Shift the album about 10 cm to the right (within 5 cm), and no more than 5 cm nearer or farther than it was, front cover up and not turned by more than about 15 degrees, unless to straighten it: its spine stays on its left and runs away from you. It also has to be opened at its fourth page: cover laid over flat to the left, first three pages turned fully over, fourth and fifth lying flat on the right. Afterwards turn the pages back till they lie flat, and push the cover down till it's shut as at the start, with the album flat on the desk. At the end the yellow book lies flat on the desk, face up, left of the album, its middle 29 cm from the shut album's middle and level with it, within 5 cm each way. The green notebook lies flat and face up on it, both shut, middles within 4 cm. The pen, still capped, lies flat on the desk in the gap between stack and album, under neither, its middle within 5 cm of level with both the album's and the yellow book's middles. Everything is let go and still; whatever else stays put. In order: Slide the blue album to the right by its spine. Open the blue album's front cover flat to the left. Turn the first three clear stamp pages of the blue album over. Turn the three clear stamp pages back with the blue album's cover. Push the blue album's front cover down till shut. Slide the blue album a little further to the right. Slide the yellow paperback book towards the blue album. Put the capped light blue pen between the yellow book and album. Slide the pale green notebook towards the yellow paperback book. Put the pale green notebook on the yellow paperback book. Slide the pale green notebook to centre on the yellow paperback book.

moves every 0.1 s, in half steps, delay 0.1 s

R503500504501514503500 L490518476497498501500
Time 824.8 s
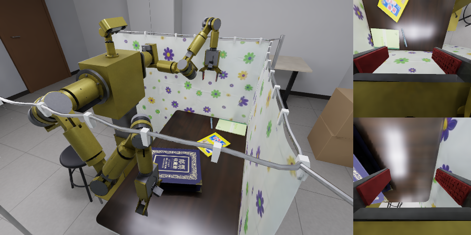C535 R475674342499600500463500407085e431645348 L559620532499600497406500535085e512588517

R505500503499528506500 L481538456495496502500
R511502508501548512500 L469558431492496502500
R516502513500566516500 L462574411490494501500
R519502519501578519500 L458578405489494503500e467596489
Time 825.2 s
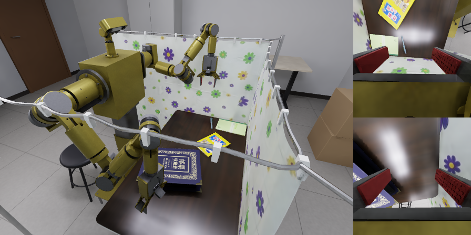C535 R476675345492600503438497422084e436644353 L554628521498600492405501531084e507595512

R522502523500586521500e542472532 L458580409489494503500
R522504523502586522500e539468525 L459580412492492502500
R521502520502586522500 L455582410491492504500
R521502520502588522500 L456580408489494503500
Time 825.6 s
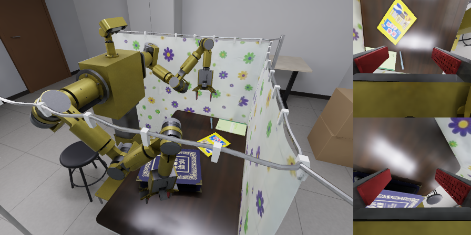C535 R481677351481597513404484476084e445639361 L545645500498599483403502523084e499615511

R521502520502588522500 L456580408489496503500
R522502523500588521500 L455580410491494504500
R522502523500588521500 L455580410489494503500
R523502521502586522500e511482508 L455580410489494503500
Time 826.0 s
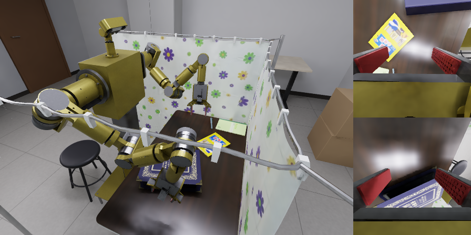C535 R486678356479594529415468542084e451633368 L536661479497597475401501517084e489631514

R524502520502586522500e508488507 L452578408489494503500
R520504518501580519500 L454580409492494502500
R518502517502574517500 L451580410491494504500
R513500509501552512500 L462564427492496502500
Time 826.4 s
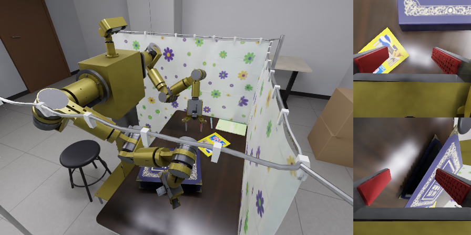C535 R491679362487590541463457582084e453630372 L527677459498594467400501510084e480642517

R509500505501532507500 L469550447494496503500
R504500500500516504500e496506495 L483526473
R500498496e494506490 L491510495e504506509
R498498492 L497504501e507504508
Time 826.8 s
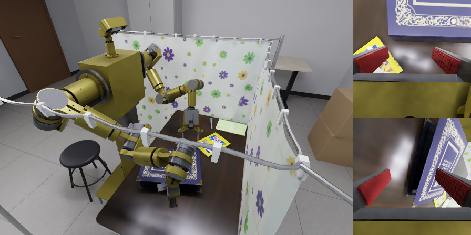C535 R493679364492589545483455587084e453630375 L522686449497593463400500507084e475646519

R498498495
R499498493
R499498493
hold
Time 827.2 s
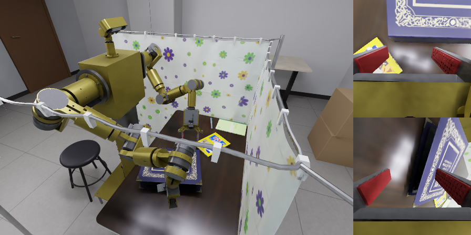C535 R493679364492589544483455588084e453630374 L522686449497593463400500507084e475647519

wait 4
L500524496
L498548492
L495564488
L496572486e508524532
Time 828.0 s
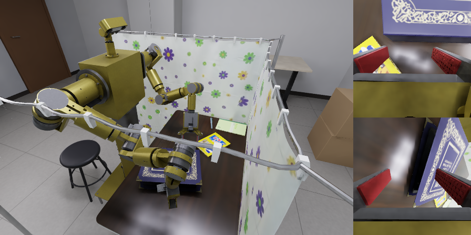C535 R493679363492589544483455588084e453631374 L522692447497593463400500507084e474648521

Re493510487 L495544475500502500500e523512524
Re490512485 L499516468
L507500454500508500500
L515494447500514500500
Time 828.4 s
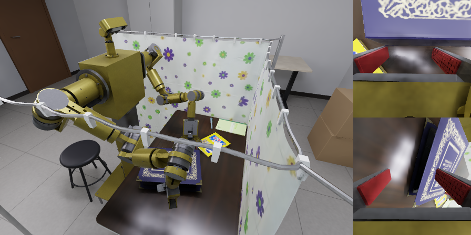C535 R493679363492590544483455588084e452631372 L522701441496593463400500509084e477649523

R500506504 L521492445502518501500e569452483
R501510507504502500500 L524488443500520500500e573442483
R501516510508502502500e486514479 L526488448501518498500
R501520512508502502500e485516478 L521486448501516498500
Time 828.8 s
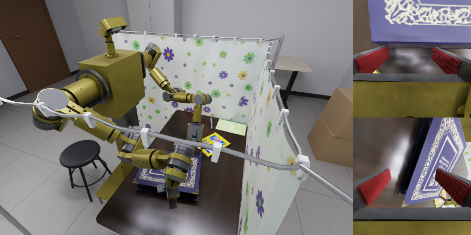C535 R493680364492588546484453587084e451632372 L526699429491593464402499522084e488639518

R500526513508500502500 L512480486500510500500
R501530514511502501500 L513460518
R500526513511502501500 L512456536
R500522513508502502500 L515446544e528510529
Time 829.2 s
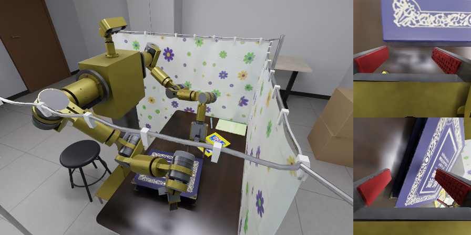C535 R494686367492585552485448584084e449635370 L529693427490593464404500528084e494632516

R501516512505502503500 L514454537e532506529
R499512506505500503500e486512479 L513464530
R498506504e486510479 L508482515
R497502501 L504496502
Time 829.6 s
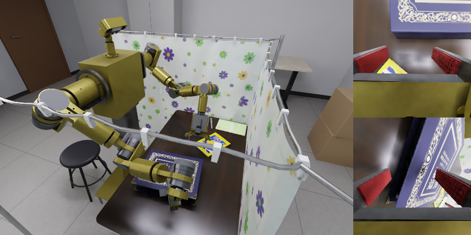C535 R494689369491582556486443581084e448636368 L531685435490593464404500528084e498634521

hold
hold
L500498500e500500500
L496494500498506499500e498500499
L489490499496512498500e499500497
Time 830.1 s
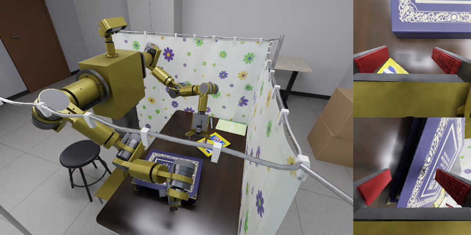C535 R494689369491582556486443581084e447636367 L531684435490593464404500529084e498634521

L485486499496516498500e499498497
L480482498495522497500e498496495
L478478499493528496500e497496496
L476474498490532497500e498494495
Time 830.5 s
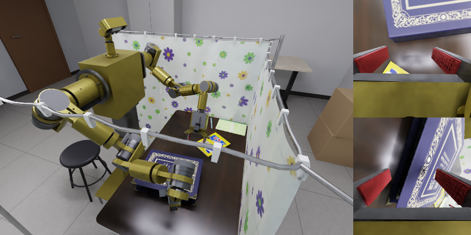C535 R494689369491582556487443581084e447636367 L528681435486592463410504542084e498633520

L471470498490534497500e498494495
L469466499488538496500e497496494
L468464501485542494500e496498495
L467462503483542493500e496500495
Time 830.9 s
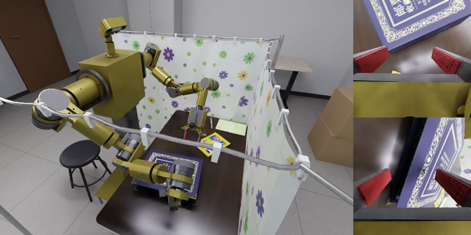C535 R494689369491582556487443581084e447636367 L522674435478589460426511566084e497632519

L466460504481544492500e494498494
L463458505480546491500e494498494
L464458508478546490500e496496495
L466458509476548489500e496496495
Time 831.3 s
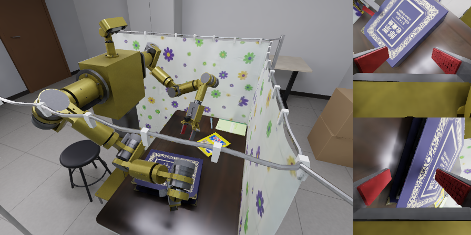C535 R494689369491582556487443581084e447636367 L515666436470585458450524584084e497632518

L467458510476548489500e497494494
L468458512474546488500e495494493
L468458512474544488500e494496494
L470460513474542488500e496496495
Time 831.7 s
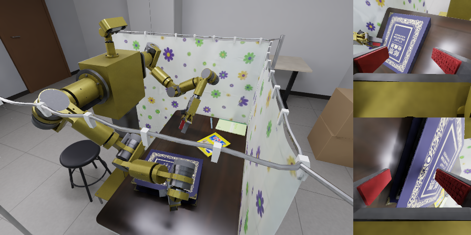C535 R494689369491582556487443581084e447636367 L506656439459579455491546589084e495630517

L473462517473542487500e496496495
L474464518472540489500e496496495
L475466516473536490500e496496495
L478468515476534489500e497496496
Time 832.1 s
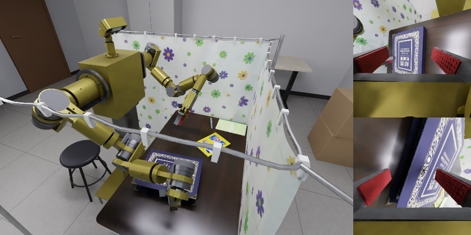C535 R494689369491582556487443581084e447636367 L500647442451574453523562575084e495630516

L481472515476532489500e497494496
L483474514478526490500e497498496
L486478513481522492500e497498496
L489482512485520494500e499496497
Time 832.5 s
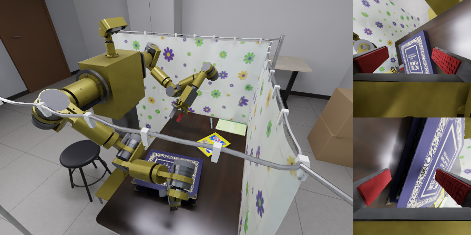C535 R494689369491582556487443581084e447636367 L496641445446570453544571555084e494629515

L490486510487516495500e499498497
L492490507490510497500e498500499
L496494503495506497500e500498500
Le500498500
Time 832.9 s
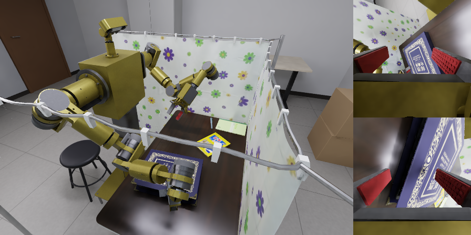C535 R494689369491582556487443581084e447636367 L494639447443567453551574544084e494629515

hold
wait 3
R504500518
R509500534
R510480537
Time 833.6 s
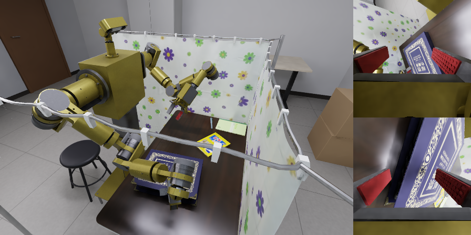C535 R495689371491582556487443581084e448636368 L494639447443567453552574543084e494629514

R510460533503498499500
R510448528504496500500e511484497
R508438523504496500500e512480491
R511424531504496500500
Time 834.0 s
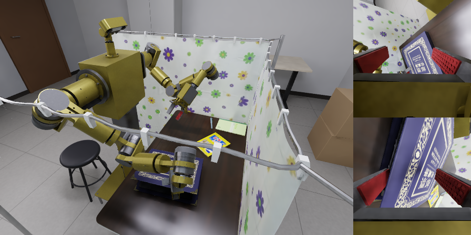C535 R496681378489581558486441580084e450634372 L494639447443567453552574543084e494629514

R515410547507496499500
R519406565509494500500
R523408576509494500500e529454522
R526414587509494500500e524460522
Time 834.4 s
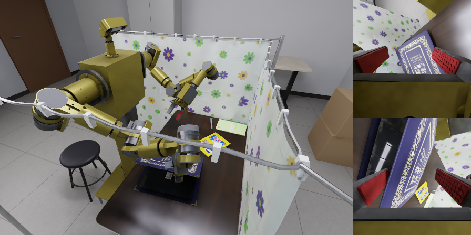C535 R499662389487577562485437576084e456625376 L494639447443567453552574543084e494629514

R526424591509494500500
R526434598511492501500
R530442605511492501500
R530456609508494502500e509482500
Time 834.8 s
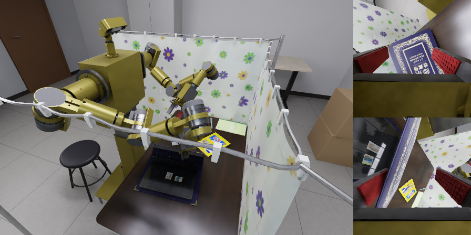C535 R505646410483572567482431570084e461616382 L494639447443567453552574543084e494629514

R530466612508494502500
R528482604504496500500
R526496596
R519502578
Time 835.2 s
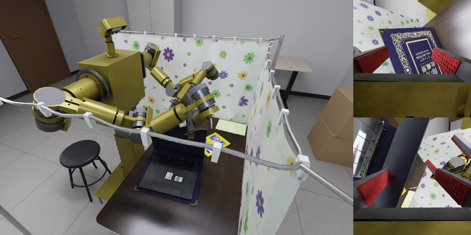C535 R512639434481569570481427566084e463612383 L494639447443567453552574543084e494629514

R516506563
R509502534
R500500504e502492492
hold
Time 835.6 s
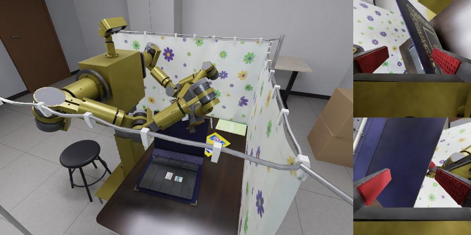C535 R514640445480569570481427566084e464611383 L494639447443568453552574543084e494629514

hold
hold
hold
R494506474500502500500 L509510521505488496500
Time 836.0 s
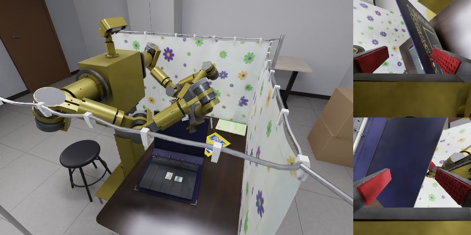C535 R514640445480569570481427566084e464611381 L494639447443568453552574543084e493629515

R487514448500506500500 L518520542508476493500
R481522417500512500500 L526532557512468491500
R474528393500514500500e463558412 L531540569516462488500e502558551
R473532385500514500500e456552401 L533554574518456487500e503564565
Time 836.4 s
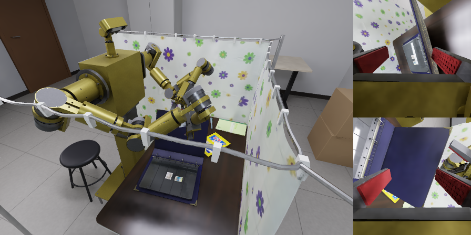C535 R511642431484569571484427567084e460618375 L498643457457574448547567557084e491636519

R474538375497516501500 L542568582521452486500
R476546389496516500500 L539574576520454488500
R475560395493516501500 L535578569521456491500
R479580413488516501500 L532584563523456494500e487552570
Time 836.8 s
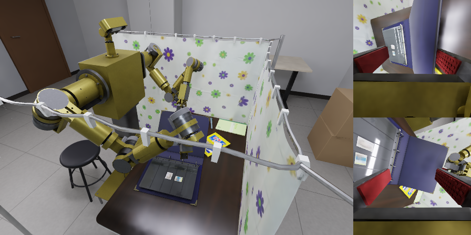C535 R505651407492570571492429570084e450629359 L506657474482585450528553580084e489649531

R483596427484516500500 L531586560522458496500e486550577
R483606434479514500500 L531592560522460496500
R484610441478512502500 L528594554522458498500
R482610445478512502500 L522588544520464502500
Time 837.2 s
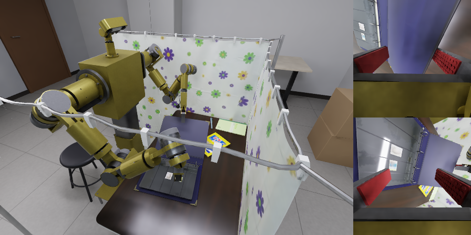C535 R502672391500579561501439579084e439640353 L513676486500593462500538593084e484659544

R482610445478512502500 L518580535517470502500
R485588456483510502500 L512566529512476502500
R488564468488506501500 L509556525510482503500
R492534485496502500500 L508524527504490502500
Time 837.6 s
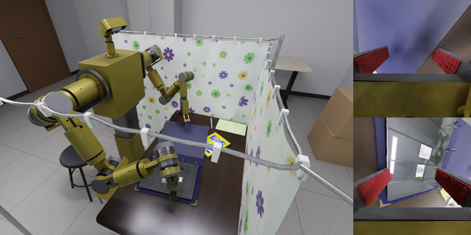C535 R500693380504587549508451587084e430648351 L517692493506596473479527594084e477664551

R496508498e499506511 L507496529497498501500
Re503502511 L508466515494500499500
L501446503492498498500
L503466499495498497500
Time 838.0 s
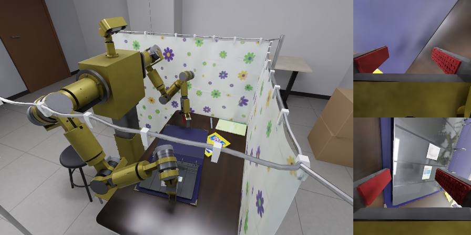C535 R499696379505588548509452587084e428650352 L519691498507596473476528593084e477665553

L503492499
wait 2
R500502500
R499504497
R499506497
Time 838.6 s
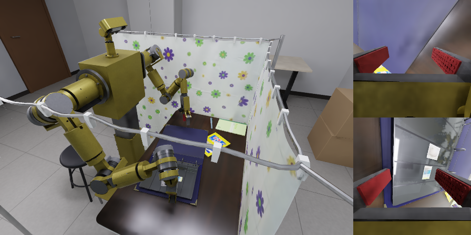C535 R499696379505588548508452587084e428650352 L519687498508595471476531592084e478664552

R500506500
R498504499
R499504497
R501504498
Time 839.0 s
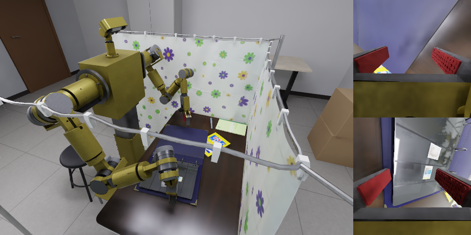C535 R499696379505588548508452587084e428650352 L519687498508595471476531592084e478664552

R501504498
R498506499
R498506499
R501504498
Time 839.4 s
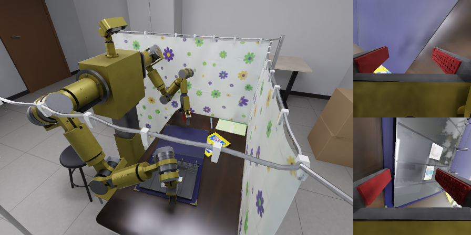C535 R499698378505588548508452587084e428650352 L519687498508595471476531592084e478664552

R501504498
R498504499500498500500
R500504500
R500504500
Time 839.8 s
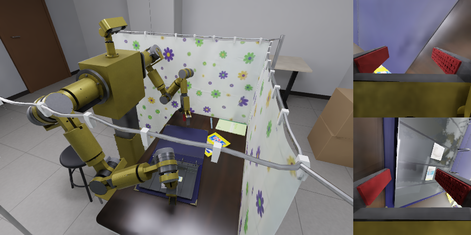C535 R499698378504588548508452587084e427650352 L519687498508595471476531592084e478664552

R500504500
R501506498
R501506498
R500504500
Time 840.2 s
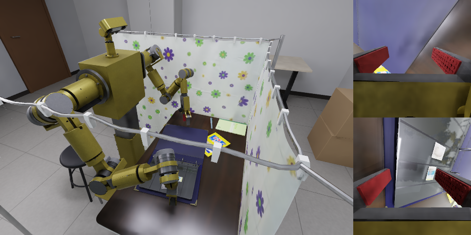C535 R499699378504587548508452587084e427650352 L519687498508595471476531592084e478664552

R500500500
hold
R500500500
R499498502
R499496502
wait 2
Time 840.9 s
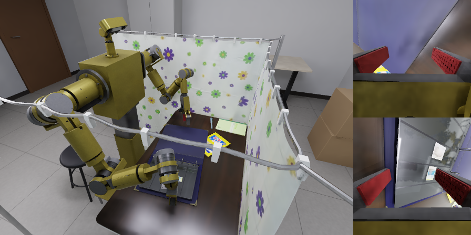C535 R499699378504588548507452587084e427650352 L519687498508595471476531592084e478664552

hold
R503500504
R504500509
R503500511
R501500510
R501500510
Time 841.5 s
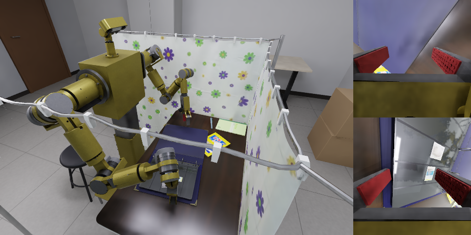C535 R499699379504588548508452587084e428650352 L519687498508595471476531592084e478664552

R502500508
R502500508
R502500508
R502498505 Le508500511
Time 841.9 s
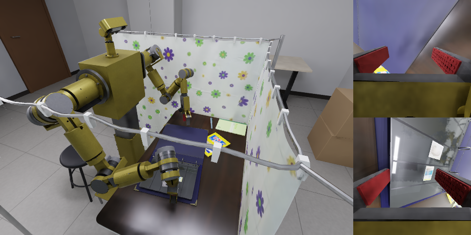C535 R500699381504588548508452587084e428650353 L519687498508595471476531592084e478664552

R502494505 Le509500512
R502486505507500499500
R501480503514500499500
R502476501524500497500 L494490490496506500460
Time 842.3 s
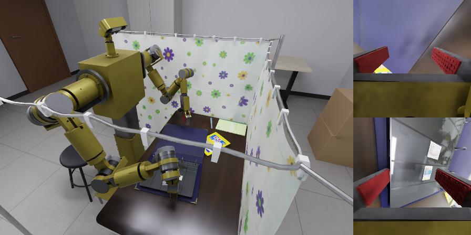C535 R500698382504587550508450586084e428650353 L519687498508595470476531592084e479664553

R502472501531500497500 L488480480491510500460
R502468501526500498500 L482466465487514500460
R503464504522500498500 L476454453482518499460
R506454510516500500500 L475446446480520498464
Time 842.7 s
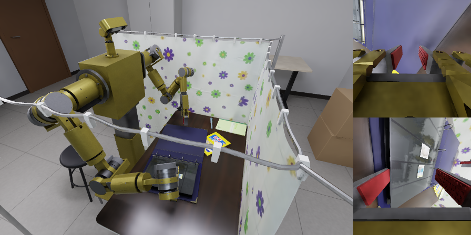C535 R500691383506574567506432573084e429648351 L516681492505593462484538591029e480663551

R508444511510500499500 L473444445478522499478
R510426524508500498500 L471444444478524499500e516488484
R511412535510500499500 L471444444479524500500e519488485
R514420542e536484531 L471446448480522498500
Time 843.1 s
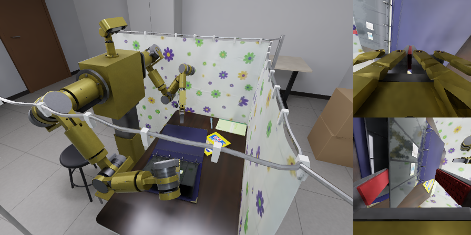C535 R501677387506567574506426567084e433645351 L509669480497585448500552585000e481660546

R515434547e537486536 L473450449480520498500
R514452542 L480462462486516501500
R511468531 L486474475491510500500
R505484516 L492486489496506500500e513500509
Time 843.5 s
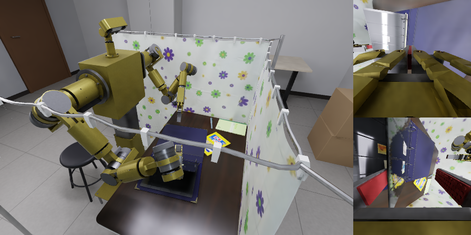C535 R504664396506566575506425566084e439642356 L505660471490578438511562577000e483658541

R502496505 L496496498e512502516
hold
hold
hold
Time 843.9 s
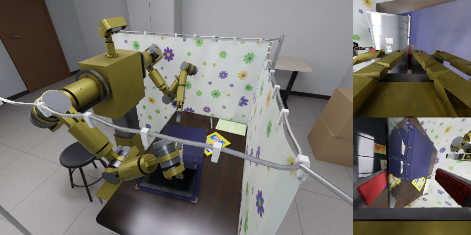C535 R505663397506566575505425566084e440642357 L504659469489577437513564576000e484658542

R502484517500494500500
R504468534500486500500
R511452563500482500500 L497498485497506501500
R518442585500480500500 L492496468496514500500
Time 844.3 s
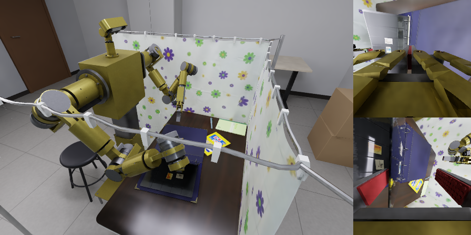C535 R505658403501566575501425566084e444638359 L504659469488577437514564576000e485657541

R524448599500488500500 L486494447495526502500e525484488
R528460604 L482490429494534503500e536474481
R526474603499496497500e521482529 L483488427494536503500
R524486599e518480517 L481488426492538502500
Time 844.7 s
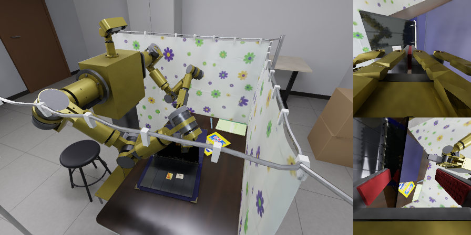C535 R511648424496566575496425566084e453631368 L501657456474574438528568568000e489653538

R515500577499494502500 L485492444494528503500
R511502560500494500500 L489494462498518504500
R500504504498500499500 L500504500505496498500
R486508454497502501500e484504441 L510516537513474493500e498524533
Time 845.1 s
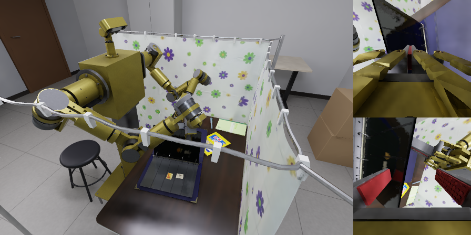C535 R514647438494566575494425566084e455628371 L498655446462571441538570560000e493648533

R480516414495506502500e472512417 L513530559517460489500e490536547
R474526384491510500500 L517542573522450489500
R474538384491512500500 L517558578526444494500
R475546391493510501500 L518566576530442496500
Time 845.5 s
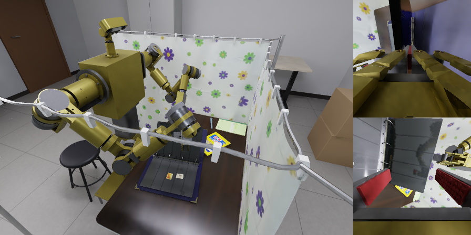C535 R509651420498570572497428570084e449631358 L502663459487581444518558580000e489654540

R476566401496508500500 L515572569530442498500
R480582412496508500500 L515580565531442501500
R479592421497508501500 L512572550526452503500
R481596426497506501500 L510562537519462503500
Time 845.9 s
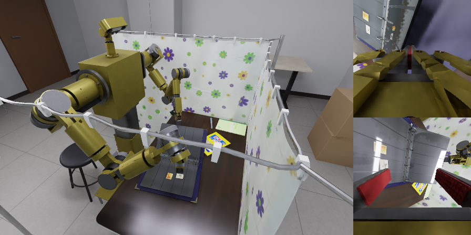C535 R505666399502572569501431572084e438639349 L506679474508593463479538590000e483660544

R480598428496506503500 L508552536513470505500
R480598428499508502500 L507546538513474505500
R483578443499506502500e469522495 L509508539510484503540e514498512
R487558457e482514499 L509470539504494502540e534488505
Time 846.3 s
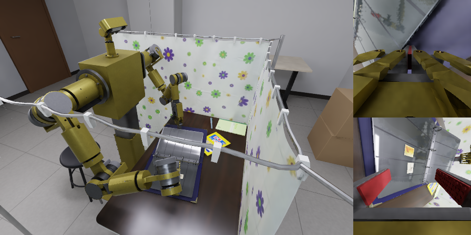C535 R501687384505573568505432573084e428644344 L507689482512596476458527587003e479662546

R494528481 L511448526500498500540
R497506496 L506436515500498500540
L503462504500500500540
L501490498498500499531
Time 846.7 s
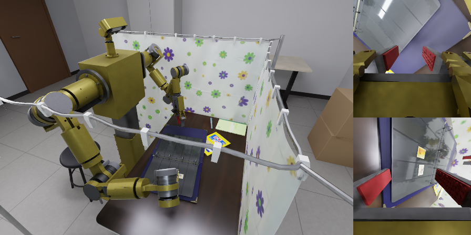C535 R500692380505574568506432573084e427646344 L509679488512597478455525586059e486658544

L500500500500500500515
L500500500500500500505
hold
hold
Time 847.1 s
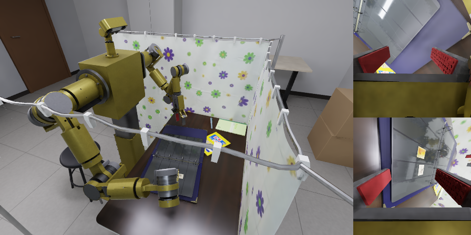C535 R500692380505574568506432573084e427646344 L509678488512597478455525586081e486658543

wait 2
Le500500500
L502498496498504499500e496500498
L503496495498508499500e491502495
L504496493497508501500e489502492
L507494492495510502500e486502492
L508492493494514499500e482502490
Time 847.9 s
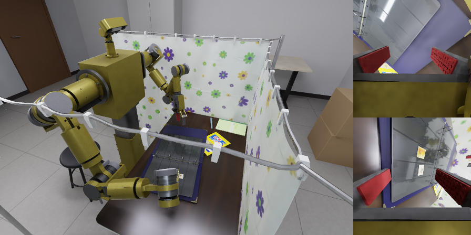C535 R500692380505574568506432573084e427646344 L510677486511596475461527588081e485658542

L510492494492516498500e479502489
L509494496491516500500e475502487
L511498497493516501500e476502485
L513500500494516499500e475500484
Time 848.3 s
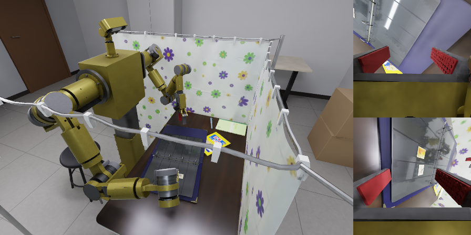C535 R500692380505574568506432573084e427646344 L512676485508595468473533591081e480658540

L513502505492518498500e472500485
L511506506492518498500e472500485
L510510510494518499500e472498485
L509514514494518499500e473498483
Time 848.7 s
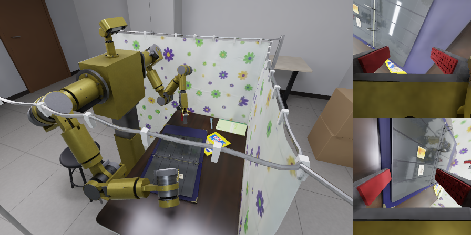C535 R500692380505574568506432573084e427646344 L515677486504593462487538592081e474658536

L507520517494518499500e472498485
L503524520496518500500e472496485
L501526523495516502500e474496486
L498530524495516502500e474496488
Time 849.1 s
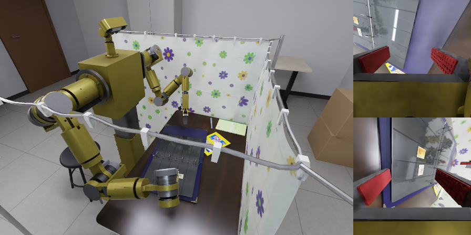C535 R500692380505574568506432573084e427646344 L516681490499591458502542591081e468658533

L494532524496516500500e474496488
L491532525497516501500e476496489
L487532525497514501500e480496491
L488530523497512501500e479498493
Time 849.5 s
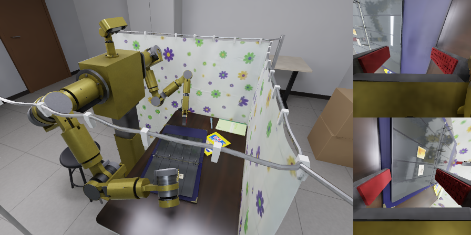C535 R500692380505574568506432573084e427646344 L515688495494589456513545588081e463657530

L486528522498510504500e483496493
L486524517497508501500e485496494
L488520514497508501500e487498495
L490514510499506502500e493498496
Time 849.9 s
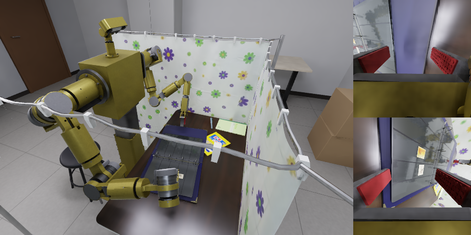C535 R500692380505574568506432573084e427646344 L512693500490589455520547586081e459656529

L494508506e496500500
Le497500501
hold
hold
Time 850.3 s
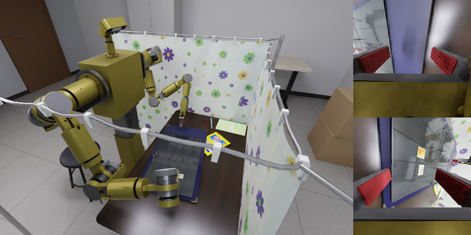C535 R500692380505574568506432573084e427646344 L511695501488588455521547586081e458656529

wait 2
L501502498
L501504498
L499504497e504516527
L499504497e506522535
L499506502
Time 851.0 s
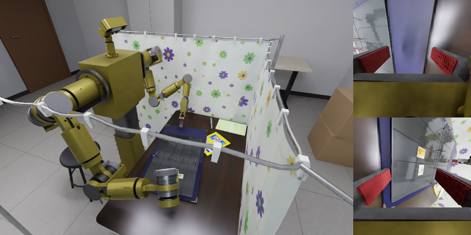C535 R500692380505574568506432573084e427646344 L511695500488588454521547586081e459658531

L500506500
L501506498e505514528
L499504497e508518536
L499506502
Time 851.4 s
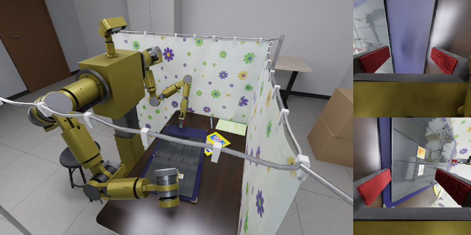C535 R500692380505574568506432573084e427646344 L511696500488588454521547586081e459660535

L500506500
L501504498
L501504498e510516537
L498506499e510520544
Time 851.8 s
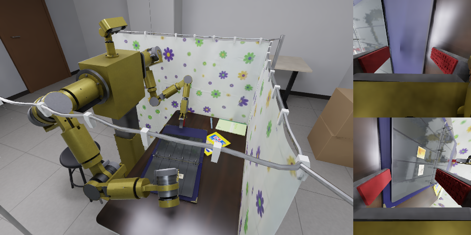C535 R500692380505574568506432573084e427646344 L511697499488588454521547586081e459662538

L500508504
L501506503
L500504500
L500506500e506510526
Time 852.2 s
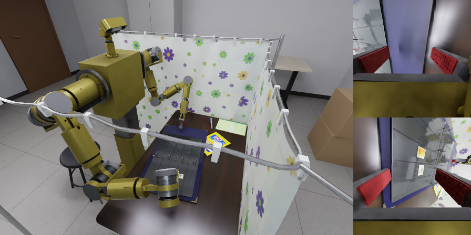C535 R500692380505574568506432573084e427646344 L511698500488588455522547586081e460664544

L500506500e509512534
L499506502
L500504500
L500504500
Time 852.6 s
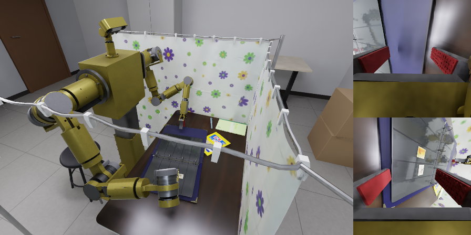C535 R500692380505574568506432573084e427646344 L511699500488588455522547586081e461665547

L500506500e506506519
L500506500e506506523
L501506503
L500506500
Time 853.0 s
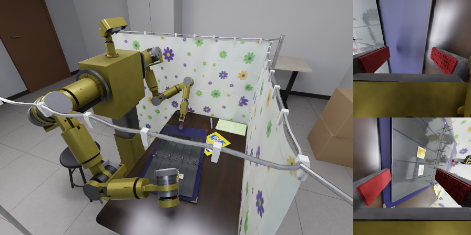C535 R500692380505574568506432573084e427646344 L511700500488588455522547586081e461666550

L500500500
L500500500
L501500498
L500498500
L500498500
hold
R501504503498502499500 L499496497
R502510505 L499494497
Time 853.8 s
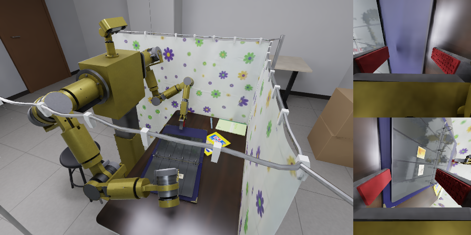C535 R500692380505574568506432573084e427646344 L511700499488588454522547586083e461666550

R501514507497498501500 L498498487
R502514508495498502500 L495500479
R502512508 L496500482e502502508
R502510508 L498502487e506504515
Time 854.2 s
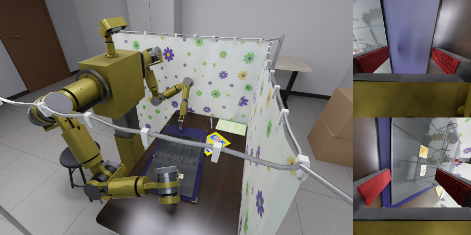C535 R501695381505575565506434575084e426647345 L510699497488588455522547586083e461666549

R500506504 L500502496
hold
hold
hold
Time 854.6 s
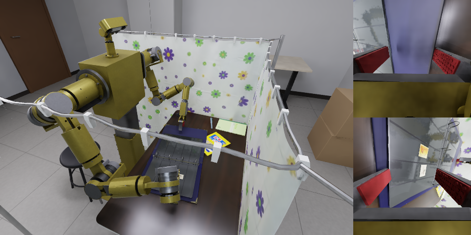C535 R501696382505576565506434575084e426647345 L510700496488589455522547586083e462667551

hold
L499500497
L497500496
L498500495
L500502496
L497502496e505504512
L498500495e506504515
L499502497
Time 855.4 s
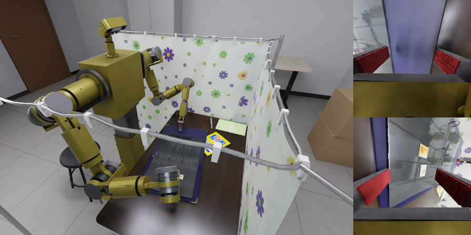C535 R501696382505576565506435575084e426647345 L510700495488589455521546586083e462667552

L497500496
L498500495
L500500500
L500500500
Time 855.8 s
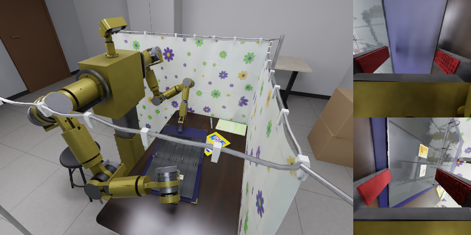C535 R501696382505576565506435576084e426647345 L510700494488589455522546586084e462667552

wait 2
L499492497497500501500
L497482496495500502500
L497470496489500503500
L497462496485500503500
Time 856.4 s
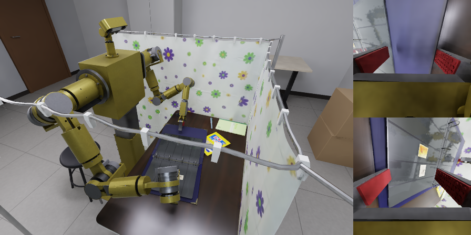C535 R501696382505576565506435576084e426647345 L509697494487587452521549585084e463667551

L499450493485500503500
L500440491486500504500
L498430483487500502500e536490488
L496422478490500501500e541486483
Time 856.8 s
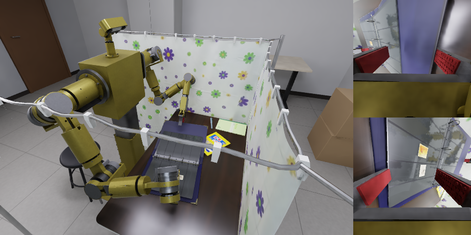C535 R501696382505576565506435576084e426647345 L509686492485581443519559578084e467665549

L495418468
L493416453496500500500
R500492496 L489418440498500499500
R499486490 L484422428e547460451
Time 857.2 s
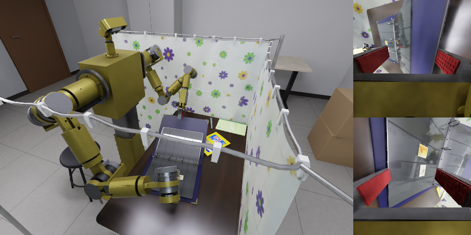C535 R501696382505576565506435576084e426647345 L507670485484578440519562576084e475660542

R498478492493500501500 L481426422e544460456
R498472495488500501500 L480434423
R504454502488498501460 L479436416
R507438508487500500460 L478440411
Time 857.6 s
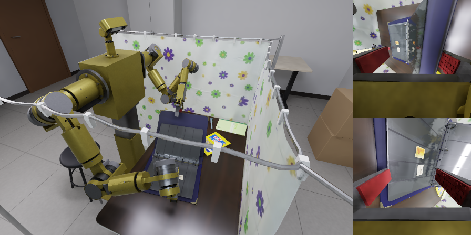C535 R500692381505578562506438578084e427646345 L503655469484579441519561577084e482651530

R518432530494500499460 L476448410e520456459
R522436548501498498460 L475454407e523458467
R523436554504500497465 L478462406
R525436554504500500479 L474466404
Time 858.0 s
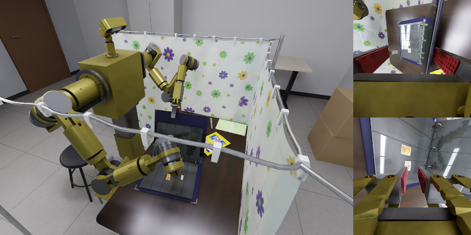C535 R503677388504581558507441581012e435641348 L498642447485579440519562576084e486641519

R525436554e545476535 L471474402
R525436554504500497500e544476537 L474480402e547456489
R525438554 L478490411e545458492
R522442548503500499500 L481502422
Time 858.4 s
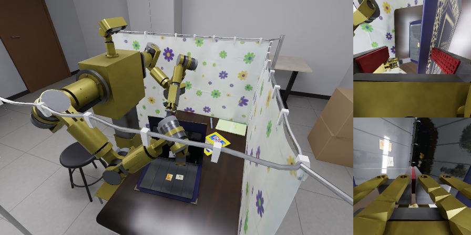C535 R508663400505579561506439579000e444636354 L491637425484578440519562576084e490632514

R517456536 L483508434
R511468526503498499500 L485510444e530468496
R505484512 L487514448e528472499
R504496502 L492518448
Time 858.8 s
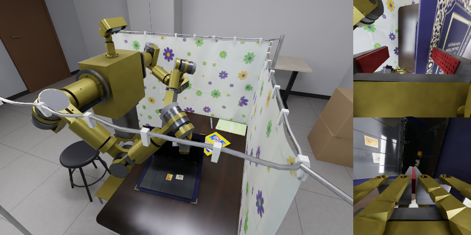C535 R511654407504578562506438578000e448632357 L488638410484579440519562576084e495626512

R495512479500508500500 L488522450498500499500
R489522458500514500500 L485524451495500502500
R481544430500520500500 L488530459495500502500
R477558412500528500500 L493536467496500500500
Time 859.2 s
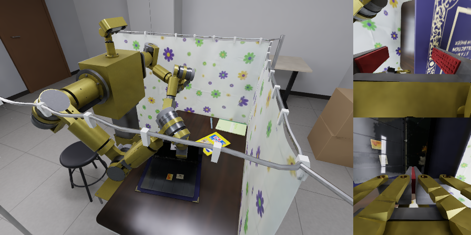C535 R510657402507578562510438578000e446634356 L486642400485577438519564575084e497623512

R476572414500530500500 L494538477496500500500
R477584421500530500500 L496540486495500502500
R479588434499528502500 L498540492e513520523
R480588444501526503500 L498542495497500501500e517514523
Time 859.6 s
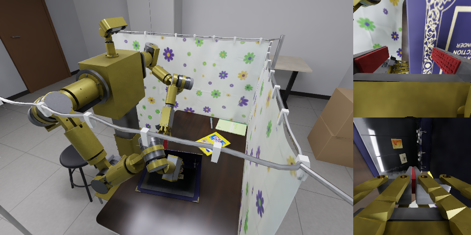C535 R506673383523578558528438573000e429648351 L484651394483574435518567572084e496628514

R482584454501522503500 L502550496
R484580462499520502500 L500552496497500501500
R488564471496516503500e464530528 L497560496
R487554477494514506500e477522526 L498568499
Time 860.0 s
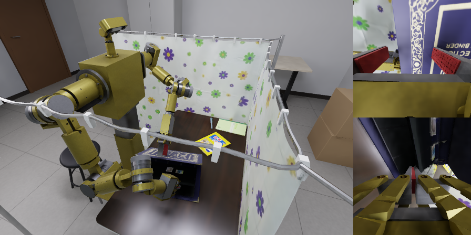C535 R503690373531579553541438568000e416657352 L483660392483572433518569570084e497633518

R490528467489508508500 L498568499499500502500e498528524
R485512456483504511500 L498568499e498526524
R488478441469502520500 L503558499
R485450435457500529500 L499546502
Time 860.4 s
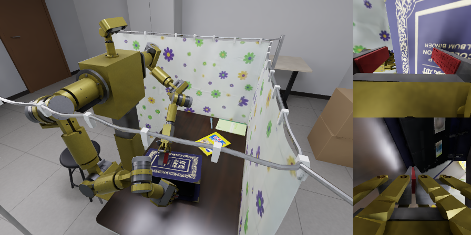C535 R500695365527587542549450571000e416656353 L484674392483572432518570569084e495639522

R492416448463500523500e589436482 L499534502
R496394466474498515500e587432495 L500528500
R502412483487500507500 L500516500
R506434494495500502500 L499504502e516496509
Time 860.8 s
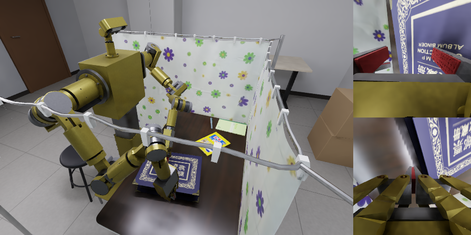C535 R498678355513597519555477580000e432644348 L484681392483572432518570569084e494641523

R502466496 L504474518508500498500e534470496
R504490500 L512450536519500494500
L514438537520500493500
L514436537520500493500
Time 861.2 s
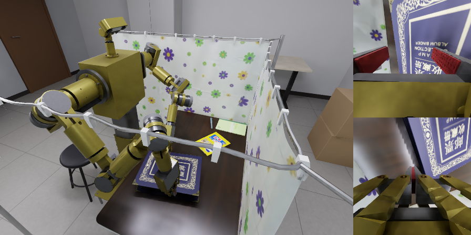C535 R498672354512598518555479581000e437640348 L485675397485578439519563576084e499636521

L507464520512500495500
L504490502
hold
hold
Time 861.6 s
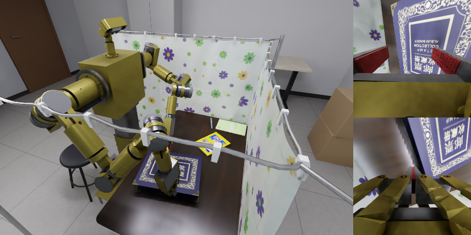C535 R498672354512598518555479581000e437640348 L486669401487582445521557580084e502629518

hold
L508502515502486508500
L518504530505472516500
L531506551507450524500
L540508569510434533500
L542510573509432534500
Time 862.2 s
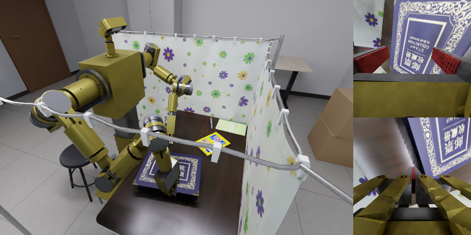C535 R498672354512598518555479581000e437640348 L491669409491583445487554583084e503633523

L547514573510428537500
L560522569510428537500
L573530567511428538500
L588540561511432535500
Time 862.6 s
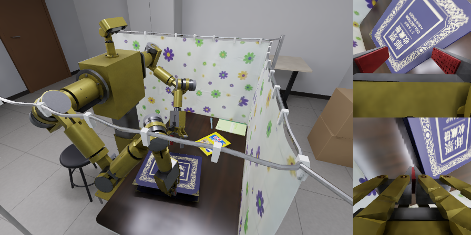C535 R498672354512598518555479581000e437640348 L503673425497586448431535563084e503641532

L599544556510434533500
L582562542508446527500
L564574525506460522500
L532582508504478514500
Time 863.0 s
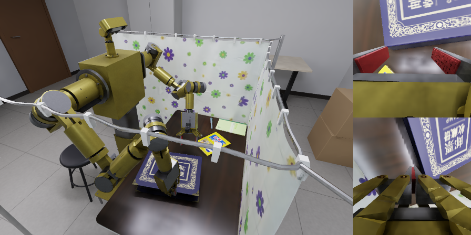C535 R498672354512598518555479581000e437640348 L521685436499589454404513526084e502646538

L505584491501494503500
L493558476
L489526465
L490506451500504500500
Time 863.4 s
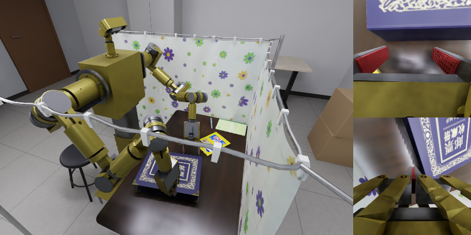C535 R498672354512598518555479581000e437640348 L523699433499589455402508519084e498648538

L490496442500510500500
L490490435500514500500
L486490433500516500500
L488492439502514501500
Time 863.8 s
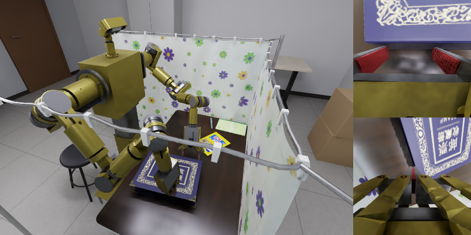C535 R498672354512598518555479581000e437640348 L522699422496589455404509526084e498642529

L486492442502514501500
L498474478500508500500
L507468517
L515456535
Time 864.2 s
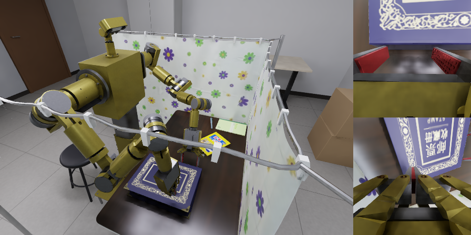C535 R498672354512598518555479581000e437640348 L520695412491589456407509535084e499633519

L517446544
L516454538
L514462528
L509480514
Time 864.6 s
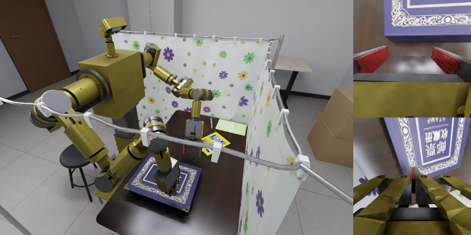C535 R498672354512598518555479581000e437640348 L523685420491589456407509535084e503634524

L504496502
hold
hold
L523500521507508492500
L544502540515516485500
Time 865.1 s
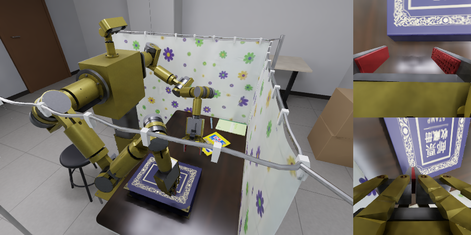C535 R498672354512598518555479581000e437640348 L524683422492590456407509536084e505632525

L572504560525522479500
L591504576530528473500
L596500579530530473500
L595502581532532474500
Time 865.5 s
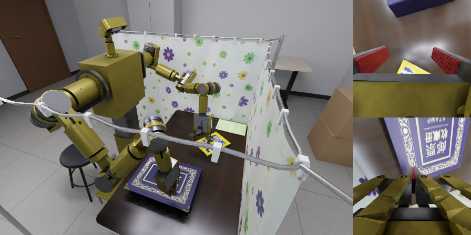C535 R498672354512598518555479581000e437640348 L537684434499596472416515553084e510624524

L597504582533530472500
L597502582531530471500
L595502581531532471500
L595502581533532472500
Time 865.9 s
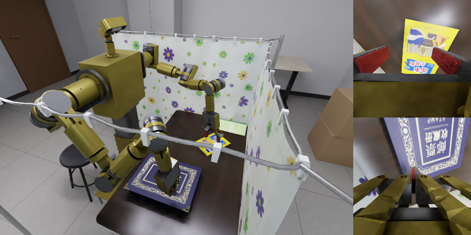C535 R498672354512598518555479581000e437640348 L561685454518598497439514578084e516616524

L594504583533530472500
L594504583531530471500
L589528575525522479500e504534530
L584552568517514486500e497542526
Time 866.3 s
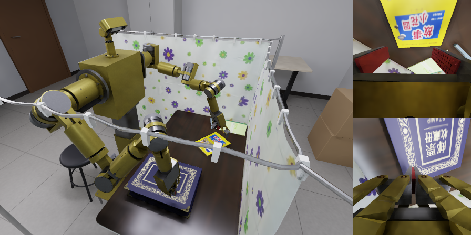C535 R498672354512598518555479581000e437640348 L582686472540591514460503592084e519617529

L559556550507506495500
L539550533
L520526518
L504508505
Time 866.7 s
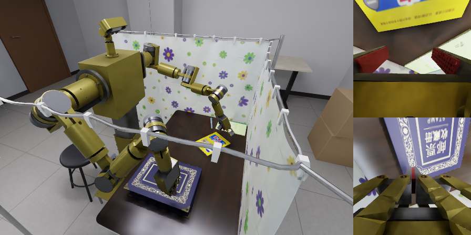C535 R498672354512598518555479581000e437640348 L594696481544588517464500593084e519622533

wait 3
L500502500
L498504499
L498504499500502500500
L500504500
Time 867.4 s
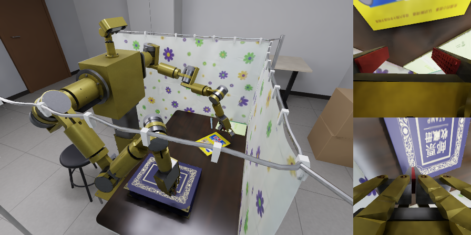C535 R498672354512598518555479581000e437640348 L594697482544588517464500593084e519622533

L499506497
L501506498
L500506500
L500506500
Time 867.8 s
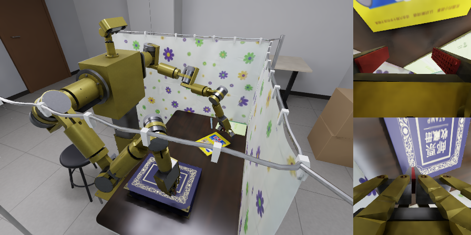C535 R498672354512598518555479581000e437640348 L594699482544588517465500594084e518623533

L500504500500502500500e492510498
L500504500e492512498
L496508498
L498506499
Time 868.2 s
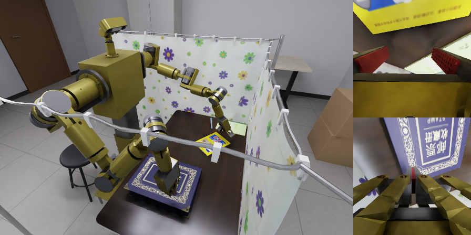C535 R498672354512598518555479581000e437640348 L594700481544588516466500594084e517624533

L500504500
L500504500
L501506498500502500500
L499506497
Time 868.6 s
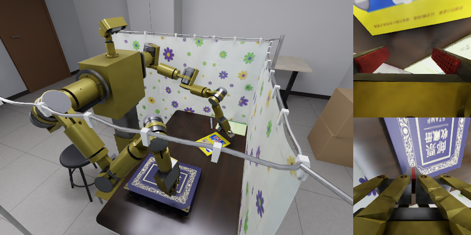C535 R498672354512598518555479581000e437640348 L594700481544588516466500594084e517624532

L500506500
L500506500
L500506500
L498504499500502500500
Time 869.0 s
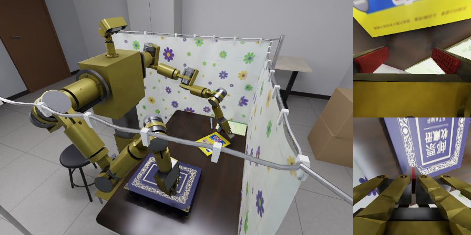C535 R498672354512598518555479581000e437640348 L594702481544588516467500594084e517625532

L498504499
L500506500
L500506500
L500506500
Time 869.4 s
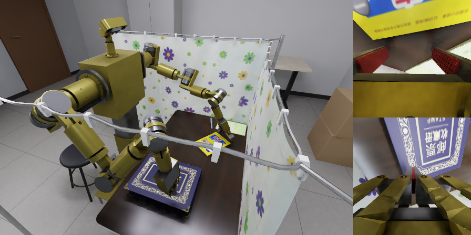C535 R498672354512598518555479581000e437640348 L594702480545588515468500595084e516625532

L500504500
L500504500
L502506501
L499506502
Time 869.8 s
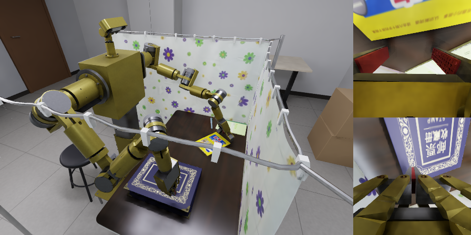C535 R498672354512598518555479581000e437640348 L594703480545588515467500595084e516626532

L499506502
L500504500
L500504500
L500504500
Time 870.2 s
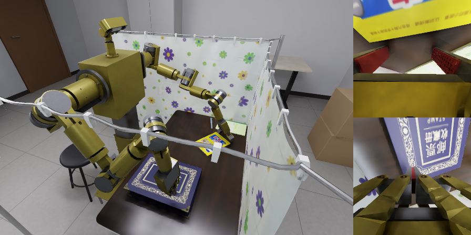C535 R498672354512598518555479581000e437640348 L594704481544588515468500595084e516626532

L500506500
L500506500
L500500500
L500500500
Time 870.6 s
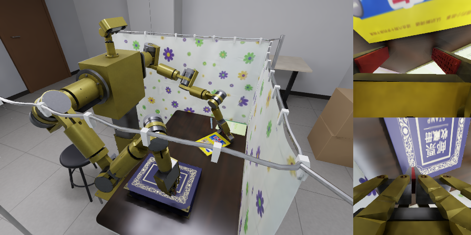C535 R498672354512598518555479581000e437640348 L594705480545588515468500595084e516626532

L500500500
L499498502
L496498503
hold
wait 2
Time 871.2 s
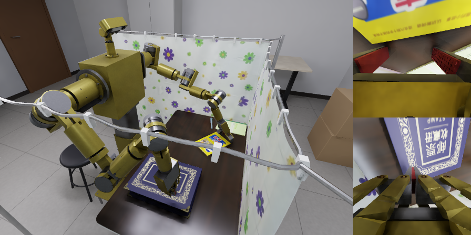C535 R498672354512598518555479581000e437640348 L594704480545588515469500595084e516626532

L491498491
L484494480500504500500
L479496468500508500500
L478500461500510500500
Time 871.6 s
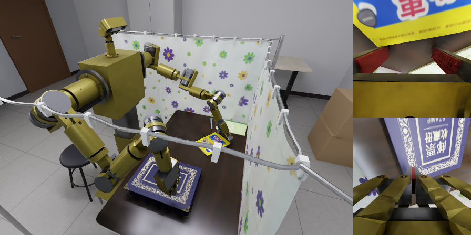C535 R498672354512598518555479581000e437640348 L592704478545588514469500595084e515626532

L474500456500510500500
L473500458500510500500
L467500452500514500500
L460498449500514500500
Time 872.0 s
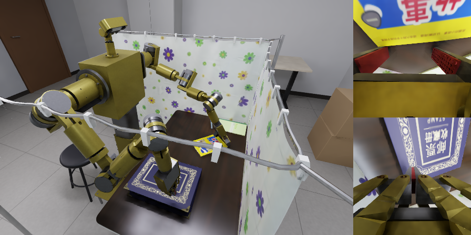C535 R498672354512598518555479581000e437640348 L586704469546588511477500597084e512626527

L451500448500512500500
L448500449500510500500
L448500454500516500500
L446500453500524500500
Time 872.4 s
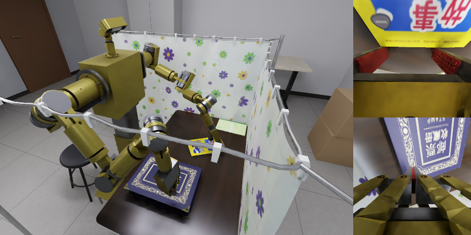C535 R498672354512598518555479581000e437640348 L576703457547588506487500599084e508627523

L443502458500526500500e481530506
L441502461500526500500e482532508
L438502467500528500500
L437500468500528500500
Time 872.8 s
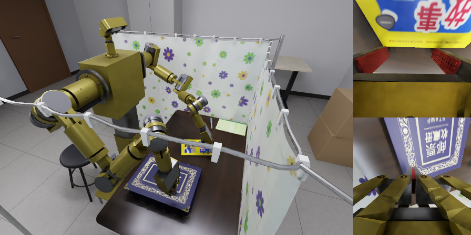C535 R498672354512598518555479581000e437640348 L563703447548588496507500600084e505633525

L435502476500526500500
L433502482500526500500
L438502485500524500500
L445502488500520500500
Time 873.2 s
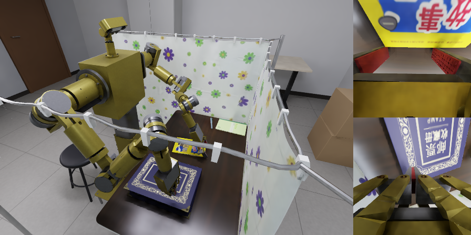C535 R498672354512598518555479581000e437640348 L549703442546588487527500596084e504638528

L468474496502512505500e493506501
L493448505502502508500e504486488
L479444514503498515500
L459450530508500523500
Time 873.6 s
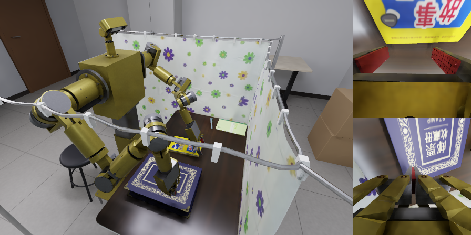C535 R498672354512598518555479581000e437640348 L542697444541590486533500594084e503638529

L476470519506500515500
L498492504
hold
hold
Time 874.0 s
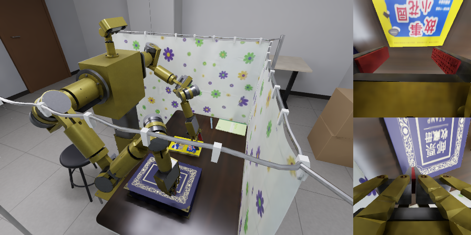C535 R498672354512598518555479581000e437640348 L538692447533594489533499594084e505635527

hold
L504496497498500499500e499502502
L513484493494494499500e498500499
L525470488490488497500e497498494
L537456486486482497500e494496490
L550444488483476498500e491496488
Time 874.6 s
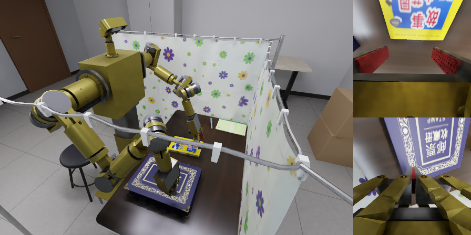C535 R498672354512598518555479581000e437640348 L542687445535593486528504596084e505635527

L559436496481470497500e490494485
L566432504479464498500e488492484
L576430516478460499500e488492484
L582434533479454500500e489490483
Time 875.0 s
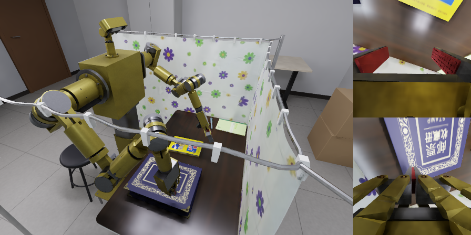C535 R498672354512598518555479581000e437640348 L557673445542589482503518598084e502633524

L585444553478450502500e488490484
L579456568478448506500e487490486
L573474587481446510500e490488485
L564492600483444514500e491486486
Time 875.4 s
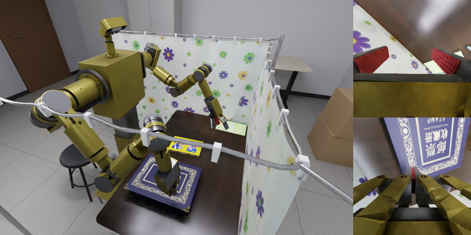C535 R498672354512598518555479581000e437640348 L575661458546587485466533588084e500631520

L553512613488442518500e493484487
L537530618491444520500e495486488
L518546621493446521500e493490492
L498556617496450525500e495490493
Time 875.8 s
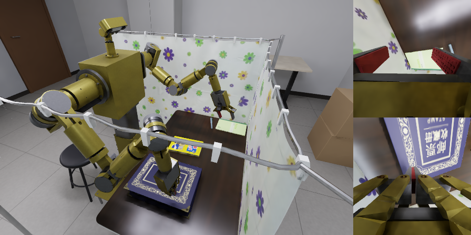C535 R498672354512598518555479581000e437640348 L585665484539592496428533562084e498628518

L483564611499454527500e497488494
L472566603500458525500e496492495
L460566587503464524500e497494496
L455562576503468524500e499494497
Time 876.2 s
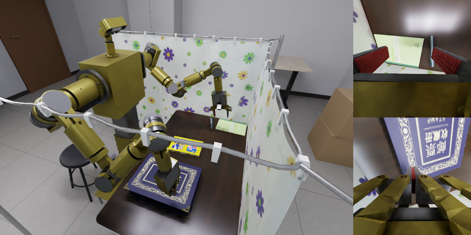C535 R498672354512598518555479581000e437640348 L581678508520598507407517533084e497626516

L456552565503474520500e501496498
L460542549502480517500e498498499
L469530533504486514500e502496501
L482516517502492508500e500498500
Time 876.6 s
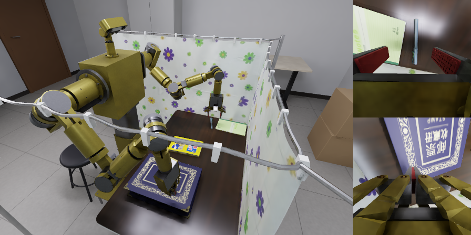C535 R498672354512598518555479581000e437640348 L572689521504599512401503515084e497625516

L494506506e500500500
hold
hold
hold
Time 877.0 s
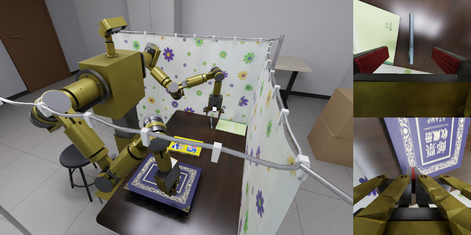C535 R498672354512598518555479581000e437640348 L570690522501599513401500513084e497625516

hold
L498510499500500500495
L497520501500500500495
L497524501500500500492
L496526498500500500492e500536525
L497526501500500500492e503540531
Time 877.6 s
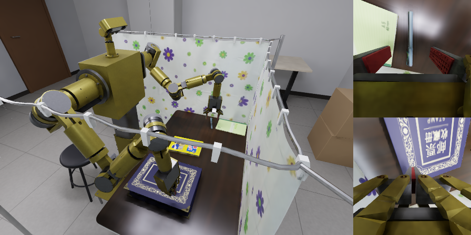C535 R498672354512598518555479581000e437640348 L570693522501599513401499512077e497626516

L501524510503502499492
L499522502500500500492
L498522499500500500492
L499520502500500500492e505526528
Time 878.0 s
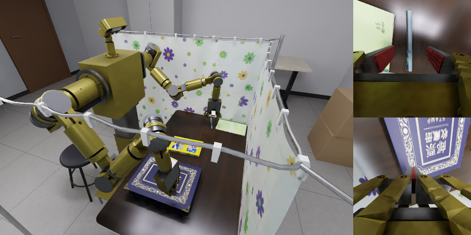C535 R498672354512598518555479581000e437640348 L569699522501599512401500513063e496633521

L499518502500500500492e510528533
L502510508503500499492
L499502502500500500492
L500500500500500500492
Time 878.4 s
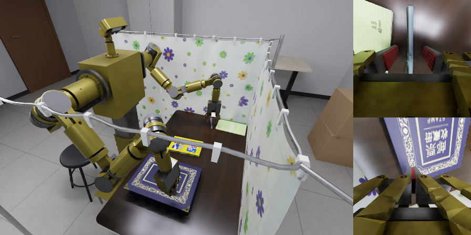C535 R498672354512598518555479581000e437640348 L570702522502599512401500513051e497636524

L500500500500500500492
L500500500500500500492
L500502500500500500492
L500500500500500500492
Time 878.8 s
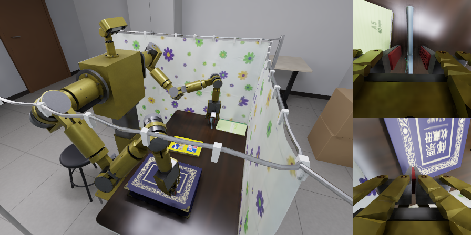C535 R498672354512598518555479581000e437640348 L570702522502599512401500513039e497636524

L500500500500500500492
L500500500500500500492
L500500500500500500492
L500500500500500500492
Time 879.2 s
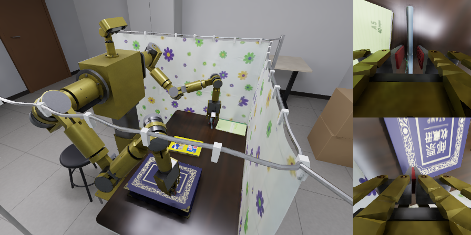C535 R498672354512598518555479581000e437640348 L570702522502599512401500513026e497636524

L500500500500500500492
L500500500500500500492
L500500500500500500492
L500500500500500500493
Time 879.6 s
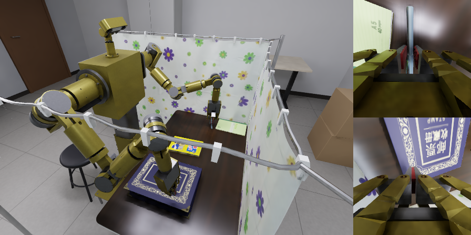C535 R498672354512598518555479581000e437640348 L570702522502599512401500513015e497636524

L500500500500500500494
L500500500500500500495
L500500500500500500495
L500500500500500500506
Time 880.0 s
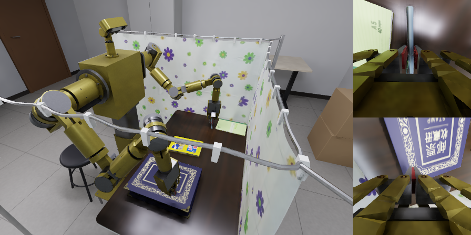C535 R498672354512598518555479581000e437640348 L570702522502599512401500513013e497636524

hold
hold
hold
L500472500
L500444500
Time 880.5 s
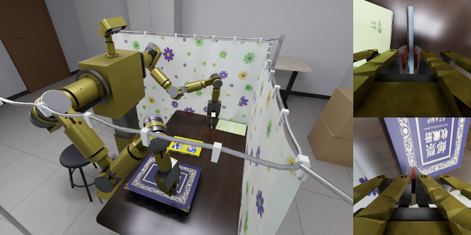C535 R498672354512598518555479581000e437640348 L570701522502599512401500513013e497636524

L486428475498516499500
L469422449496530498500e495500493
L449452422495544497500e472522494
L440484409495556493500
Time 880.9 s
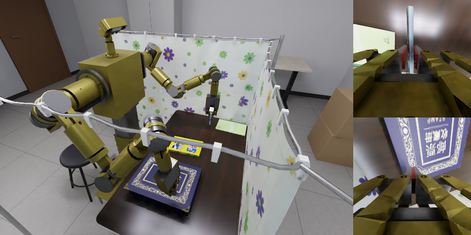C535 R498672354512598518555479581000e437640348 L564687514504599510404501529013e496635522

L432494402494556494500
L429494400493558496500e456526492
L428492402493558496500e467526503
L431494404494558494500
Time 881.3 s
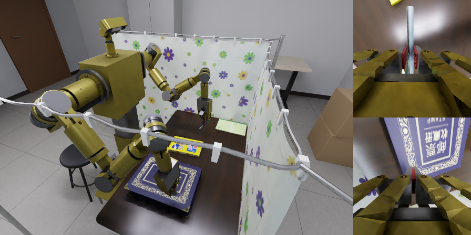C535 R498672354512598518555479581000e437640348 L550685493510599501426507567013e485640518

L431494404493556496500
L428492402495558497500
L429492400494558494500e498508504
L431492401494558494500
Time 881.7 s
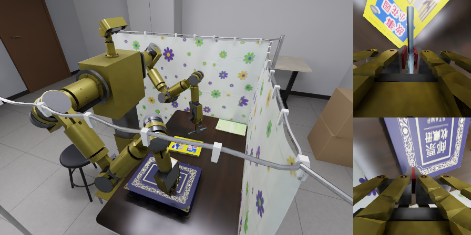C535 R498672354512598518555479581000e437640348 L534683471512599491463513592013e479642517

L431492406496558495500
L431492404493556496500
L433494405493556496500
L433496405496556495500e539478496
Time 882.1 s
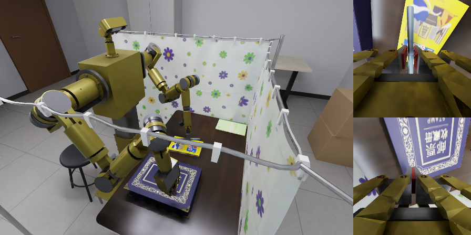C535 R498672354512598518555479581000e437640348 L520682452509598483501517599013e480642517

L444524422496542495500
L455548440497528496500
L466566457500512500500e503508506
L478574474
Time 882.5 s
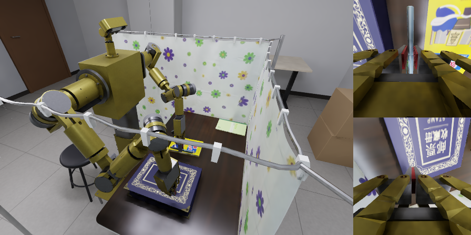C535 R498672354512598518555479581000e437640348 L507688433504597477534520592013e484641516

L487554486
L493534496
L497528496e517504511
L497528496e522502514
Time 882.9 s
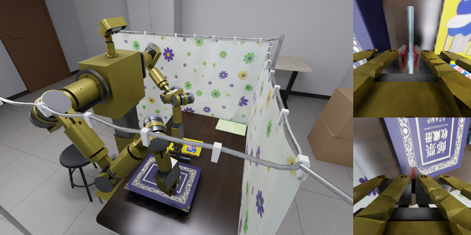C535 R498672354512598518555479581000e437640348 L504699429504597477535521592013e483643517

L502516501
hold
hold
hold
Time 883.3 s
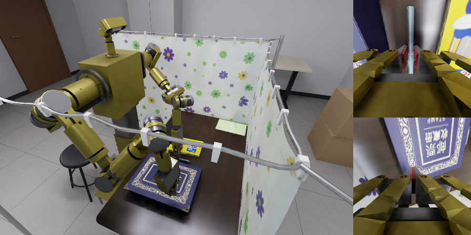C535 R498672354512598518555479581000e437640348 L504701429504597477535520591013e485643519

L502500501500500500515
L502500501500500500515
L500478504500500500512
L499456511e528486504
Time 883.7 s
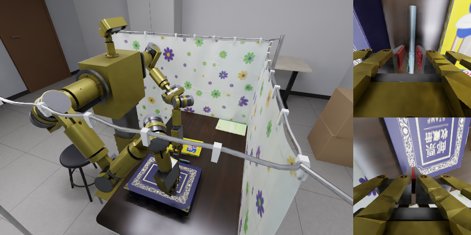C535 R498672354512598518555479581000e437640348 L504700429504597476535521591025e486642519

L509428521498500499540e544478508
L521408532499500497540
L546418541499500497540
L566432547500500500526
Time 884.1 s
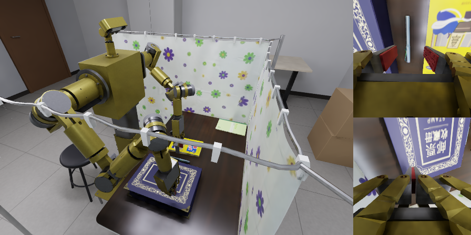C535 R498672354512598518555479581000e437640348 L507685435505597477535520592062e493638520

L557450538500500500515
L542464527498500499507
L522482514e528488515
L506496501e518492510
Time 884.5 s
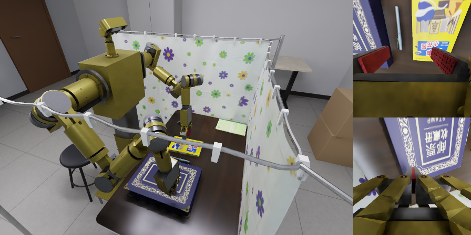C535 R498672354512598518555479581000e437640348 L517676443504597477535520592081e501635523

L504500502
hold
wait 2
L505498498e501498498
L520494493496494498500e501498498
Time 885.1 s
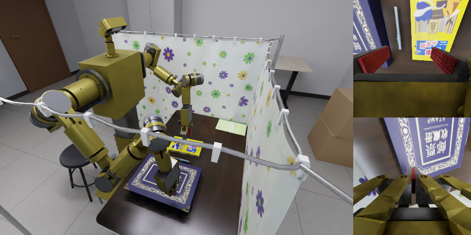C535 R498672354512598518555479581000e437640348 L517675443504597477535520592081e503634524

L539488487493488496500e499498497
L555484482491486495500e497496496
L574480481489482492500e498496495
L593478484487478491500e497496496
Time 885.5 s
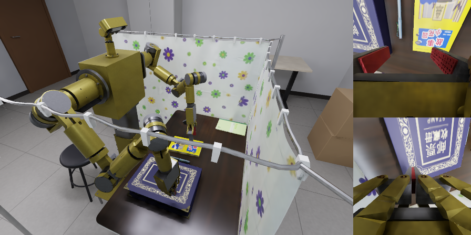C535 R498672354512598518555479581000e437640348 L528672440511595472527524593081e503633524

L608476490487474491500e498492495
L620474501488470489500e499490493
L631476514489470487500e498492495
L639482530491468486500e498490495
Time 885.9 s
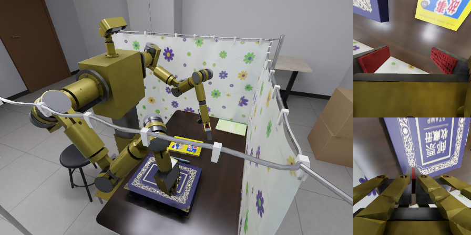C535 R498672354512598518555479581000e437640348 L554667439526591467510532594081e503632523

L642488545493466487500e499490493
L640494560496468486500e498490495
L636504580500468487500e500490496
L629514593504468488500e502488496
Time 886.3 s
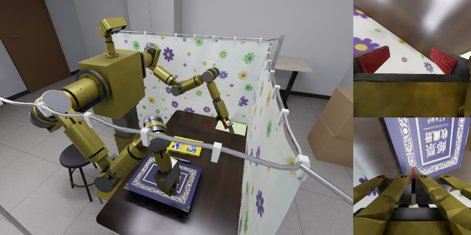C535 R498672354512598518555479581000e437640348 L585664451544585472490536593081e502630521

L618522602507472490500e502488496
L605528609512474491500e502490496
L589538612515476490500e503492499
L575542609515482492500e502494501
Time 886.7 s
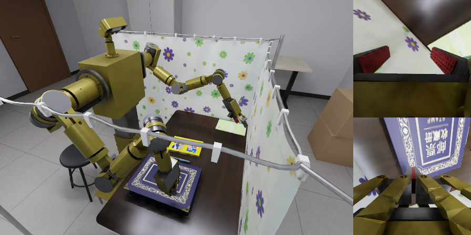C535 R498672354512598518555479581000e437640348 L610669473556582489473531591081e503627521

L565544608519486494500e504490500
L551546596518490496500e504492500
L540548590520494497500e502494501
L531546578517496498500e504494502
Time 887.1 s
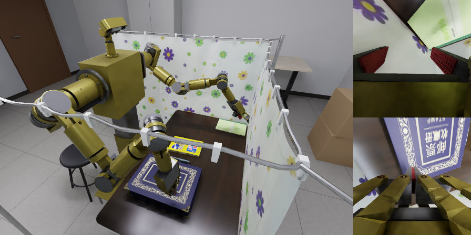C535 R498672354512598518555479581000e437640348 L624679496560580506465519592081e504625521

L524544570517498498500e502496501
L518542555516500500500e504496502
L514536546516502500500e505496503
L511530535512504499500e501498503
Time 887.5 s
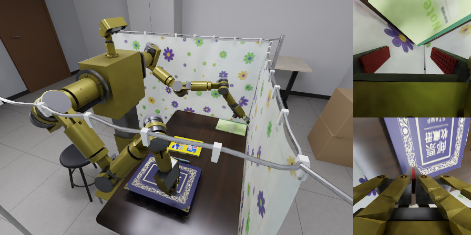C535 R498672354512598518555479581000e437640348 L629688510561577517465507593081e504624521

L506528526509506500500e501500503
L504524518509504500500e502498501
L502518513506502501500e504498502
L502510505e502500501
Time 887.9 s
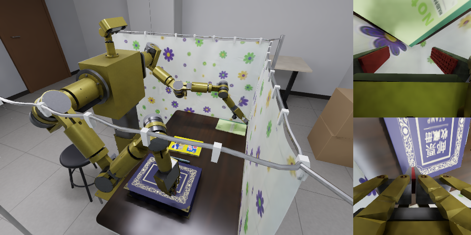C535 R498672354512598518555479581000e437640348 L631694516562576521468500595081e504624522

Le500500500
hold
hold
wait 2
L500502500500502500460
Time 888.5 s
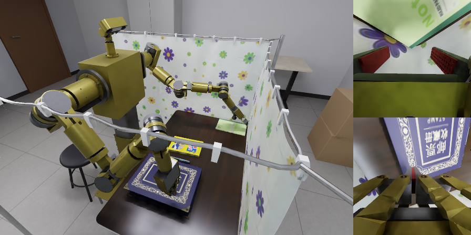C535 R498672354512598518555479581000e437640348 L631694516562576521469500595081e505624522

L502502501500502500460
L502504501500500500465
L502504501500500500485
L504504502
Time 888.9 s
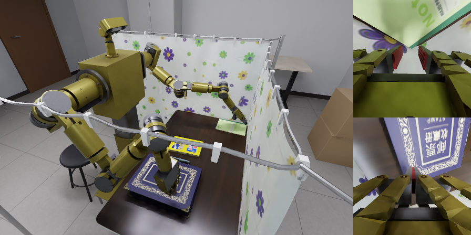C535 R498672354512598518555479581000e437640348 L631695516562576520469500595034e505624522

L504506502e504514514
L504504502e504516514
L506500506
L503504504
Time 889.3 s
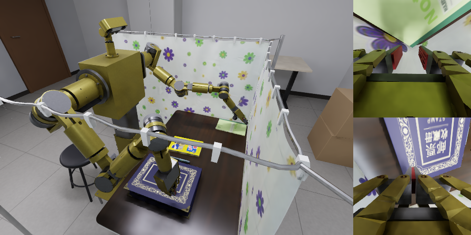C535 R498672354512598518555479581000e437640348 L633695516563575520469500595036e506625524

L502504501
L504504502501502498500
L504504502
L502506501
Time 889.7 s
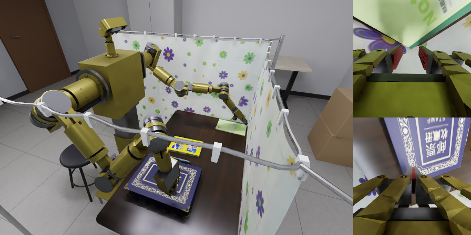C535 R498672354512598518555479581000e437640348 L633696516562576520469500595036e506626525

L504504502e507508513
L504504502e508510515
L504502505
L504504502
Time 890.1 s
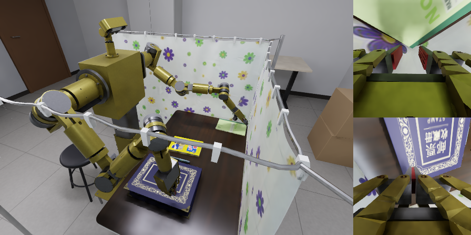C535 R498672354512598518555479581000e437640348 L634696516563575520470500595036e507627527

L504504502500502500500
L504504502
L502504501
L502502501
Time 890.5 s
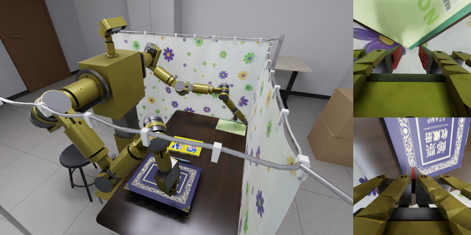C535 R498672354512598518555479581000e437640348 L634698517563575520470500595036e508627527

L500504500
L500506500
L503504499
L500504500
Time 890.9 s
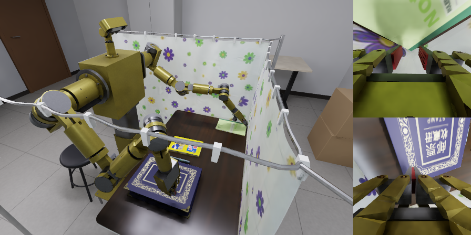C535 R498672354512598518555479581000e437640348 L633699517563575520470500595036e508627528

L500504500e503508511
L503504499e507508513
L503504504
L502504501
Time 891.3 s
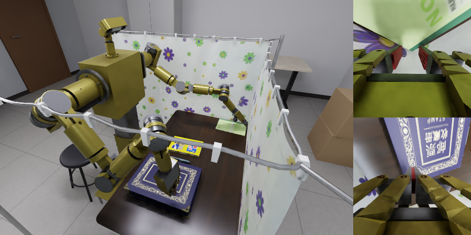C535 R498672354512598518555479581000e437640348 L634699516563575520470500596036e509628529

L500504500
hold
hold
L501498498
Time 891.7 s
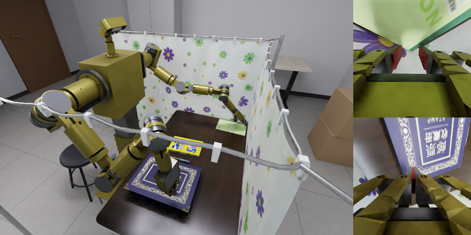C535 R498672354512598518555479581000e437640348 L635699517564575520471500596036e509628530

hold
L500492500
L501484498
L509486500
L514492503
L527494508
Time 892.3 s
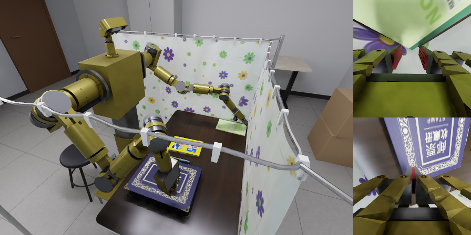C535 R498672354512598518555479581000e437640348 L635698517563575520471500596036e510627530

L537496511
L529502509
L519508506
L511510506
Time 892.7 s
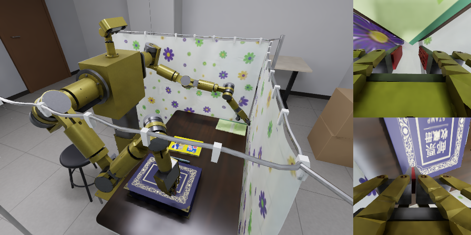C535 R498672354512598518555479581000e437640348 L640699518563576519470500595036e518619535

L501516503
L500510500
L500504500
Re494498490 L496500498
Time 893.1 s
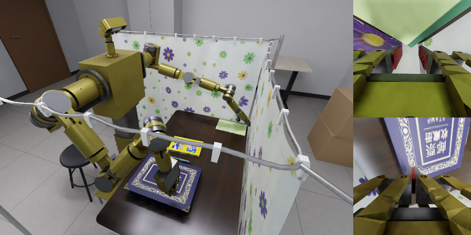C535 R498672354512598518555479581000e437640348 L641701519563575520471499596036e522615538

Re494498490 L494498499
L490496497
L483502493
L477502501498496504500
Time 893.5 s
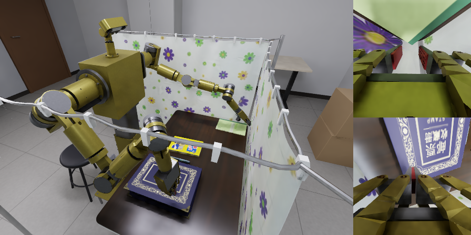C535 R498672354512598518555479581000e436639347 L640700519564575520471500596036e518619535

L466504504499496506500
L462500507497496505500e460542478
L459500509497494505500
L449500511496492507500
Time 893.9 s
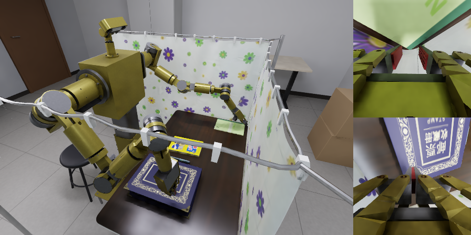C535 R498672354512598518555479581000e436639347 L633700520560578521467500594036e510627531

L438500510494490511500
R502500526506496497500 L435500506496490512500
R505500553513492493500 L436498504497492510500
R508502586519488490500 L435500499494494511500
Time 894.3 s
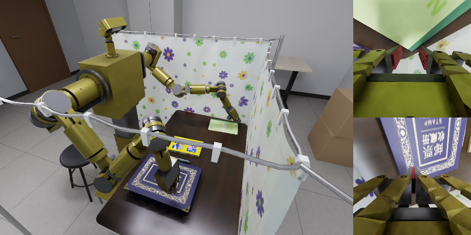C535 R498672356512597519554477581000e436640347 L621701522553582523461500592036e503632526

R510500612525484486500 L436500497494494511500e470528500
R510500621527482487500 L435502494495496509500e474532506
R510502621525482488500 L439496494495496509500
R508502620522482489500e495532568 L438498494495496509500
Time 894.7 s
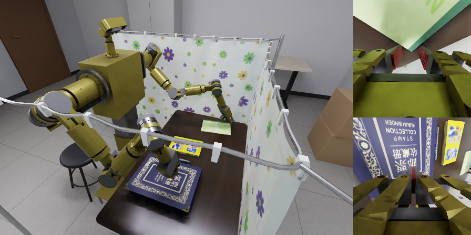C535 R501671378518591537542459581000e435646356 L607701522545587521457500590036e496638525

R503504620520484488500e491532568 L437500486495498509500
R501506621516486491500 L436500484494498511500e480524507
R494510620513486493500 L437500482494498511500e484528516
R492512621508488493500 L440498488498500508500
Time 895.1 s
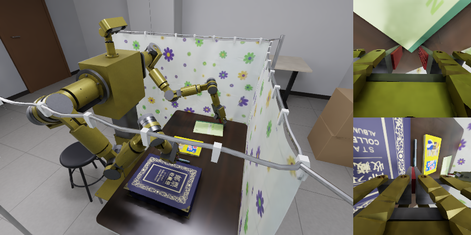C535 R502672408520582554527443577000e433653371 L590701518536592518455500589036e489642523

R488514619505488496500e481520531 L438500485495500509500
R485514619505488496500e483516518 L439500478495500509500
R486516618503490495500 L439502474495502509500e488522514
R486516618504490497500 L440500472494504511500e492526523
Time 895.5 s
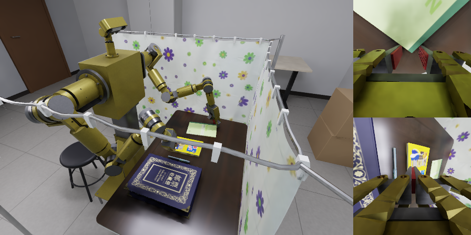C535 R500675434519579559518438577000e430657379 L576702514529595515454500589036e484645523

R484516621504488497500e494506524 L441500479495504509500
R486514618503490495500e498504512 L448500479496502507500
R485516617503488495500 L451502478496502507500e493514512
R486516615502488496500 L484488487497508505540e525510525
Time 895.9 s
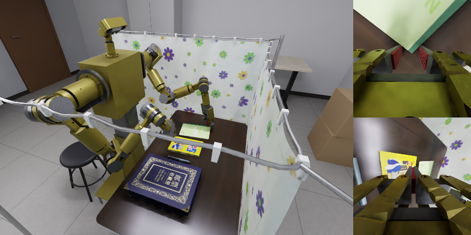C535 R498677456518577562511436576000e428659385 L566702510523597512455500590036e480648524

R486514618503490495500 L519478499502514505540
R486514618505490496500e512492520 L517490473500536513536
R485514617504488497500e521486516 L505506441497560519516
R494538587500500496500 L499514434498566521506e563470514
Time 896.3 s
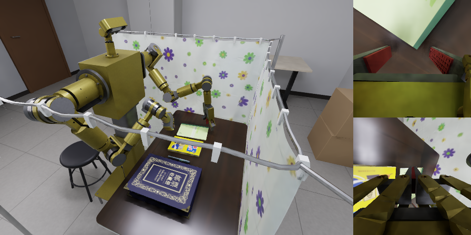C535 R495681486514574566502433574000e428659394 L564701504516599506477498597079e489646527

R497562564501512498500 L502512433498568524500e573458512
R498566533501516498500 L502510454499552518500
R501562507500518500500 L500506466498536512500
R500536500499510502500 L502500480500518504500
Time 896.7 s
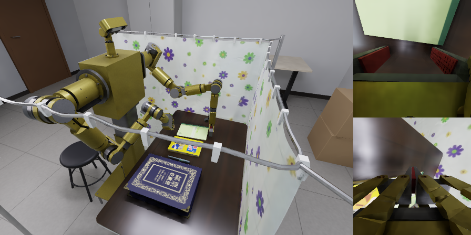C535 R496692497522573565507433574000e423661398 L563703491501600501521499598081e500638529

R496510500 L500498496
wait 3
R500500500
R503502499 L500502500
R503504499
R503504499 L498502499
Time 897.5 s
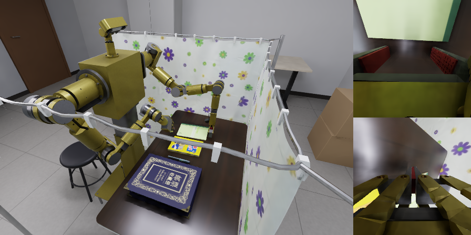C535 R495696497523573564510433574000e420663399 L563704490500600501526499597081e502636528

R503504499
R503504499 L498502499500502500500e509502512
R503504499 L499504497e510504515
R503504499 L501504503
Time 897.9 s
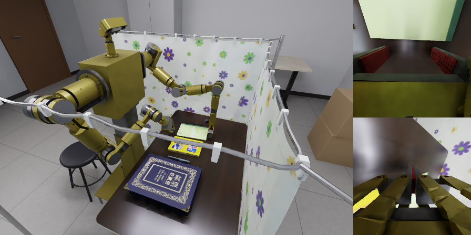C535 R496696497523573564510433574000e420663399 L563704489500600500527500596081e502637529

R503506499498502499500
R503504499 L500502500
R502504501 L500504500
R502504501
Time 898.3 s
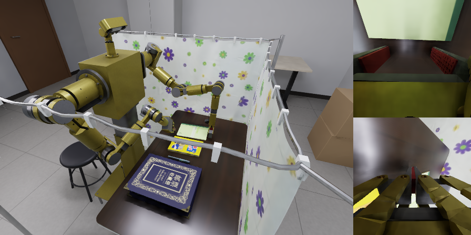C535 R497697497524574563510433574000e420663399 L563704489500600501527499596081e503637530

R503504499 L498502499
R503504499 L498502499500502500500
R503504499 L498502499e509502512
R503504499499502502500 L500504500e509502512
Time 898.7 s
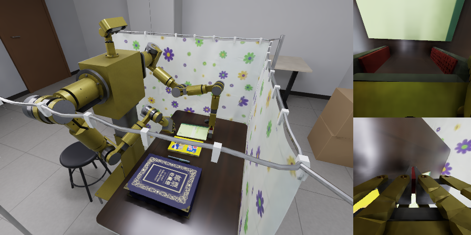C535 R497698497524574563510434574000e420663399 L563705489500600500528500596081e503637530

R503504499 L503504504
R502504501e507498492
Re505500491
R501504498
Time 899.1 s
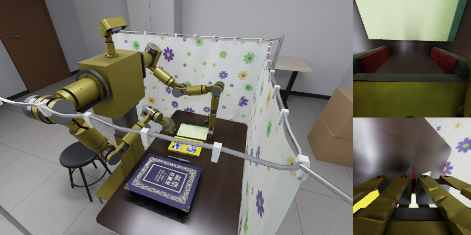C535 R497699497524574563512434574000e421663399 L563705489500600500528500596081e504638531

R500506500
R500506500
R500506500
R500506500 Le509500512
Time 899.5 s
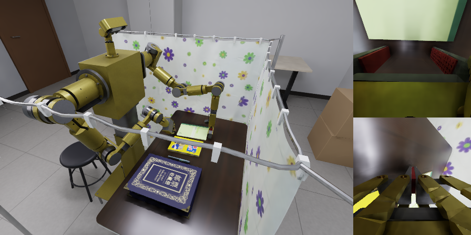C535 R498700497524574563512434574000e421663398 L563705489500600500528500596081e504638531

R498504499 Le509500512
R501504498
R501504498
R500504500
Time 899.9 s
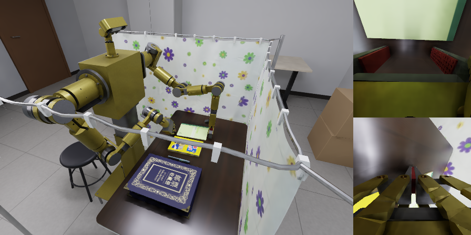C535 R498701497524574563511434574000e421663398 L563705489501600501527499596081e504638533

R500504500
R500506500
R500506500
R500506500
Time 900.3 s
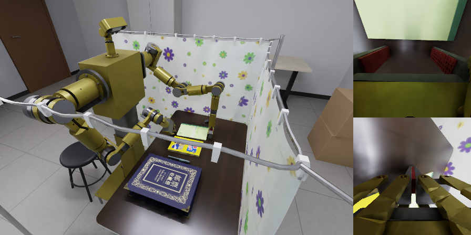C535 R498701497524574563511433574000e420663398 L563705489501600500528499596081e505638533

R500500500
R500500500
R500502500
R501498498
R499498497
R500498500
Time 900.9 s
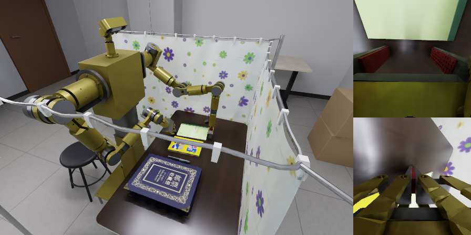C535 R498701497524574563511433574000e420663398 L563705489501600500528499596081e505638533

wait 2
L500502500
L500504500
L500504500
L500506500
L500506500
L499504502
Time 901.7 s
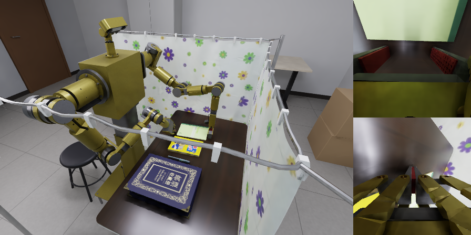C535 R498701497524574563511434574000e420663398 L563706489500600501528499596081e505638533

L499506502
L500500500
L500500500
hold
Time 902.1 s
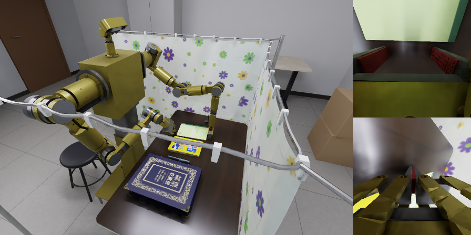C535 R498701497524574563511434574000e420663398 L563706489500600501528499596082e505638533

L500498500
L500496500
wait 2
L498498499
hold
L497500501
L495500502
L495500502
L495500502
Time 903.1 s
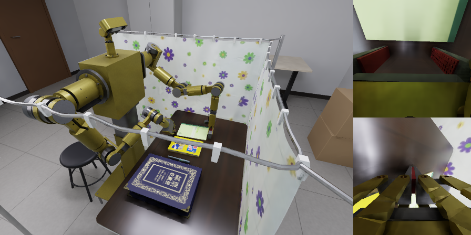C535 R498701497524574563511434574000e420663398 L563706489501600500528499596082e504639533

L495500502
L495500502
L496500500e505504512
L496500500e505504512
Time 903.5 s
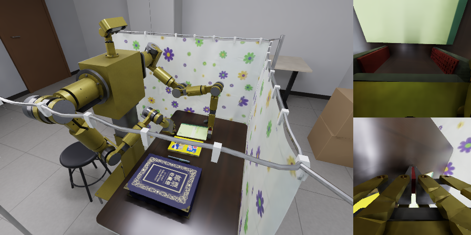C535 R498701497524574563511434574000e420663398 L562706490501600500528499596082e504640533

L495500504
L495498502
L495500502
L495500502
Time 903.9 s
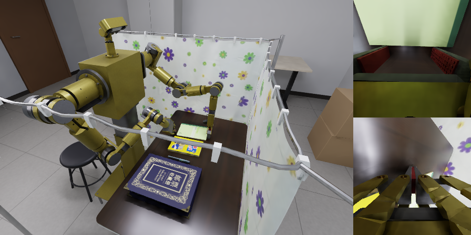C535 R498701497524574563511434574000e420663398 L560706489501600500528500596082e504641535

L495500502
L496500503
L495500502
L495500502
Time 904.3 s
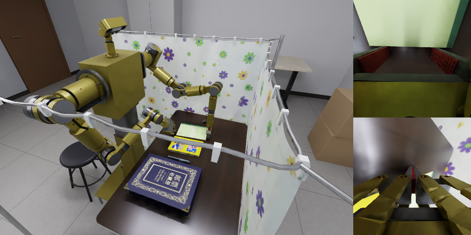C535 R498701497524574563511434574000e420663398 L560706490501600500528499596082e503641535

L496500500
L496500500
L495500502
L495500502e503504511
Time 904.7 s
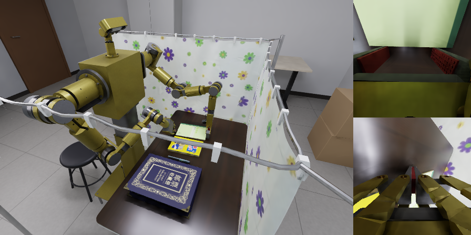C535 R498701497524574563511434574000e420663398 L559706490501600500528499596082e503642536

L495500502e505504512
L495500504
L495500502
L496500500
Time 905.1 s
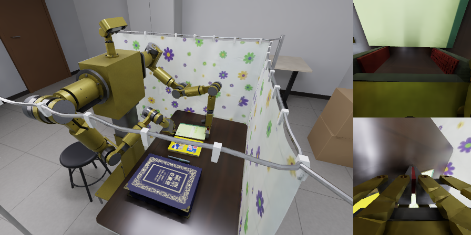C535 R498701497524574563511434574000e420663398 L558706490501600500528499596082e503643537

L495500502
L495500502
L495500502
L500500500
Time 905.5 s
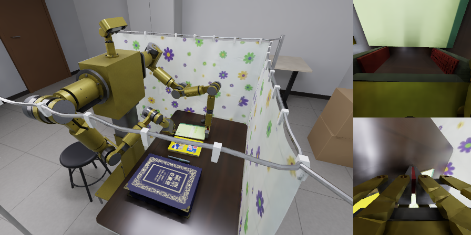C535 R498701497524574563511434574000e420663398 L557706491501600500528499596082e502644537

L500500500
hold
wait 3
R503500499 L497502501
R505500498 L497504501
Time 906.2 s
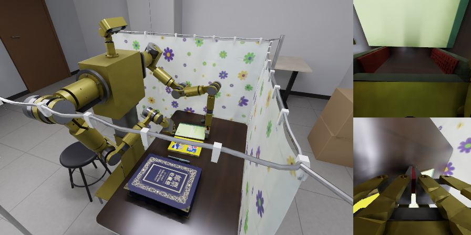C535 R497701497524574563511434574000e421663398 L557706491501600500528499596082e502644537

R504488497 L496494500
R501476498 L493482501
R500470491 L496474491
R500466484 L496470482
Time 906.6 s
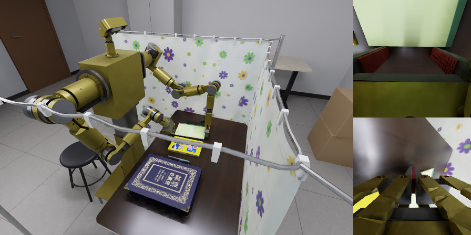C535 R497699497523575563512434574000e421662398 L557704491501600500526499596082e502643537

R498482478 L494480477
R497496476 L492494473
R496500473500502500500 L490500472
R497500476 L492500473500504500500
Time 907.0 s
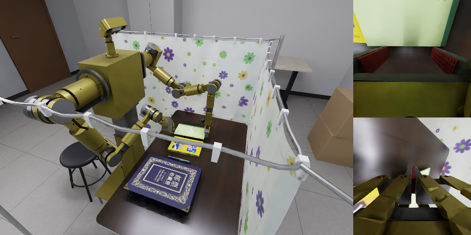C535 R496695492523574563512434574000e421663396 L556701486502600500526499597082e503641534

R496500478 L493498476
R497500480 L493498480
R500500484 L494500485
R499502486500502500500 L494502485e508494502
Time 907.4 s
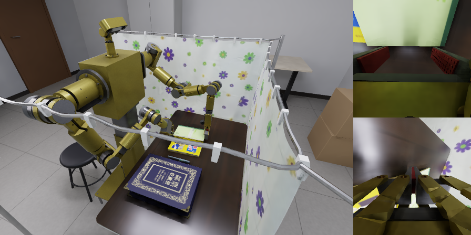C535 R495696488523574563512434574000e419664393 L554701481502600500527499596082e503639531

R499504486 L494504485e508494502
R499504486 L497504489
R498504487 L495504488
R499502488 L495504488
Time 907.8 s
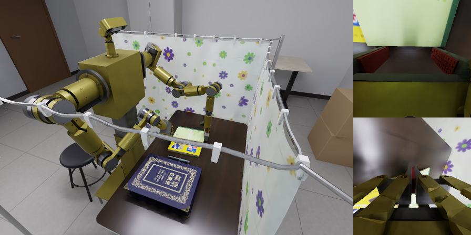C535 R494696485523574562513434574000e418665391 L554701478502600500527499596082e503638530

R501502489 L496502491
R500502491 L496502491
R500502491 L496502491
R500502491 L497502494e509496505
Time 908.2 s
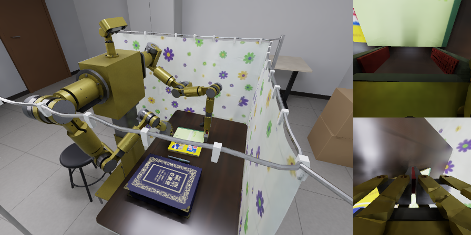C535 R494697483523575562513434574000e417665390 L553702476502600500527499596082e503637529

R499502493e489504503 L497502494e511496506
R501502494e488504505 L499502497500504500500
R502500496 L497502496
R501500494 L497502496
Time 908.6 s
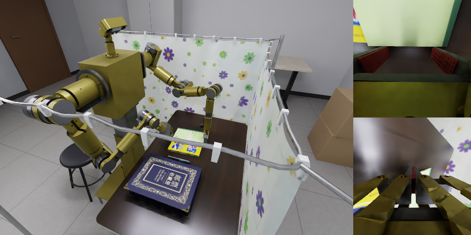C535 R493698482523575562513434574000e416666389 L553702475502600500528500596082e504637530

R501500494501502498500 L496502495
R500502496 L497500494
R500502496 L497500496
R503500495 L497502496
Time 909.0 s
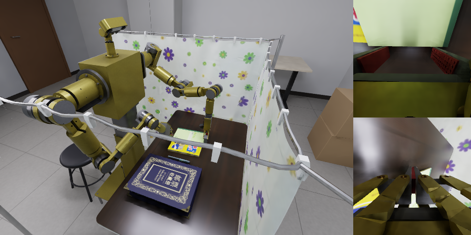C535 R493698481524574563513434574000e415666389 L553703474502600500528500596082e504636529

R503500495 L496502495
R501502494 L496500495
R501500494 L497500494e511494506
R501500494 L497502496e511494506
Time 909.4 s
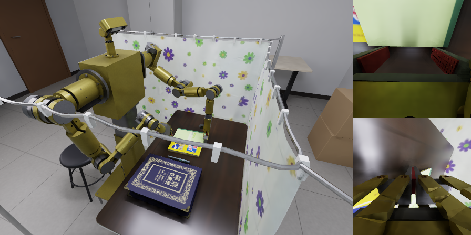C535 R493698480524574563513433573000e414666388 L552703472502600500528500596082e504636529

R502500496 L500502500
R502500496 L497500496
hold
hold
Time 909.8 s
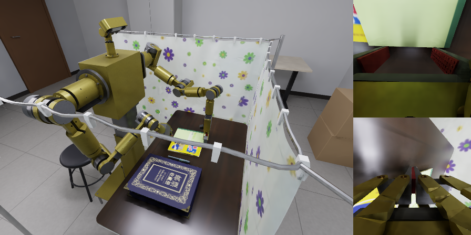C535 R493698480524574563513433573000e414667388 L552703472502600500528500596082e505635529

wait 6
R496500500 L504500497
R490500501 L508500498
R486500504 L514498496
R484498505 L516496495
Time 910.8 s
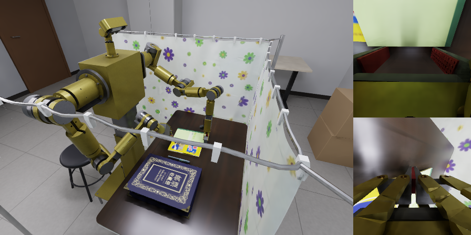C535 R493698479525574562513433574000e414667388 L553704472501600501529499596082e506634529

R489474503500492500500 L506472501500494500500
R497452501500482500500 L494452506500488500500
R508438459499482502540e558474481 L478470532500456500500
R516434420498484504540e560468460 L462494557499424502500
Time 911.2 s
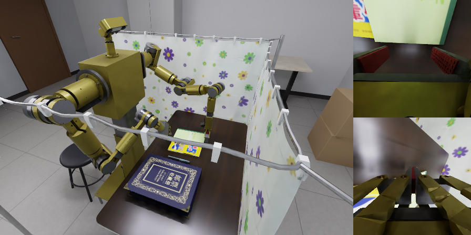C535 R490692478519575564508434575003e418665386 L553698473501600500519500598082e506633529

R520438404500486504540 L458504566499416502500
R521442398500490504540 L454508568499414502500
R519442397497492505540 L455504567497414501500
R520442395497490505531e551448427 L452506567498414504500
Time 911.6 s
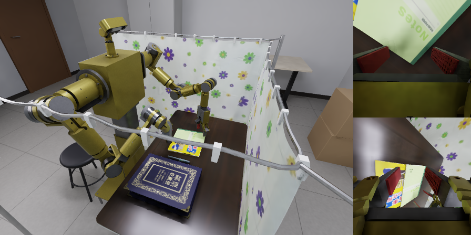C535 R492680461510575565502434575051e428659377 L545697485500600500462500593082e500644535

R521442398500488504515e547442425 L452506567498414504500
R522444396498490504500 L456504565499416502500
R516454420500494504500 L467502548500438500500
R511464442501496503500 L477502533498460499500
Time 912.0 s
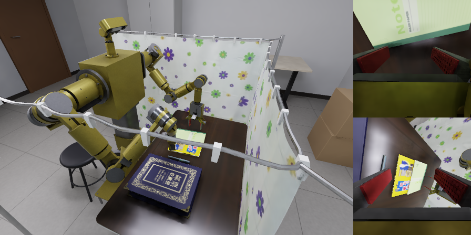C535 R496667437500576565498435576082e439647363 L535698502499600498410500544082e488655540

R508482468 L487502516499480502500
R507496492 L495500504
R500500500
hold
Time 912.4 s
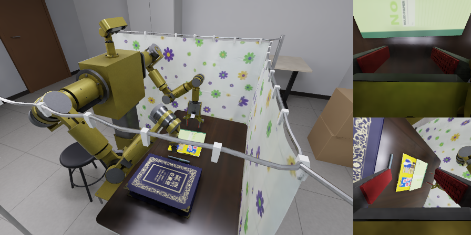C535 R497664431499576565498435576082e441643359 L532699505499600497405500531082e484657540

hold
L496514498500498500500
L492528498500494500500
L491530500
L491528500500496500500
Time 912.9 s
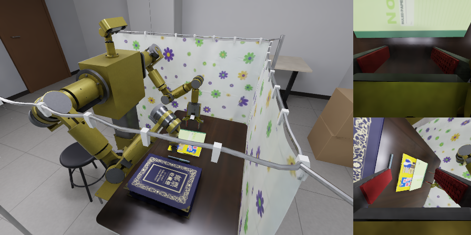C535 R497664431499576565498435576082e441643359 L531702505499600497404499529082e482658541

L494518499
L495510497e502504513
L494504485e508500507
L494502478
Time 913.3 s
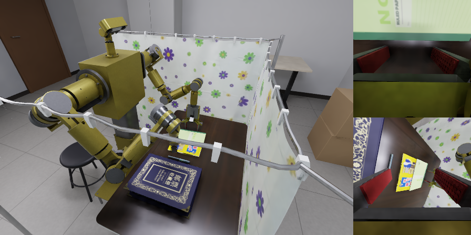C535 R497664431499576565498435576082e441643359 L530706504498600497404499527082e480659542

L493498471
L492496468
L491496466500502500500
L490496463
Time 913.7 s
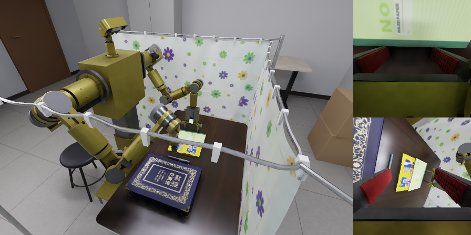C535 R497664431499576565498435576082e441643359 L528706498498600498404499527082e480658539

L488496459500504500500e508492489
L486494454e513490489
L489494453
L488494450500504500500
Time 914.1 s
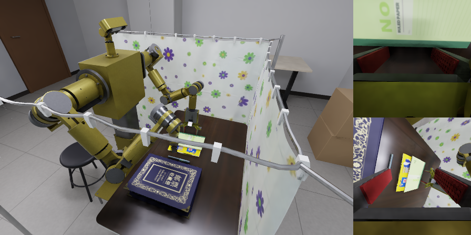C535 R497664431499576565498435576082e441643359 L526705489498600498404499529082e481656535

L485494451
L488492455
L495476484e523490499
L503460511e536492513
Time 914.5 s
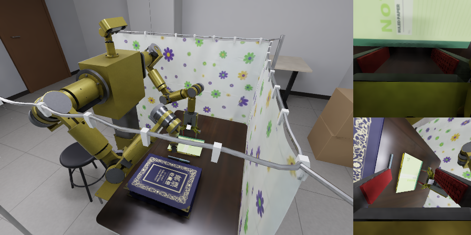C535 R497664431499576565498435576082e441643359 L523704480498600498405499531082e480653530

L508430511
L503404499
L503394495
L501390494
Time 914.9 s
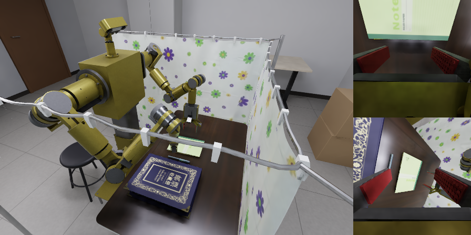C535 R497664431499576565498435576082e441643359 L524687481498600498405499531082e489647528

L502412492
L504436493e537462490
L502466496e525480500
L503492499
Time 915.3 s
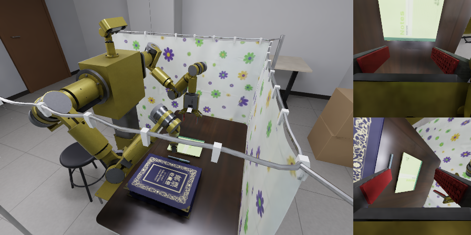C535 R497664431499576565498435576082e441643359 L524670479499600497405500531082e496638523

hold
hold
hold
hold
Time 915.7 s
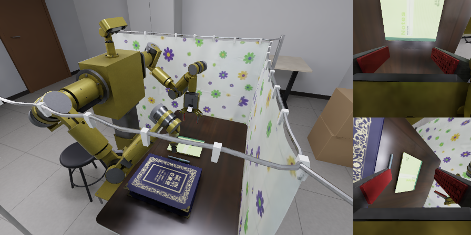C535 R497664431499576565498435576082e441643359 L524669479499600497405500530082e497637523

hold
hold
hold
hold
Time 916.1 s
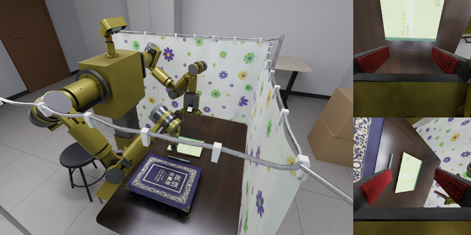C535 R497664431499576565498435576082e441643359 L524669479499600497405500530082e497637523

hold
hold
hold
hold
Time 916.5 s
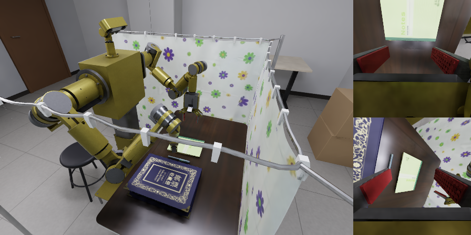C535 R497664431499576565498435576082e441643359 L524669479499600497405500530082e497637523

done
